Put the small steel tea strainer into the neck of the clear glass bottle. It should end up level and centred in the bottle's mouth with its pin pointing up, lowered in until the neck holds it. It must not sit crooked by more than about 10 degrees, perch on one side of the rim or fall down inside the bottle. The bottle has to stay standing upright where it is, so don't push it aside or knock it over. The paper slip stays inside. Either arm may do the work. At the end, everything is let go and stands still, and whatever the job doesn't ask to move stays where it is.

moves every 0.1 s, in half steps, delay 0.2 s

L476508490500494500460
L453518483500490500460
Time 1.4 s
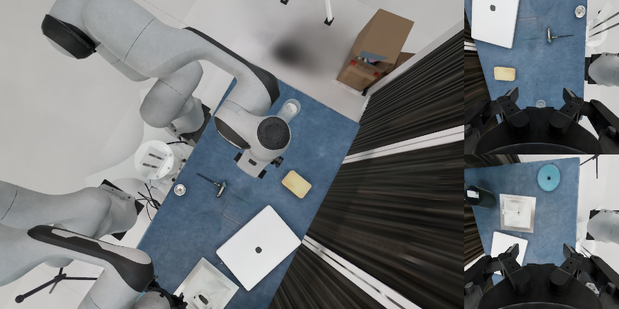C584 R451726173501600500416501554085e352643239 L521727275501600500418500558085e423641342

L427526472500484500460
L405536466498482501472
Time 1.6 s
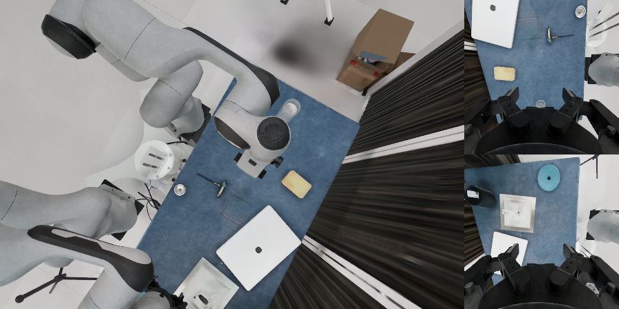C584 R451726173501600500416501554085e352643239 L521727275501600500418500557076e423641342

L397540468498482501486
L395540472497480499500
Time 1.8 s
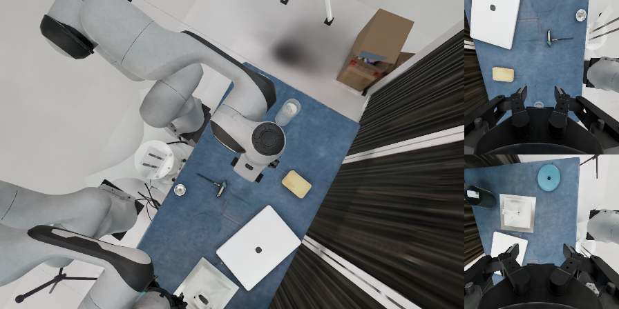C584 R451726173501600500416501554085e352643239 L517728272500600501416500554048e422642343

L398540475496480497500
L401540475496480497500
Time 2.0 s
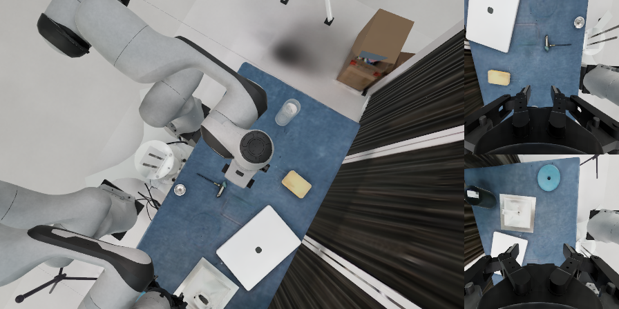C584 R451726173501600500416501554085e352643239 L510731269500600501414499550040e420643344

L403542474496478497500
L405544473496478497500
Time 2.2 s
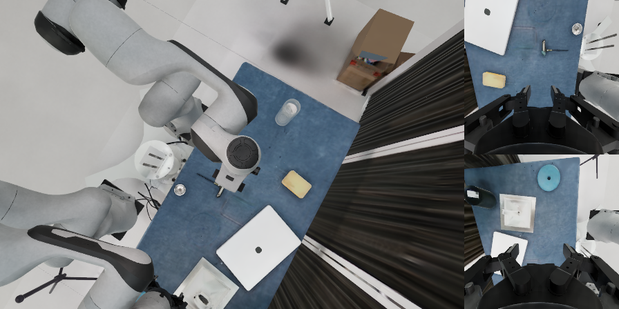C584 R451726173501600500416501554085e352643239 L503733267500600502411499546040e417645346

L407546474496478497500
L410548475496480497500
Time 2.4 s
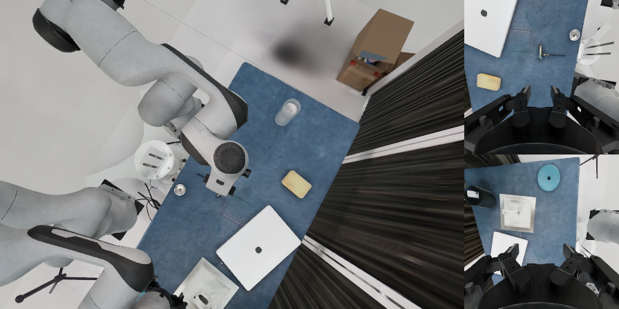C584 R451726173501600500416501554085e352643239 L496735264500600502409499542040e415647348

L413550476495480498500
L415550475495480498500
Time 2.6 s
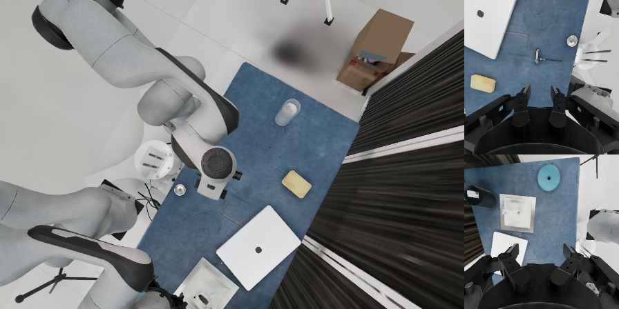C584 R451726173501600500416501554085e352643239 L489738262500600502407499537040e414649350

L416552476496478497500
L417554478496478497500
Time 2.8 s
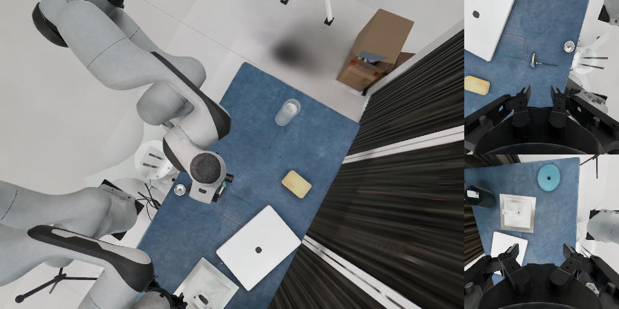C584 R451726173501600500416501554085e352643239 L483741259499600502406499533040e413650352

L418554477496478497500
L421558478496478497500
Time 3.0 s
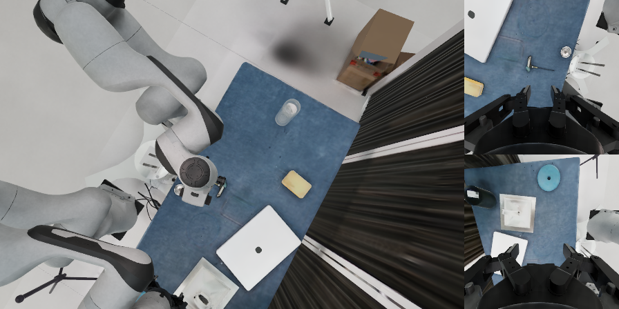C584 R451726173501600500416501554085e352643239 L477744257500600501404499529040e413650353

L424562479497478499500e496502500
L425564478498480501500e500494488
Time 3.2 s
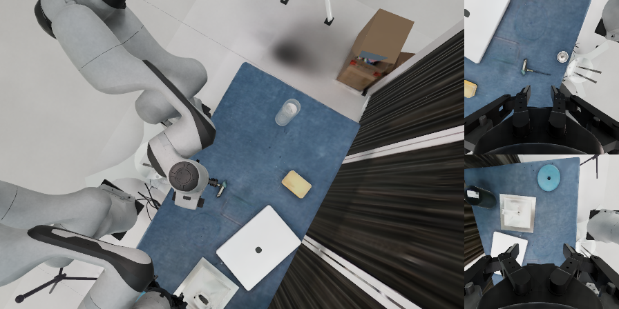C584 R451726173501600500416501554085e352643239 L470748255500600501403500524040e413651354

L428572478498480501500
L430576478501478502500
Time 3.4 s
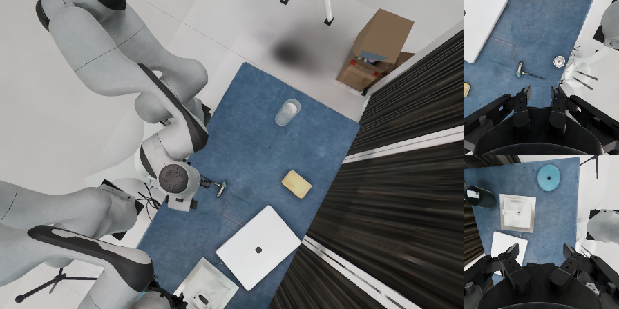C584 R451726173501600500416501554085e352643239 L465751253501600500402501519040e412651354

L427582477502478503500
L431590479503478505500
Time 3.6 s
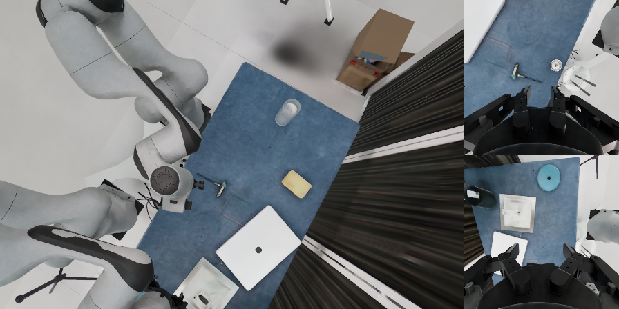C584 R451726173501600500416501554085e352643239 L460755251502600499401502514040e411652354

L434596480501480506500
L440594483502480508500
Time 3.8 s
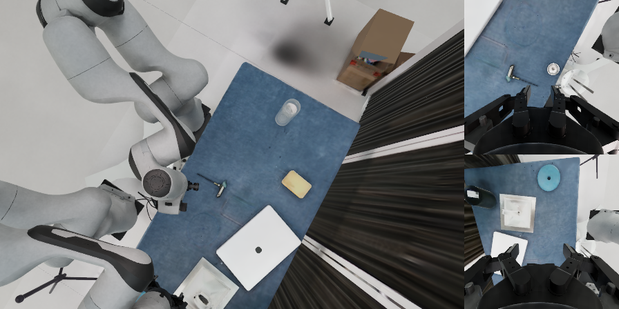C584 R451726173501600500416501554085e352643239 L455759249503600499400503509040e412650352

L453576490502484508500
L465570495505486509500
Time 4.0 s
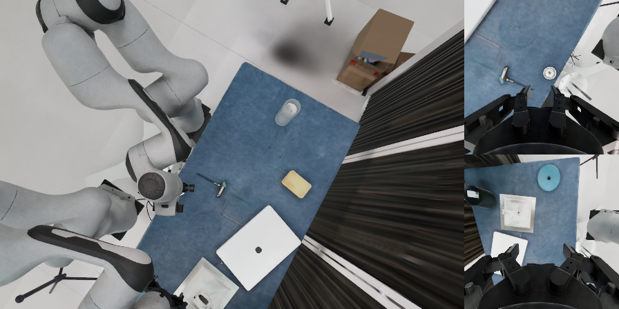C584 R451726173501600500416501554085e352643239 L451765247504600498400504505040e414648348

L477562497504486507500e526470419
L484558495502486508500e521474419
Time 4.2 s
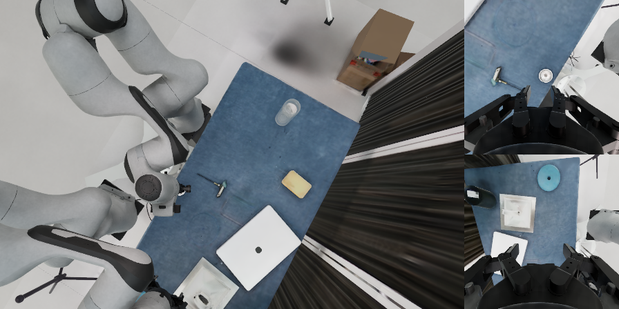C584 R451726173501600500416501554085e352643239 L448770246503600498400503502040e416645343

L485554494501488506500
L487546493501490506500
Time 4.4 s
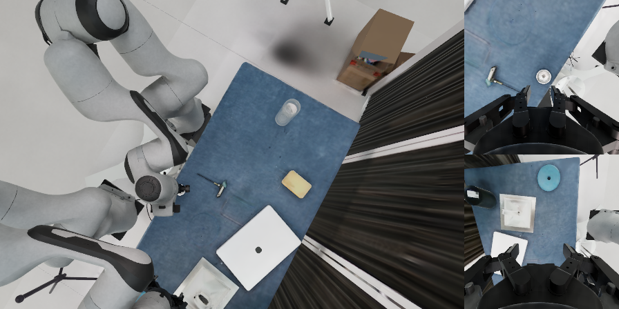C584 R451726173501600500416501554085e352643239 L446774246503600499400503499040e417643339

L485538494501490506500
L484534493502490508500
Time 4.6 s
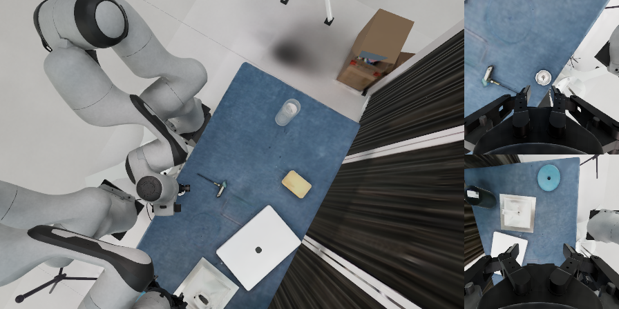C584 R451726173501600500416501554085e352643239 L446777246503600499400503498040e418642335

L483532494502490508500
L484532493502492508500
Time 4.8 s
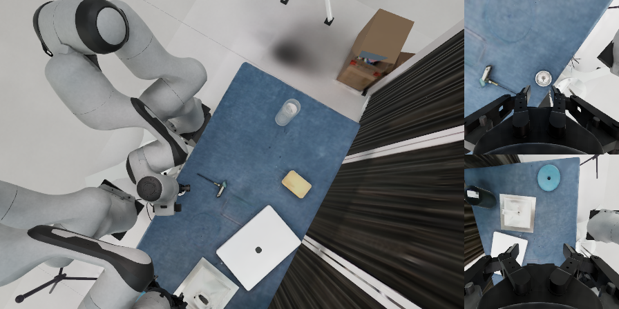C584 R451726173501600500416501554085e352643239 L446779246504600499400504496040e419641332

L484530493500492509500
L485524494499494507500e521490456
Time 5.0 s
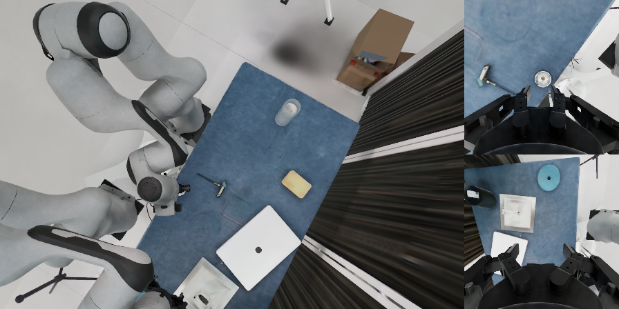C584 R451726173501600500416501554085e352643239 L446780246503600499400503495040e420641330

L485518494501494506500e515492466
L486514496501494506500
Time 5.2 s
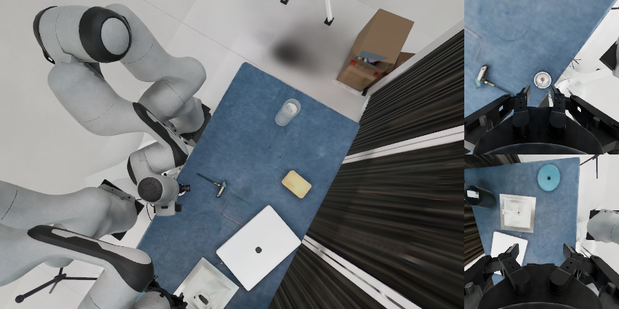C584 R451726173501600500416501554085e352643239 L446782246503600499400503494040e421640328

L488510495501496506500
L488508495499496507500
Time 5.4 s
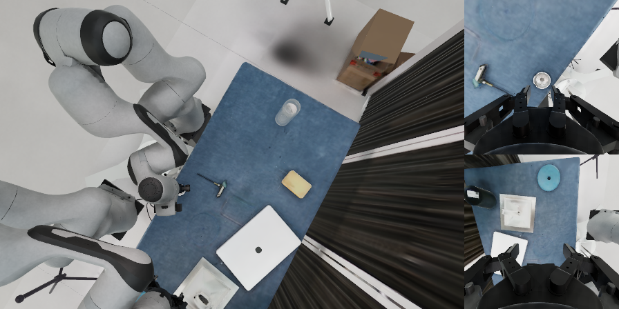C584 R451726173501600500416501554085e352643239 L445783246503600499400503494040e421640326

L489508497499496507500
L492508498501496506500
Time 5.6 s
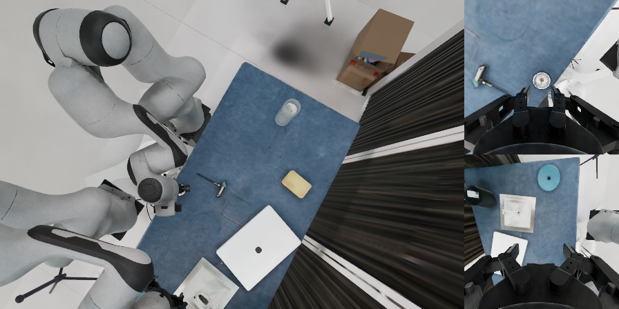C584 R451726173501600500416501554085e352643239 L445783246503600500400503494040e421640326

L495508498
L496506497
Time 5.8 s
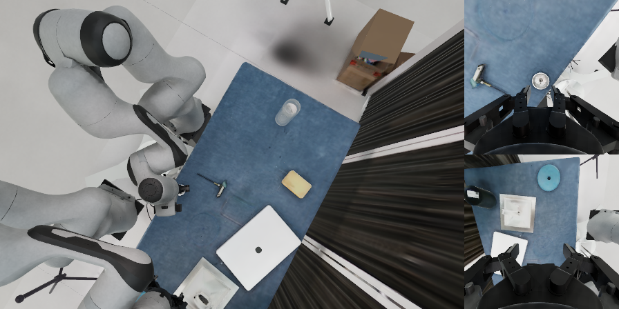C584 R451726173501600500416501554085e352643239 L445783246502600499400502492040e421640326

hold
hold
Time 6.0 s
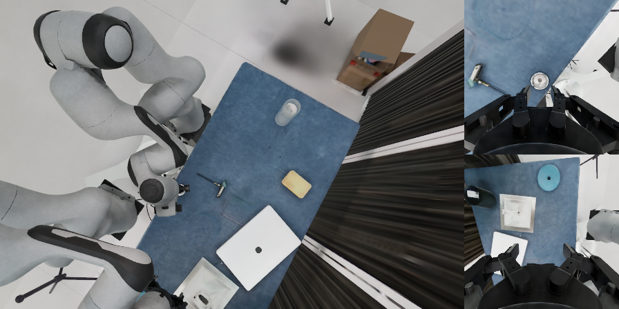C584 R451726173501600500416501554085e352643239 L444784246501600500400501492040e422639324

hold
L503498501
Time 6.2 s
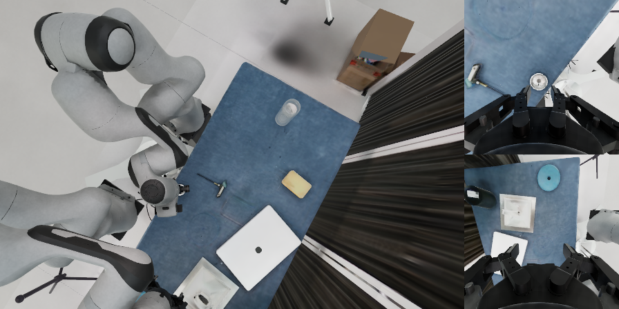C584 R451726173501600500416501554085e352643239 L444784245499600500400499491040e423639323

L504498503
L503498501
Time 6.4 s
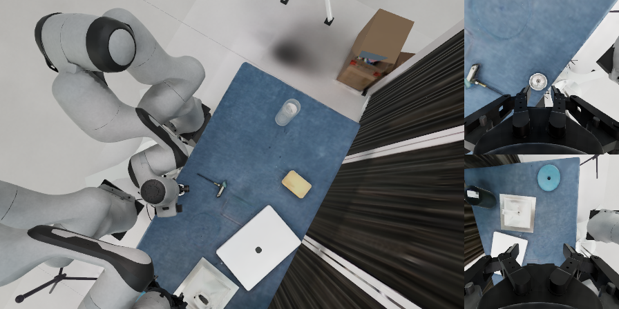C584 R451726173501600500416501554085e352643239 L443784245499600500400499491040e423639323

L503498501
L504498503
L504496503
L506510499
L508522498
L511532499
L508534502
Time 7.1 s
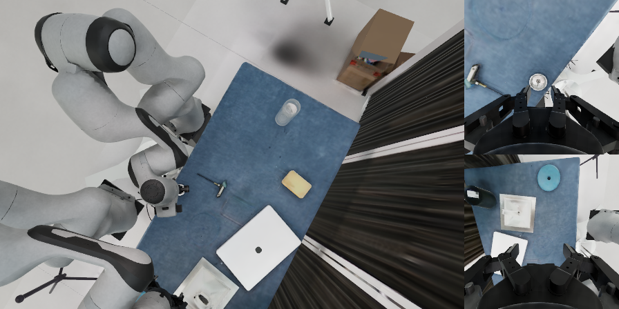C584 R451726173501600500416501554085e352643239 L444784245500600499400500491040e423639322

L503534505
L500532504
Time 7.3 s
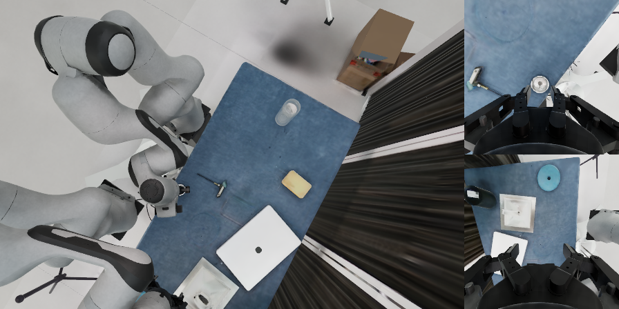C584 R451726173501600500416501554085e352643239 L445786244502600498400502492040e424639320

L498530505
L496530505e548494447
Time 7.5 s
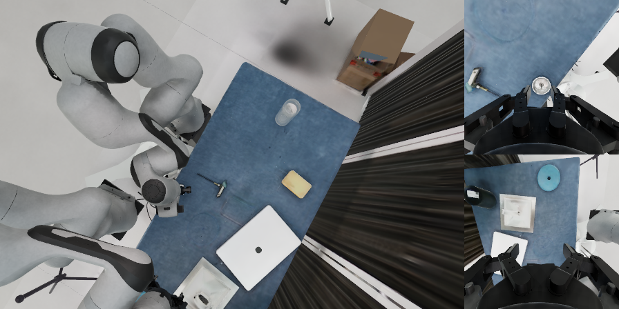C584 R451726173501600500416501554085e352643239 L446787244502600498400502492040e426638316

L494528506e549496449
L494522506
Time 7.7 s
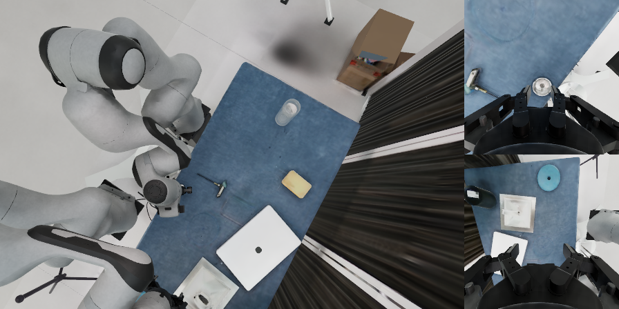C584 R451726173501600500416501554085e352643239 L446789244502600499400501493040e429638313

L493514504
L492508502
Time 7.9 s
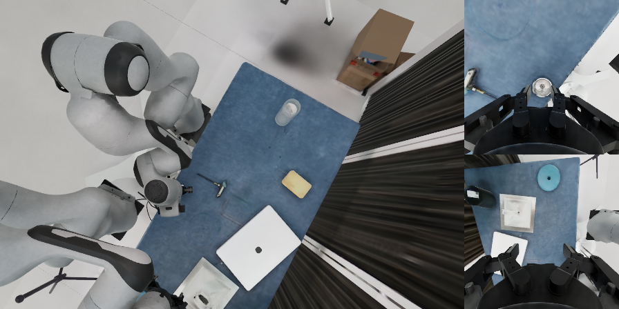C584 R451726173501600500416501554085e352643239 L446791244502600499400502493040e431638310

L492506502
L495504503
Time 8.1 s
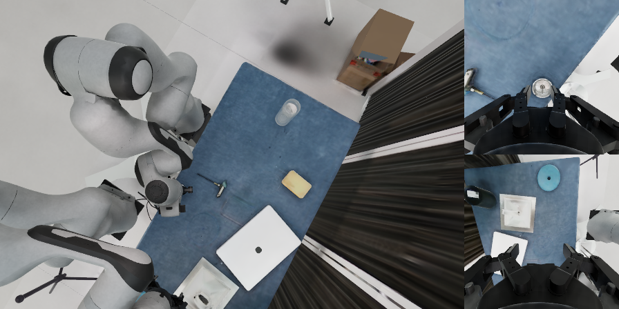C584 R451726173501600500416501554085e352643239 L446792244501600499400501493040e432638308

L495504503
L495504503
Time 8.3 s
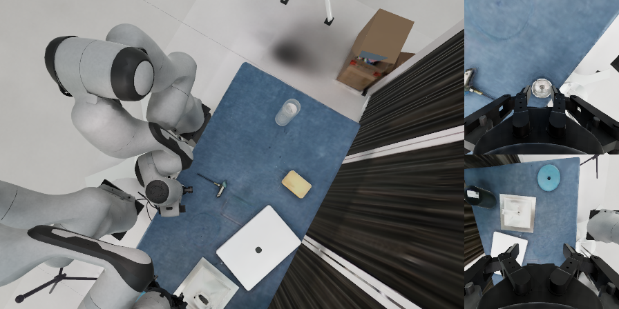C584 R451726173501600500416501554085e352643239 L446792244501600499400501493040e433638308

L497504502
L497502504
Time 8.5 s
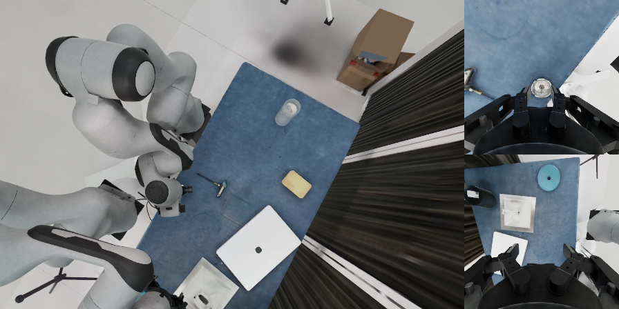C584 R451726173501600500416501554085e352643239 L446792244501600500400501492040e433637308

hold
hold
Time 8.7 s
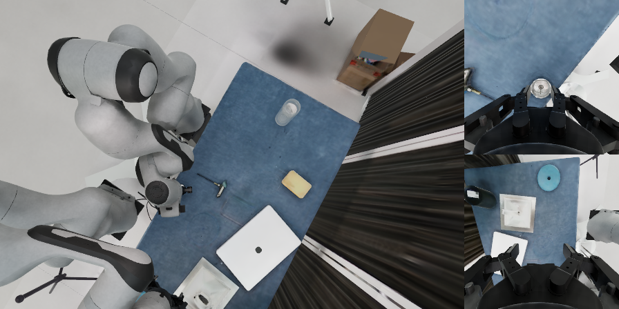C584 R451726173501600500416501554085e352643239 L445792244500600500400500492040e435637307

L504500503
L504500503
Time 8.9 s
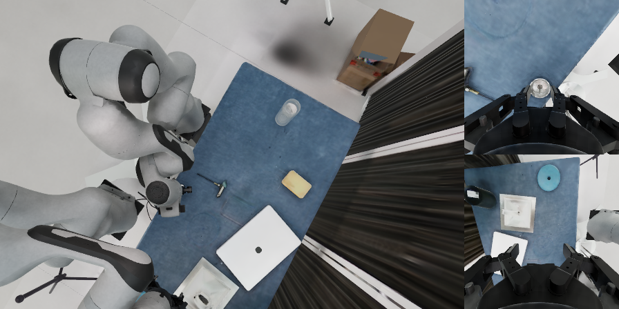C584 R451726173501600500416501554085e352643239 L445793244499600500400499491040e436637307

L504500503
L504500503
L504500503
L504500503
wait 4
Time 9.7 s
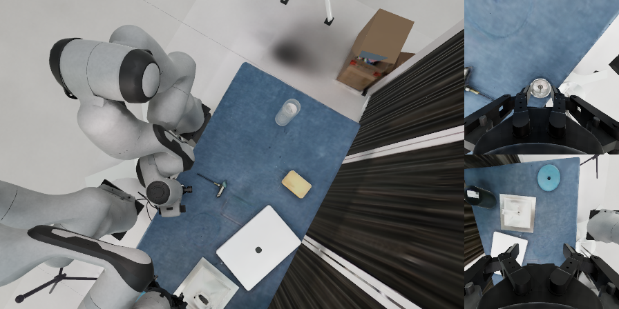C584 R451726173501600500416501554085e352643239 L445793244499600500400499491040e436637307

hold
hold
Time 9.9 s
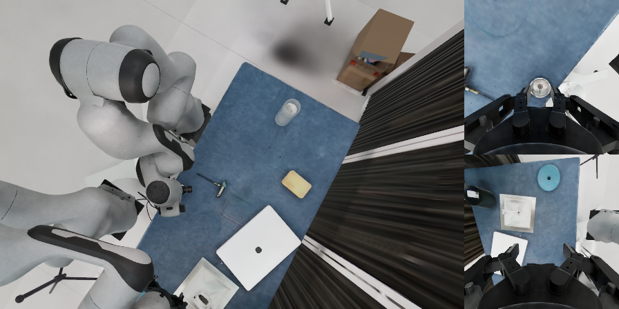C584 R451726173501600500416501554085e352643239 L445793245499600500400499491040e436637307

hold
L503500498499500498460
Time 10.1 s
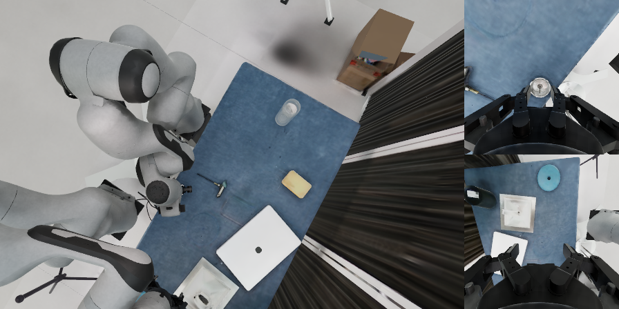C584 R451726173501600500416501554085e352643239 L445793245499600500400499491040e436637307

L503500498499500498460
L502500499499500498462
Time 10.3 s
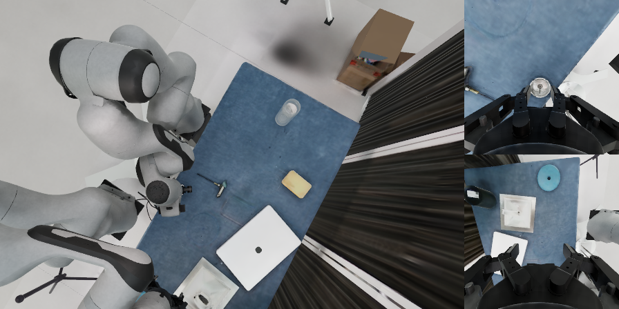C584 R451726173501600500416501554085e352643239 L445793245499600500400499491039e436637307

L503500501499500498477
L501500502500500500492
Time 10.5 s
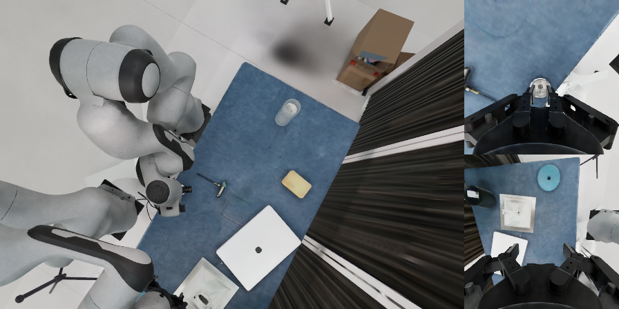C584 R451726173501600500416501554085e352643239 L445793244500600500400500491016e436637307

hold
hold
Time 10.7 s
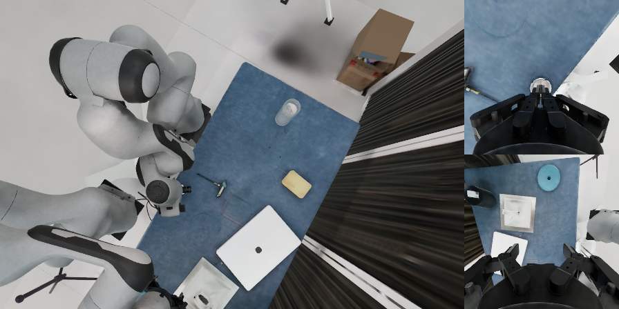C584 R451726173501600500416501554085e352643239 L445793245500600500400500491003e436637307

hold
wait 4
L509480492
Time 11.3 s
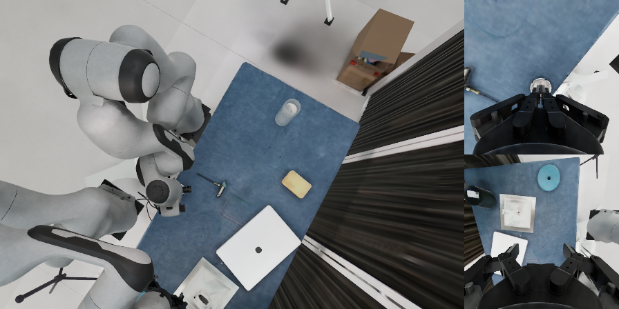C584 R451726173501600500416501554085e352643239 L445793245500600500400500492003e436637307

L518462483
L540424477500496500497
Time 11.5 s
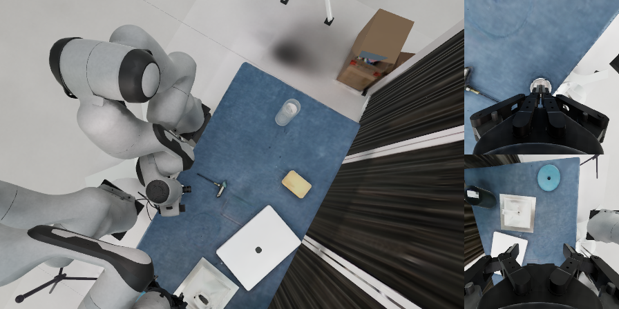C584 R451726173501600500416501554085e352643239 L445792245500600500400500491003e436637307

L557392468499494498497
L576370471497488495497
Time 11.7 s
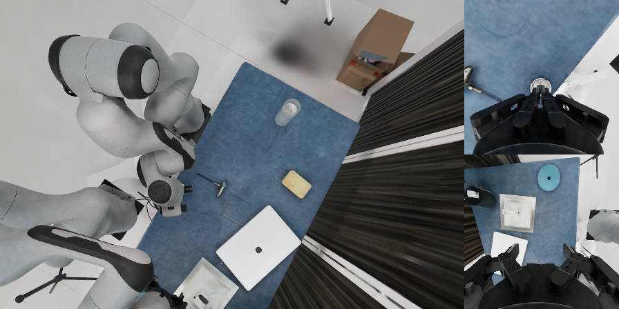C584 R451726173501600500416501554085e352643239 L447791245499600501400499490003e434637310

L585360480494484494497
L592368508495482496497
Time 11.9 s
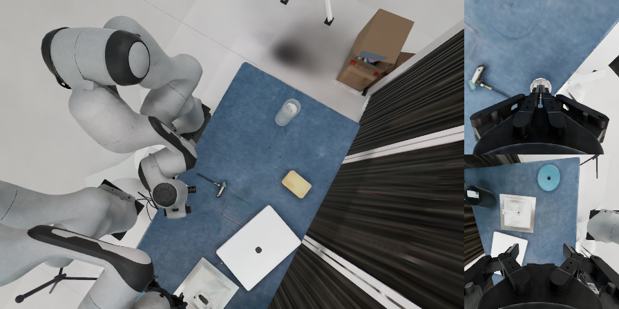C584 R451726173501600500416501554085e352643239 L451785244498600502401498488003e428638317

L597382530496480497497
L601398553499480498497
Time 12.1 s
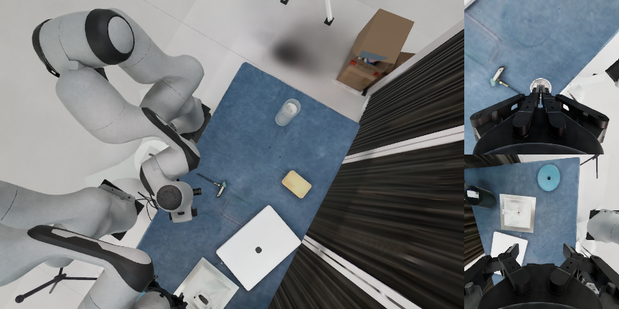C584 R451726173501600500416501554085e352643239 L458775242499600501401499483003e420640325

L607410568501480497497
L602430576503480498497
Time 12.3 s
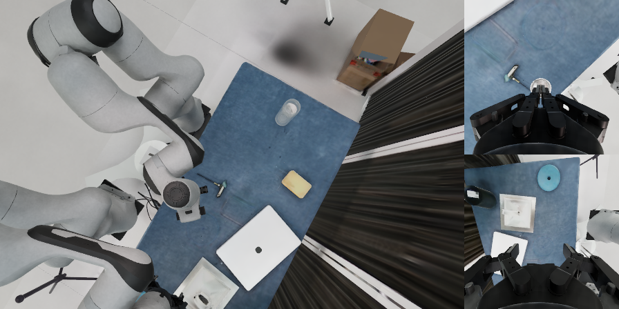C584 R451726173501600500416501554085e352643239 L465766243499600499403499478003e414644333

L596444577505482497497
L588454574505484497497e444538490
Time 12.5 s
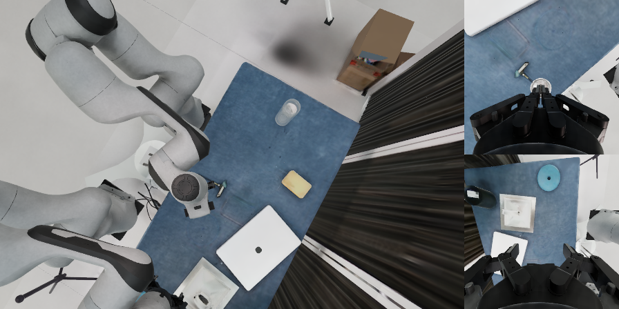C584 R451726173501600500416501554085e352643239 L470761246499600498404498474003e411646336

L562470557505490497497e454530484
L560472558505490497497
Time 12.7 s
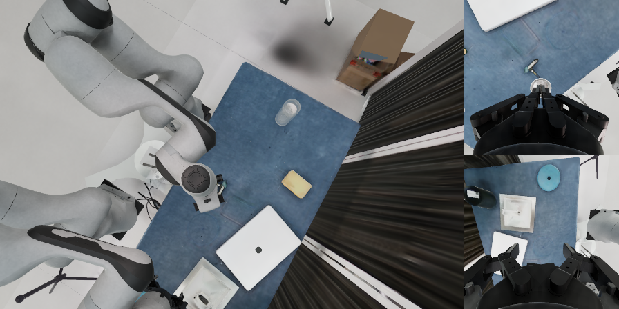C584 R451726173501600500416501554085e352643239 L478755252499600497406498467003e406649338

L564470565506490499497
L572466574506488499497
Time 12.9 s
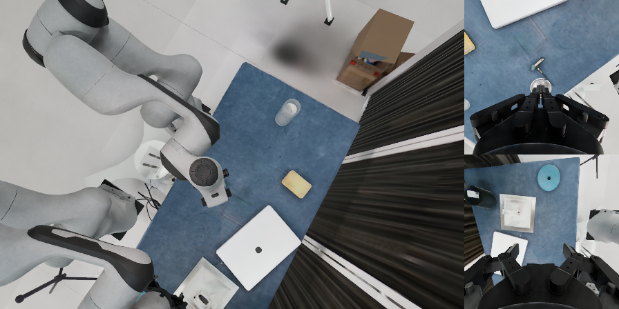C584 R451726173501600500416501554085e352643239 L482753254499600497406498465003e404651338

L558474562506490499497
L559476563506490499497
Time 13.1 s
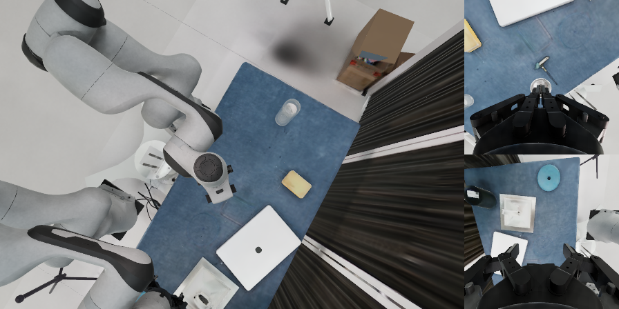C584 R451726173501600500416501554085e352643239 L487751258500600497408499462003e402652337

L559476568506488499497
L567472577506486499497
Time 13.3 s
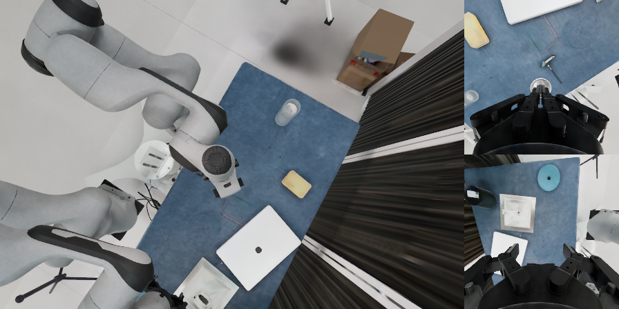C584 R451726173501600500416501554085e352643239 L491749262500600497409499459003e401653336

L554476564504490500497
L556476567504490500497
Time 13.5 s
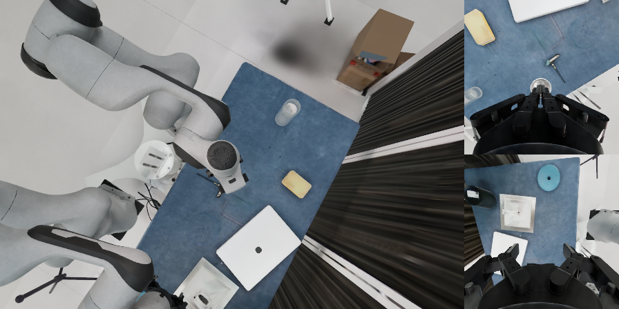C584 R451726173501600500416501554085e352643239 L495747266500600498410499456003e401653335

L558476571504488500497e487504448
L566472580507486501497e494500441
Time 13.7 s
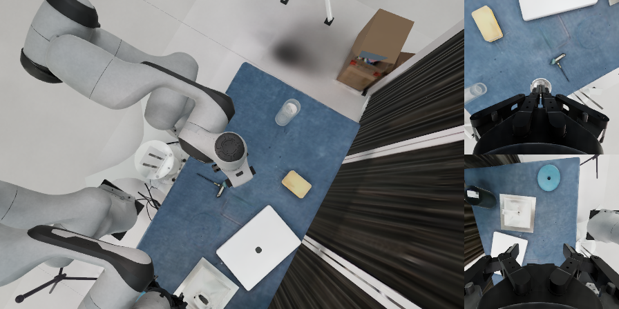C584 R451726173501600500416501554085e352643239 L499746270500600497412499453003e400653333

L551476566507490501497
L553474566505490502497
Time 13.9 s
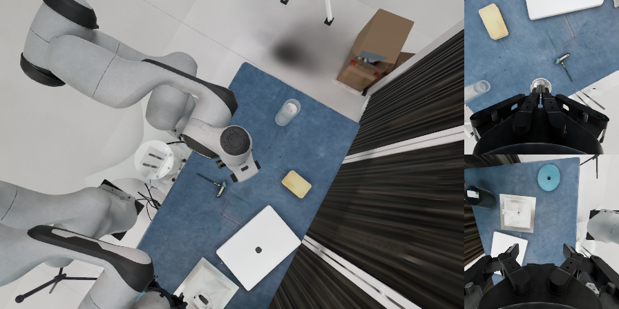C584 R451726173501600500416501554085e352643239 L502745272501600497413499451003e400653332

L556472567505490502497
L564470577505488502497
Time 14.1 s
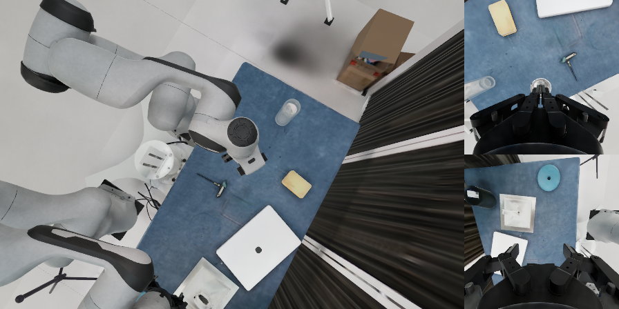C584 R451726173501600500416501554085e352643239 L507744278501600497415500447003e400653328

L550476561506490503497
L554478564505490504497
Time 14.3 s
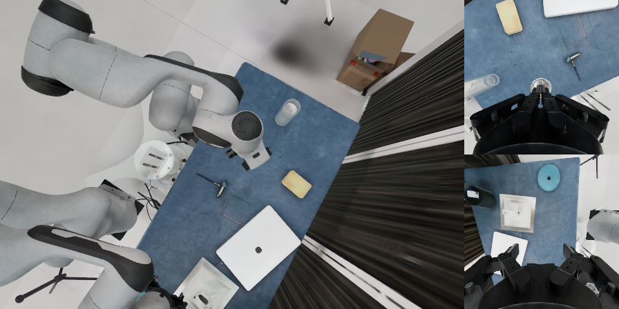C584 R451726173501600500416501554085e352643239 L510742282502600497416500445003e400653326

L556482567506488506497
L566482576504486507497
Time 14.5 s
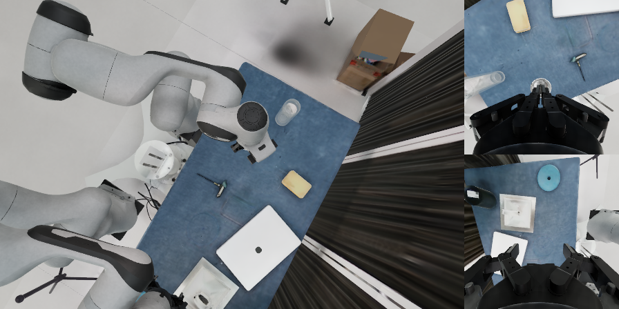C584 R451726173501600500416501554085e352643239 L514741287503600497418501442003e400653324

L555488561505490509497
L560490562505490509497
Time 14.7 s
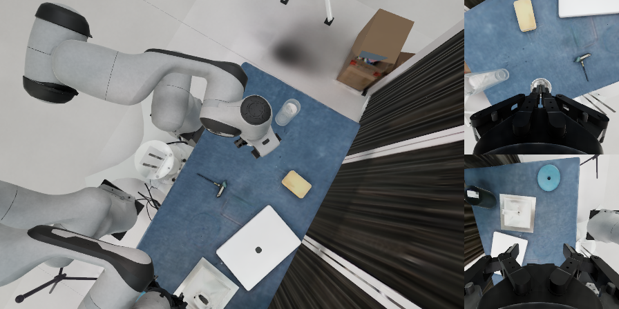C584 R451726173501600500416501554085e352643239 L517739291504600498420502440003e400652322

L567492566505490509497
L575492577504488507497
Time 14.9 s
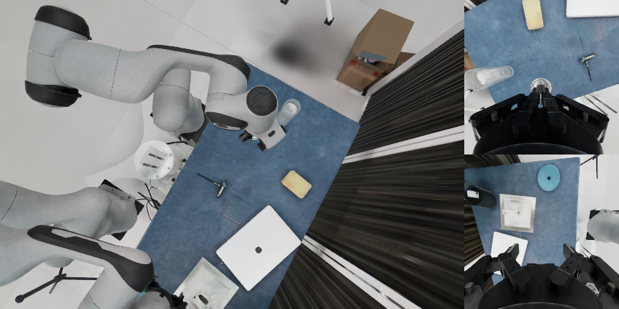C584 R451726173501600500416501554085e352643239 L520738295504600498422502437003e402651319

L565496562504492507497
L565498567502490508497
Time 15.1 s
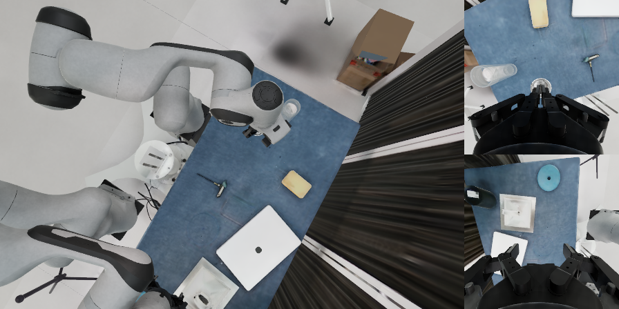C584 R451726173501600500416501554085e352643239 L523737299504600498424502435003e405649318

L570500571504490507497
L573500576504488507497
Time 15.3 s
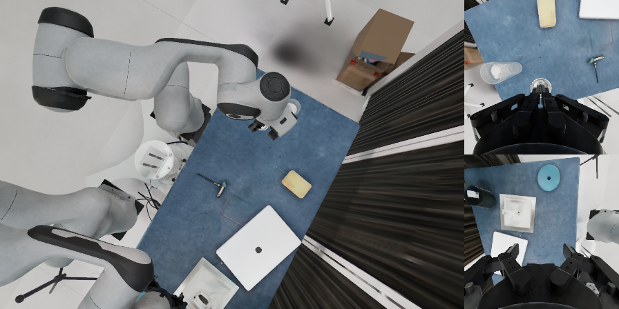C584 R451726173501600500416501554085e352643239 L527737303503600498426501432003e408647316

L562500566504490507497
L558504562502492508497
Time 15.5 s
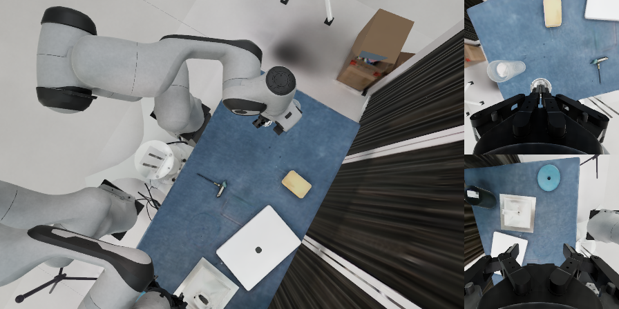C584 R451726173501600500416501554085e352643239 L529737306503600498428501431003e411645315

L552506556501494506497
L548506553503494505497
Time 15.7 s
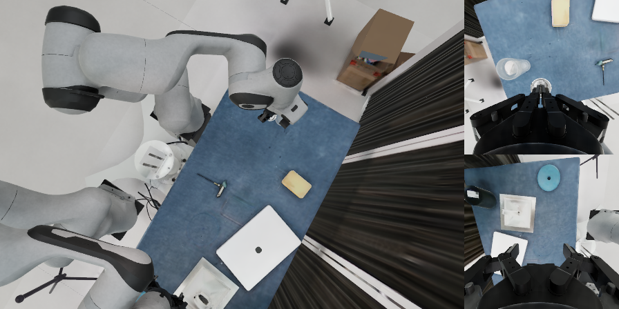C584 R451726173501600500416501554085e352643239 L534736312503600499431501428003e416643314

L545506551503496505497
L540506546503496505497
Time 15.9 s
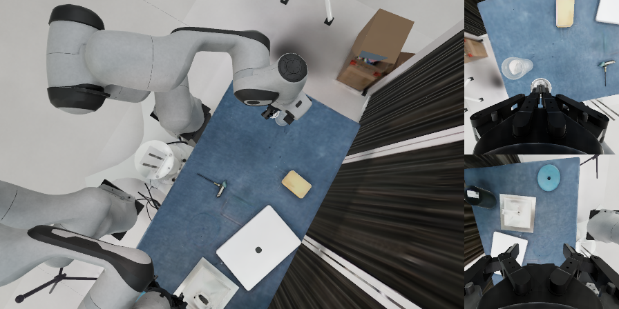C584 R451726173501600500416501554085e352643239 L536737314503600498432501426003e419641314

L537506541503498505497
L533506539503498505497
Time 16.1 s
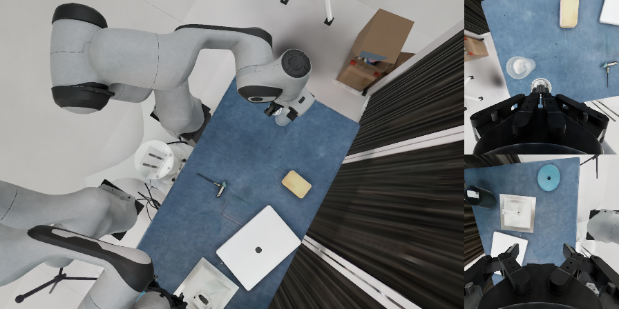C584 R451726173501600500416501554085e352643239 L538737317503600498434500425003e421640314

L532506537505498504497
L532506537505498504497
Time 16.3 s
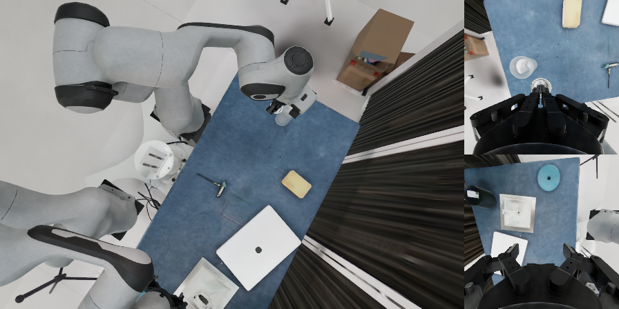C584 R451726173501600500416501554085e352643239 L539737318503600498434500425003e423640314

L531504538505498504497
L528504533503500505497
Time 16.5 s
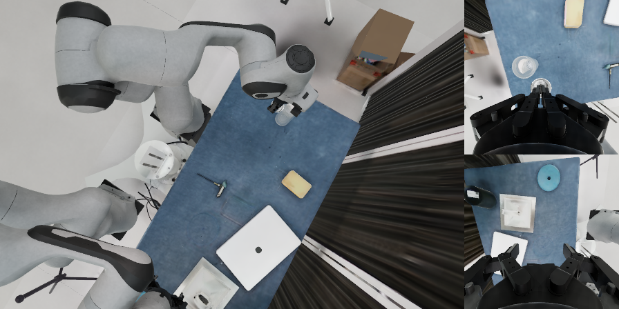C584 R451726173501600500416501554085e352643239 L540737319502600498435500424003e424639314

L523504528
L521504525
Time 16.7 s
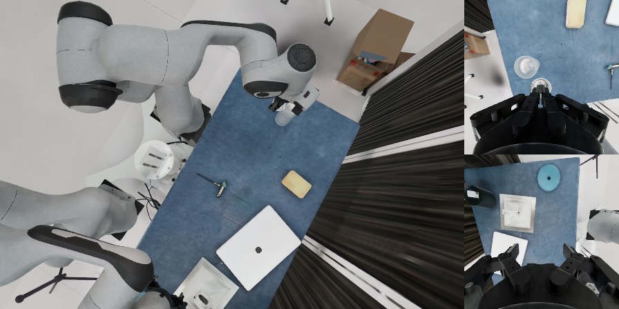C584 R451726173501600500416501554085e352643239 L541737320503600499436501424003e425639314

L520504523503502505497
L519504521505502504497
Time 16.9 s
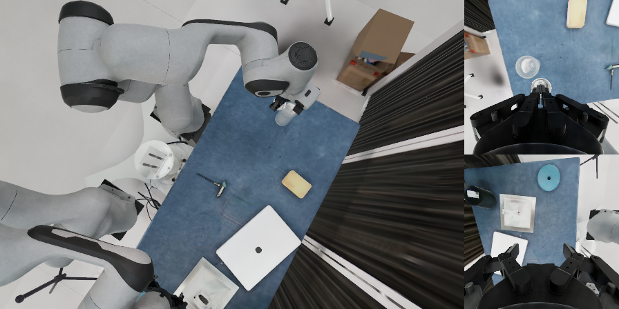C584 R451726173501600500416501554085e352643239 L542737321502600498436500423003e426639314

L517504522505502504497
L515504519
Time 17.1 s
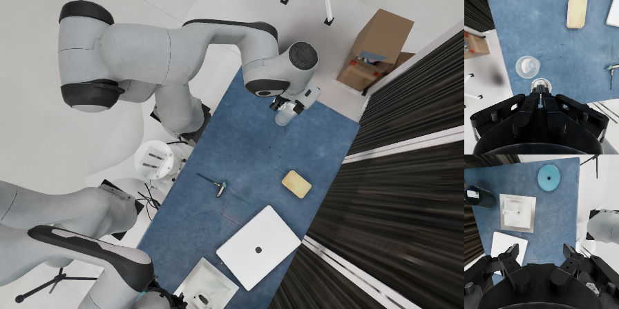C584 R451726173501600500416501554085e352643239 L542737321502600498436500423003e426639314

L511506512
L507504505
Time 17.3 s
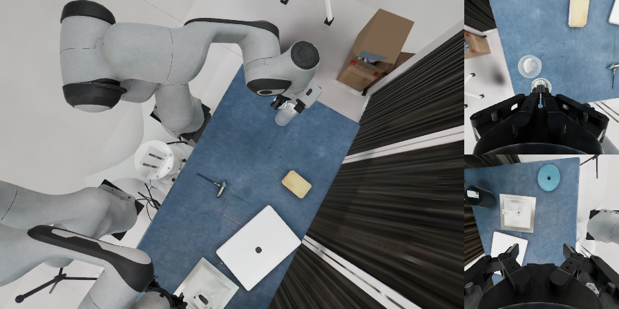C584 R451726173501600500416501554085e352643239 L542737322502600499435501424003e427638314

hold
L498498497
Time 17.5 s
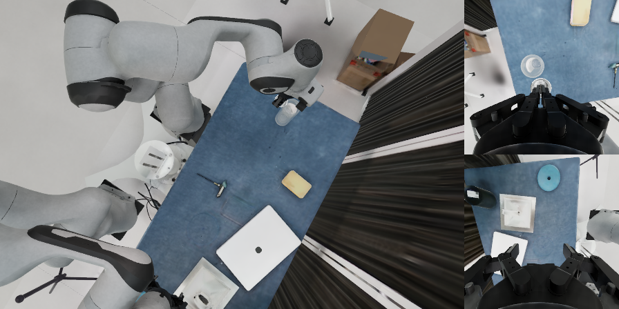C584 R451726173501600500416501554085e352643239 L544738324501600500435500424003e430637314

L495496496
L495496498
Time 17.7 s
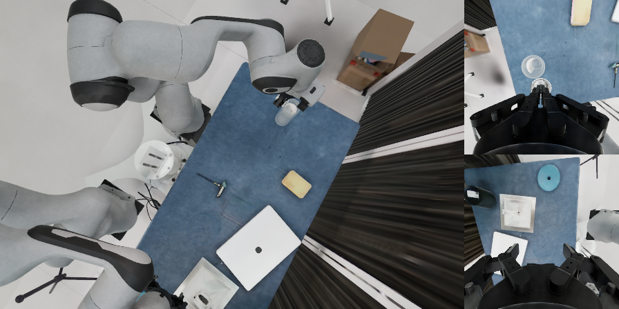C584 R451726173501600500416501554085e352643239 L545738324500600500435500424003e431637314

L496496500
L494496501
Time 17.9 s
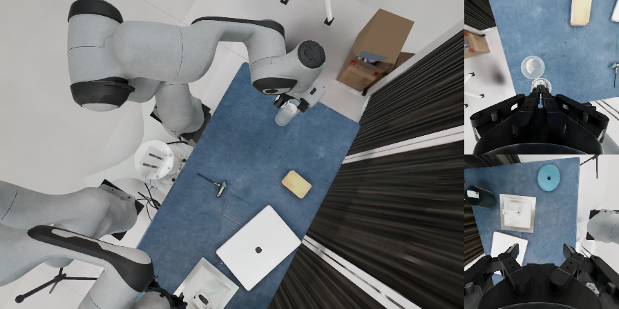C584 R451726173501600500416501554085e352643239 L545738324500600500435500424003e431637314

L494496501
L494496501
L496496500
L496496500
L496498500
L493500499
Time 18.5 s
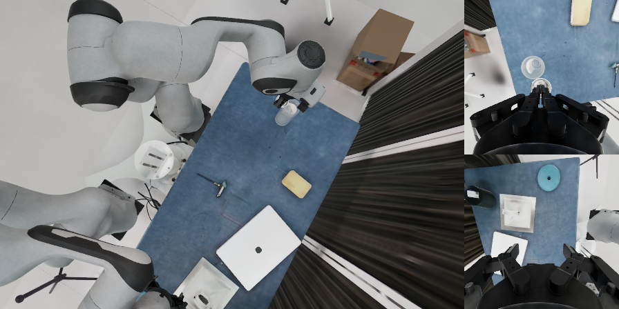C584 R451726173501600500416501554085e352643239 L545738324500600500435500424003e431637314

L522504494
L544510489
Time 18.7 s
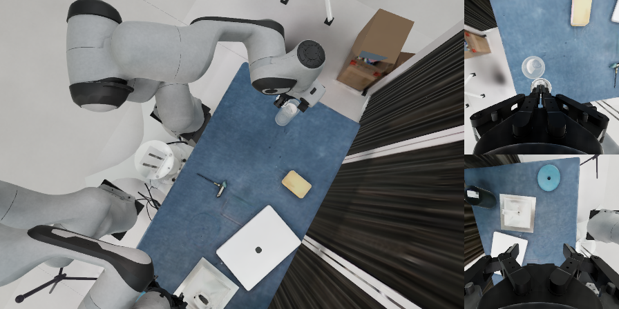C584 R451726173501600500416501554085e352643239 L545737324501600500435501424003e431637314

L553510488
L566516486
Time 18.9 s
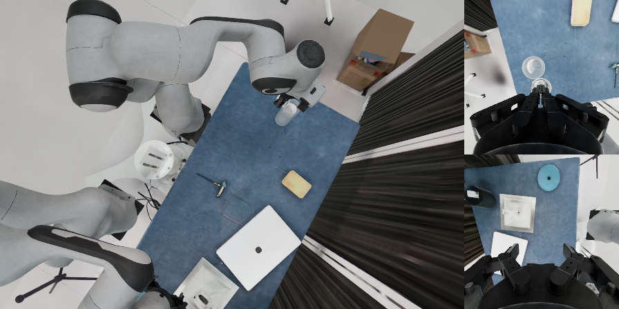C584 R451726173501600500416501554085e352643239 L545737324501600500435501424003e431637314

L570522486
L565526489
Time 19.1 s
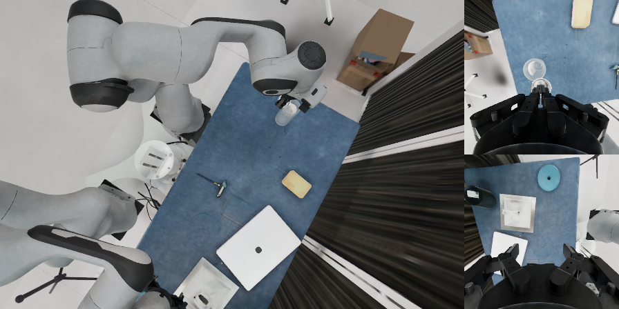C584 R451726173501600500416501554085e352643239 L546737323502600501435502424003e431637313

L551532492
L539536496
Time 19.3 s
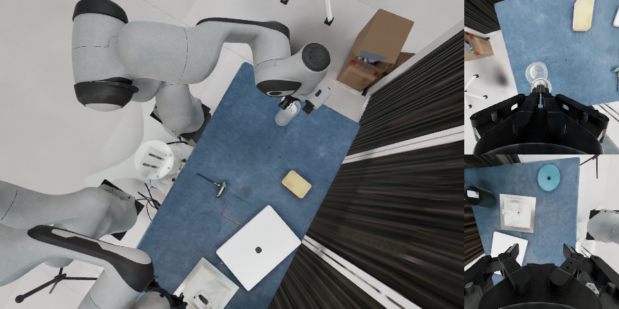C584 R451726173501600500416501554085e352643239 L550737322502600501435502424003e435636314

L530536497
L526536497
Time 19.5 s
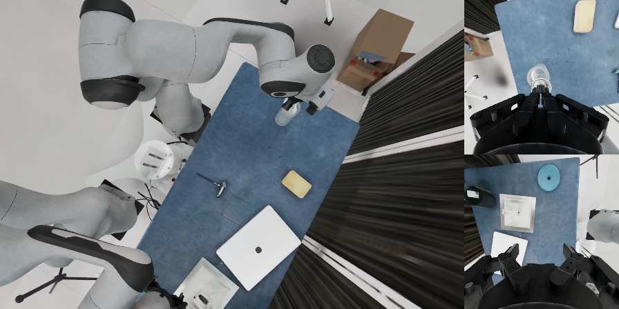C584 R451726173501600500416501554085e352643239 L552738322502600501435502424003e438635315

L523532496
L521532497
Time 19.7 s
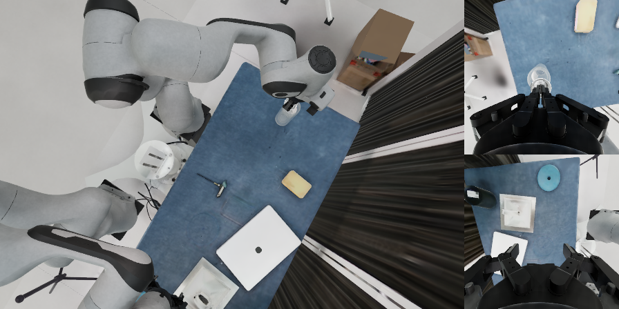C584 R451726173501600500416501554085e352643239 L553740322501600500435501424003e440635315

L519534496
L519536496
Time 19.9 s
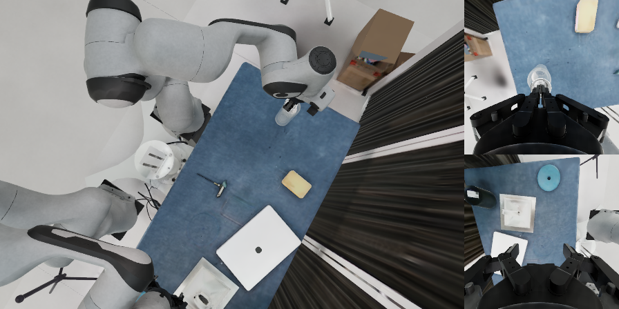C584 R451726173501600500416501554085e352643239 L553741322501600500435501424003e441635315

L517532497
L515528498
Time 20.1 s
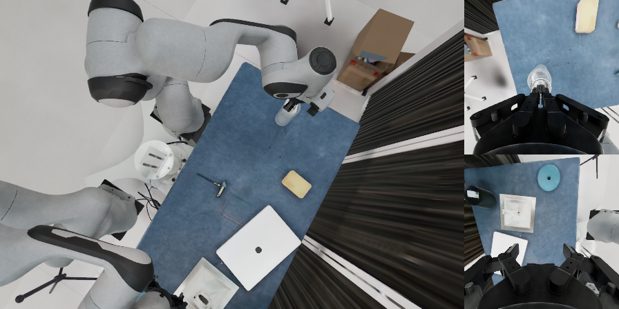C584 R451726173501600500416501554085e352643239 L553742322501600500435501424003e442635315

L515524498
L515522498
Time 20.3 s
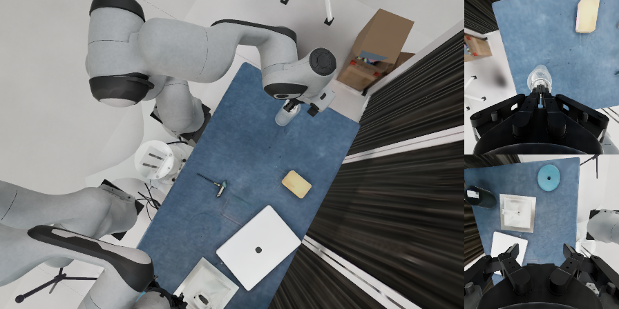C584 R451726173501600500416501554085e352643239 L554743322501600500435501424003e442635316

L514522497
L512520498
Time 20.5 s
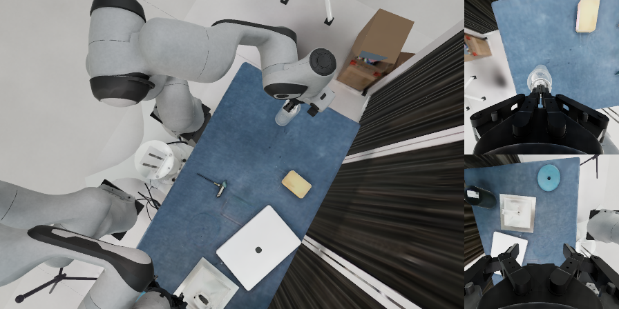C584 R451726173501600500416501554085e352643239 L554743322501600500435501424003e443635316

L510514497
L508506498
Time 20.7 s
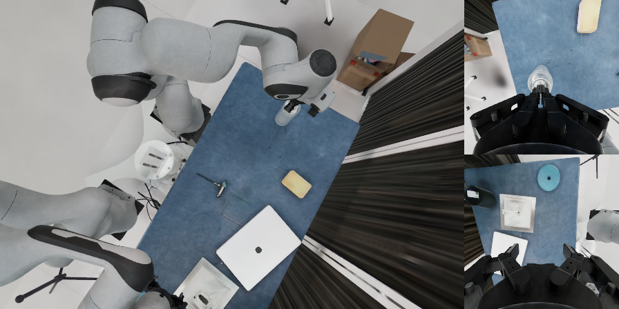C584 R451726173501600500416501554085e352643239 L554744322501600500435501424003e444635316

L506498499
L504492500
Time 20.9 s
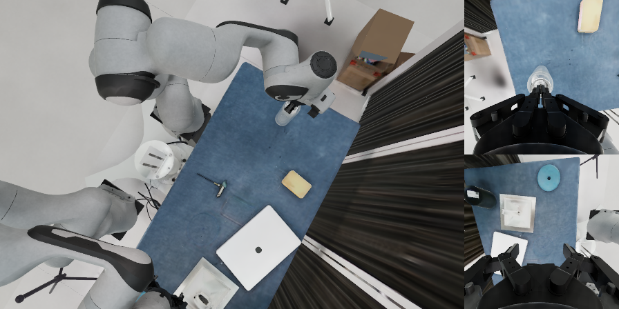C584 R451726173501600500416501554085e352643239 L555746321500600500435500424003e446634316

L504490500
L502492499
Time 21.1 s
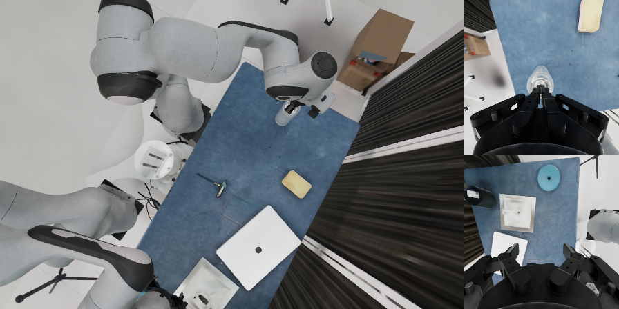C584 R451726173501600500416501554085e352643239 L555747321500600500435500424003e447634316

L498496501
L496498500
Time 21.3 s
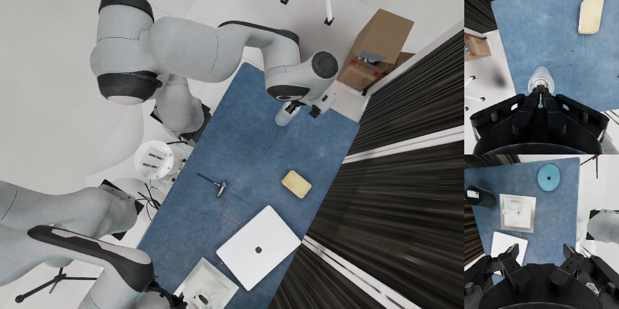C584 R451726173501600500416501554085e352643239 L556746321501600500435501424003e447634316

L494500501
L494500501
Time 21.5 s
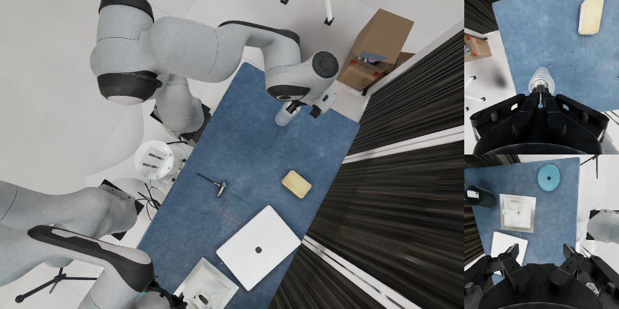C584 R451726173501600500416501554085e352643239 L556746321501600500435501424003e447634316

L494500501
L496498500
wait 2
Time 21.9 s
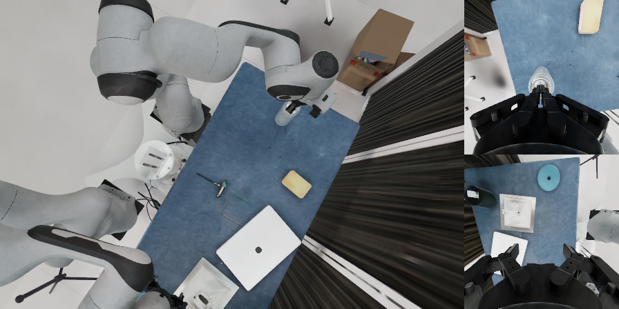C584 R451726173501600500416501554085e352643239 L556746321500600500435500424003e447634316

hold
hold
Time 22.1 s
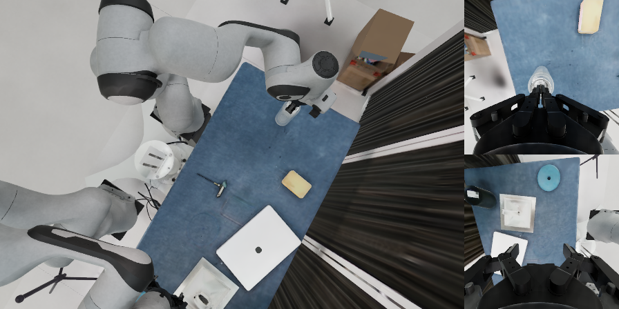C584 R451726173501600500416501554085e352643239 L556746321500600500435500424003e447634316

L500504500
L500510500
L500516500
L500522500
L500524500
L500530500
L500534500
L502534499
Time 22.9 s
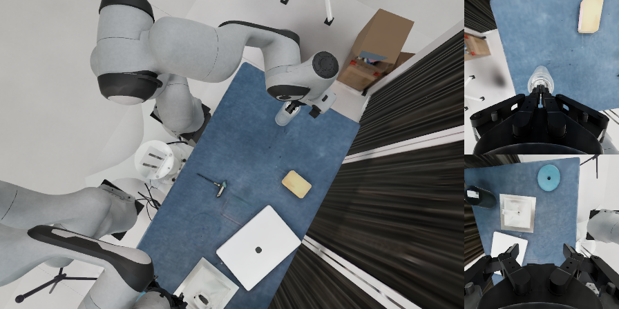C584 R451726173501600500416501554085e352643239 L555747321500600500435500424003e447634317

L503530501
L503524501
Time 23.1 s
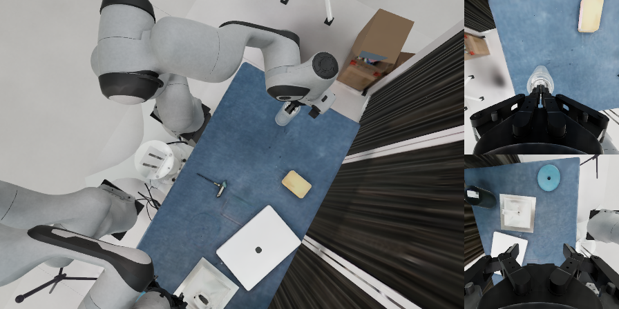C584 R451726173501600500416501554085e352643239 L555748321499600500435500424003e448634317

L503520501
L503518501
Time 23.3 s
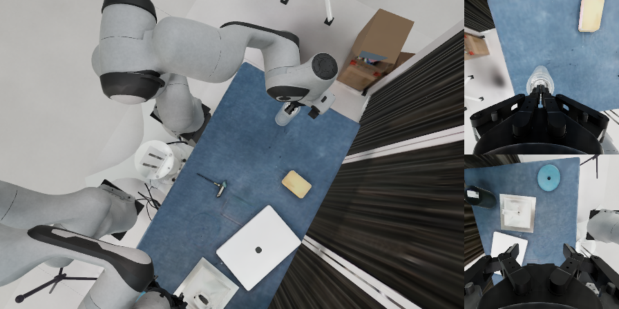C584 R451726173501600500416501554085e352643239 L555749321499600500435499424003e448634317

L503518501
L502516499
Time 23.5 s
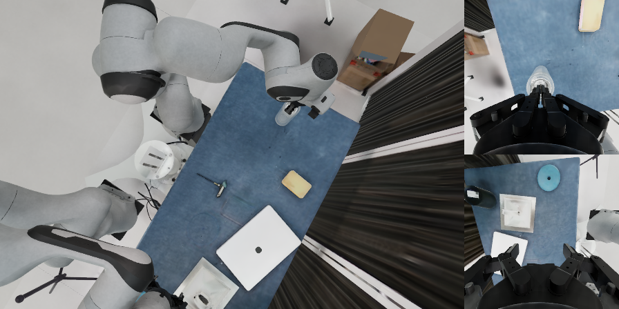C584 R451726173501600500416501554085e352643239 L555749321499600500435500424003e448634317

L502512499
L500506500
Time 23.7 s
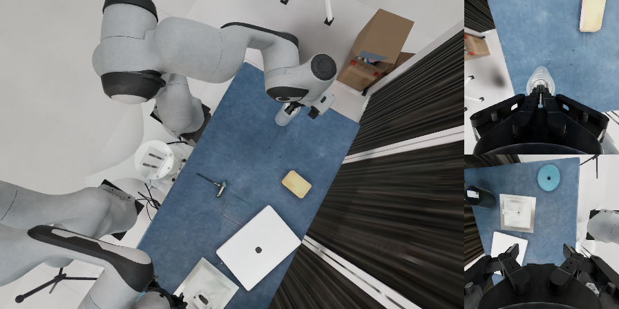C584 R451726173501600500416501554085e352643239 L555750321500600500435500424003e449634317

L498504501
L498504501
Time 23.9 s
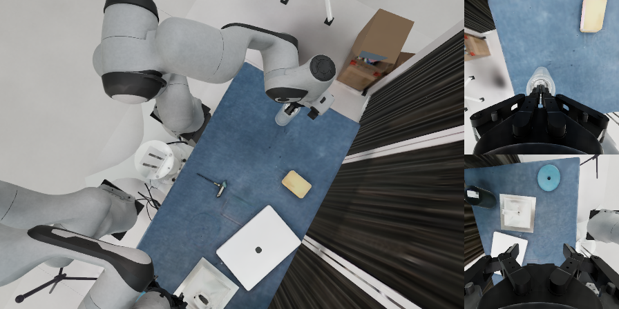C584 R451726173501600500416501554085e352643239 L556750321501600500435501424003e449634317

L498504501
L498504501
L498504501
L498504501
L498504501
L498504501
L498504501
L498504501498500501519
L498504501498500501519
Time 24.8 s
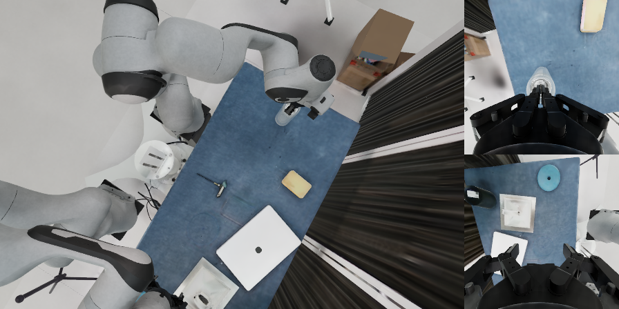C584 R451726173501600500416501554085e352643239 L556751321501600500435501424003e449634317

L498498501498500501519
L502488499500500500507
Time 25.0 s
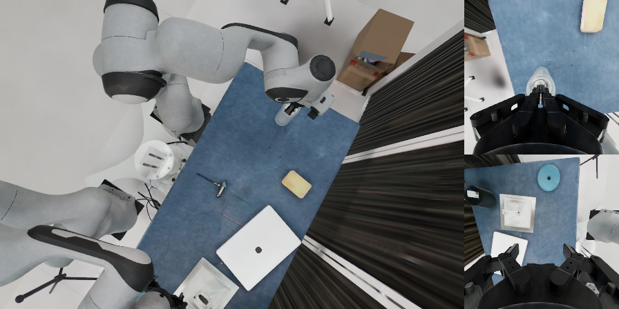C584 R451726173501600500416501554085e352643239 L555751321500600500435501424009e449634317

L505464497
L507448496
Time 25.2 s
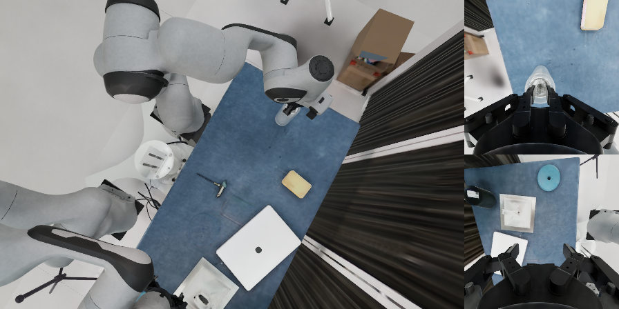C584 R451726173501600500416501554085e352643239 L555753322499600500435500424022e450634317

L507414496
L505384497
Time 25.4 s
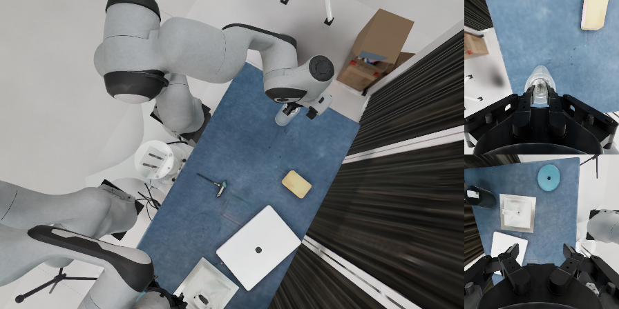C584 R451726173501600500416501554085e352643239 L555753322499600500436500424022e450634317

L503368498
L499366498
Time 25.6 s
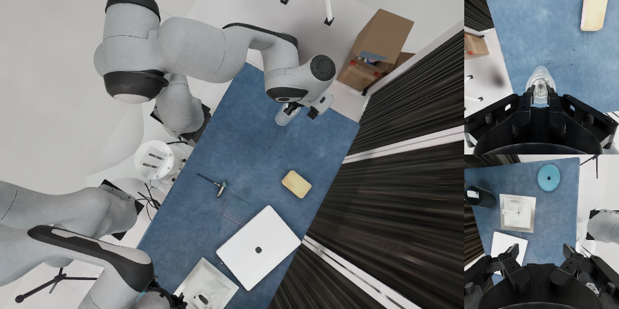C584 R451726173501600500416501554085e352643239 L555752322499600500435500424022e450634317

L495396498
L492426498
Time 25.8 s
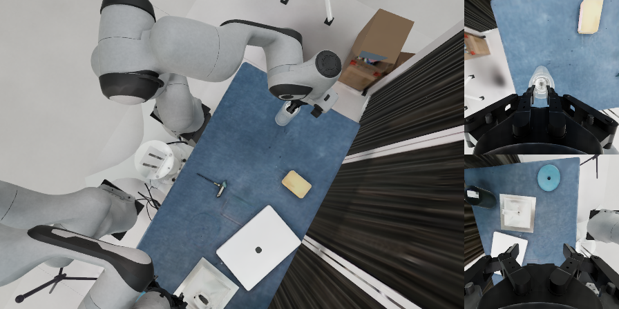C584 R451726173501600500416501554085e352643239 L556745321499600500435499424022e448634317

L490452499
L490464499
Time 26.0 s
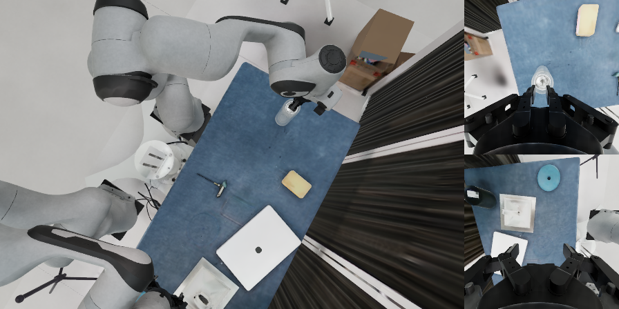C584 R451726173501600500416501554085e352643239 L557738322500600501436501423022e444634316

L490466499
L492466498
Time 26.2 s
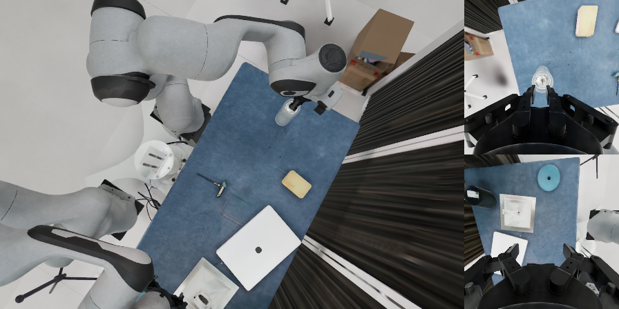C584 R451726173501600500416501554085e352643239 L557737322500600501436501423022e443635316

L494466497
L495472496
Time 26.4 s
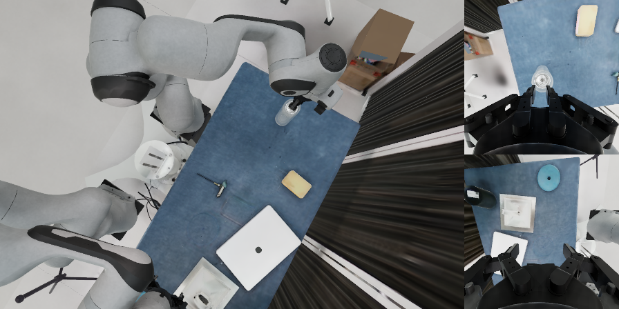C584 R451726173501600500416501554085e352643239 L556736322500600501436500423022e443635316

L497482495
L497494495
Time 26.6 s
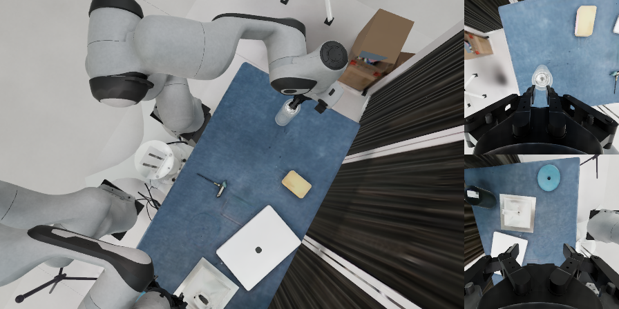C584 R451726173501600500416501554085e352643239 L556734322500600501436500423022e442635315

L499502494
L499506494
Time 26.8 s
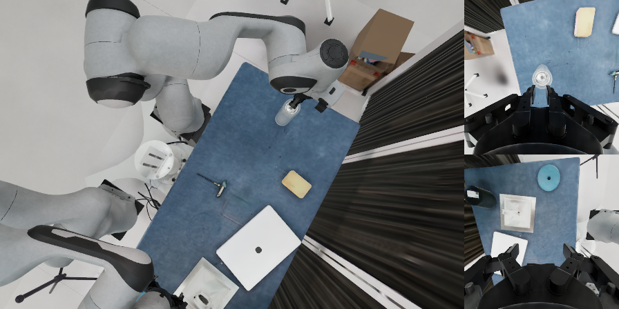C584 R451726173501600500416501554085e352643239 L556732322500600501436501423022e440635315

L500508496
L501508497
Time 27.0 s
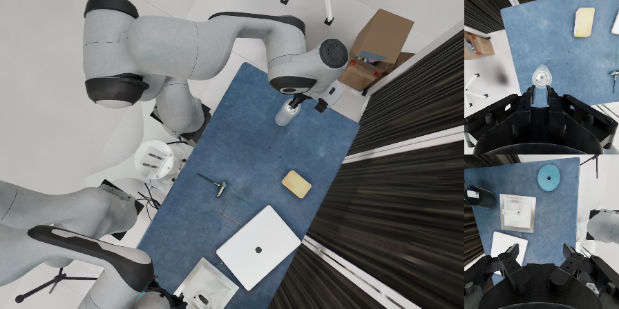C584 R451726173501600500416501554085e352643239 L556731322501600501436501423022e440635315

L501508497
L499508498
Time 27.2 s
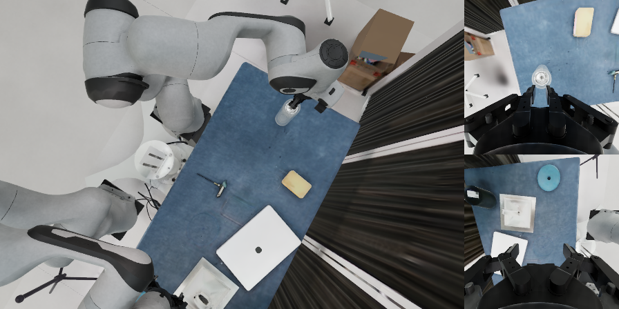C584 R451726173501600500416501554085e352643239 L555731322501600501435501424022e440635315

L501508497
L501506497
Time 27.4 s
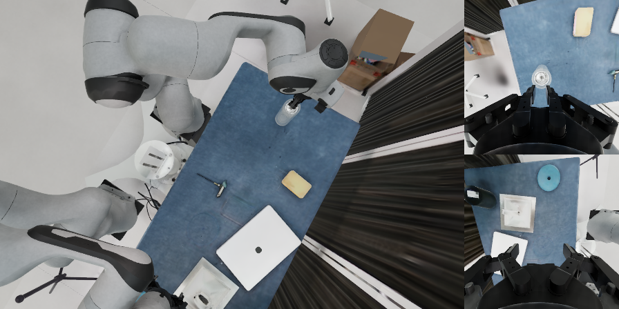C584 R451726173501600500416501554085e352643239 L555731322500600501435501424022e440635315

L503504498
L503502498
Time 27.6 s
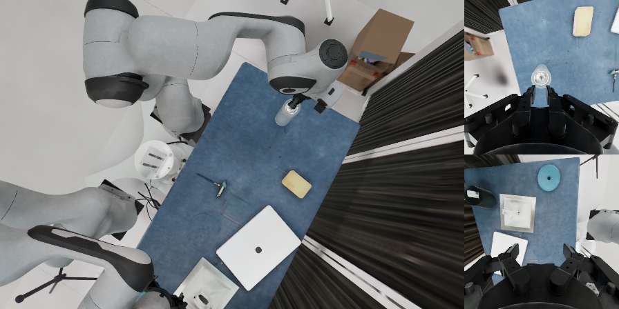C584 R451726173501600500416501554085e352643239 L555732322500600501435501424022e440635315

L505502497
L505502497
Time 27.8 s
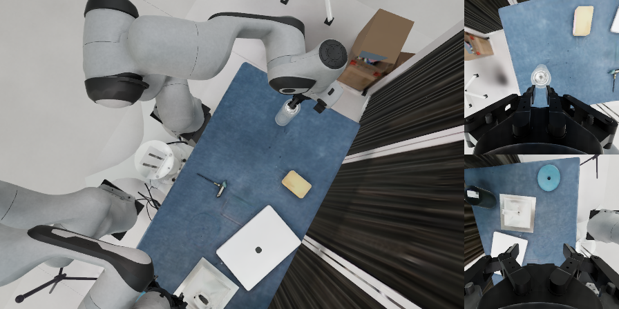C584 R451726173501600500416501554085e352643239 L555732321500600501435500424022e440635315

L505502497
L505502497
L506500499
L504500500
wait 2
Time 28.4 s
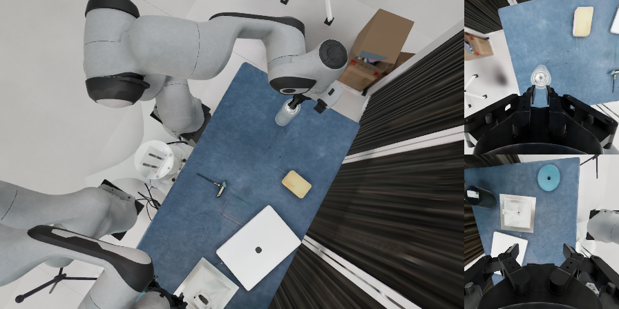C584 R451726173501600500416501554085e352643239 L555733321500600500435500424022e440635315

hold
hold
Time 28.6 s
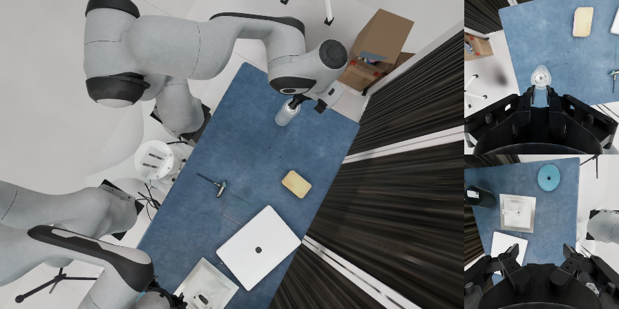C584 R451726173501600500416501554085e352643239 L555733321500600500435500424022e440635315

hold
hold
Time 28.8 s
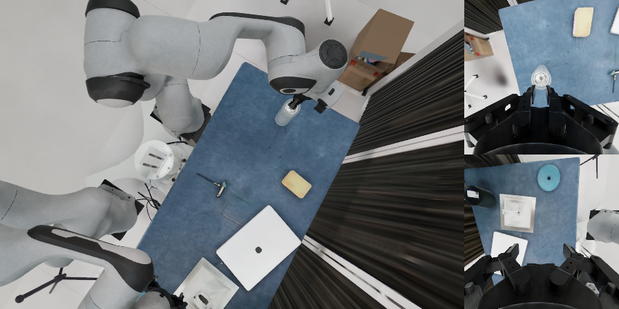C584 R451726173501600500416501554085e352643239 L555733321500600500435500424022e440635315

done
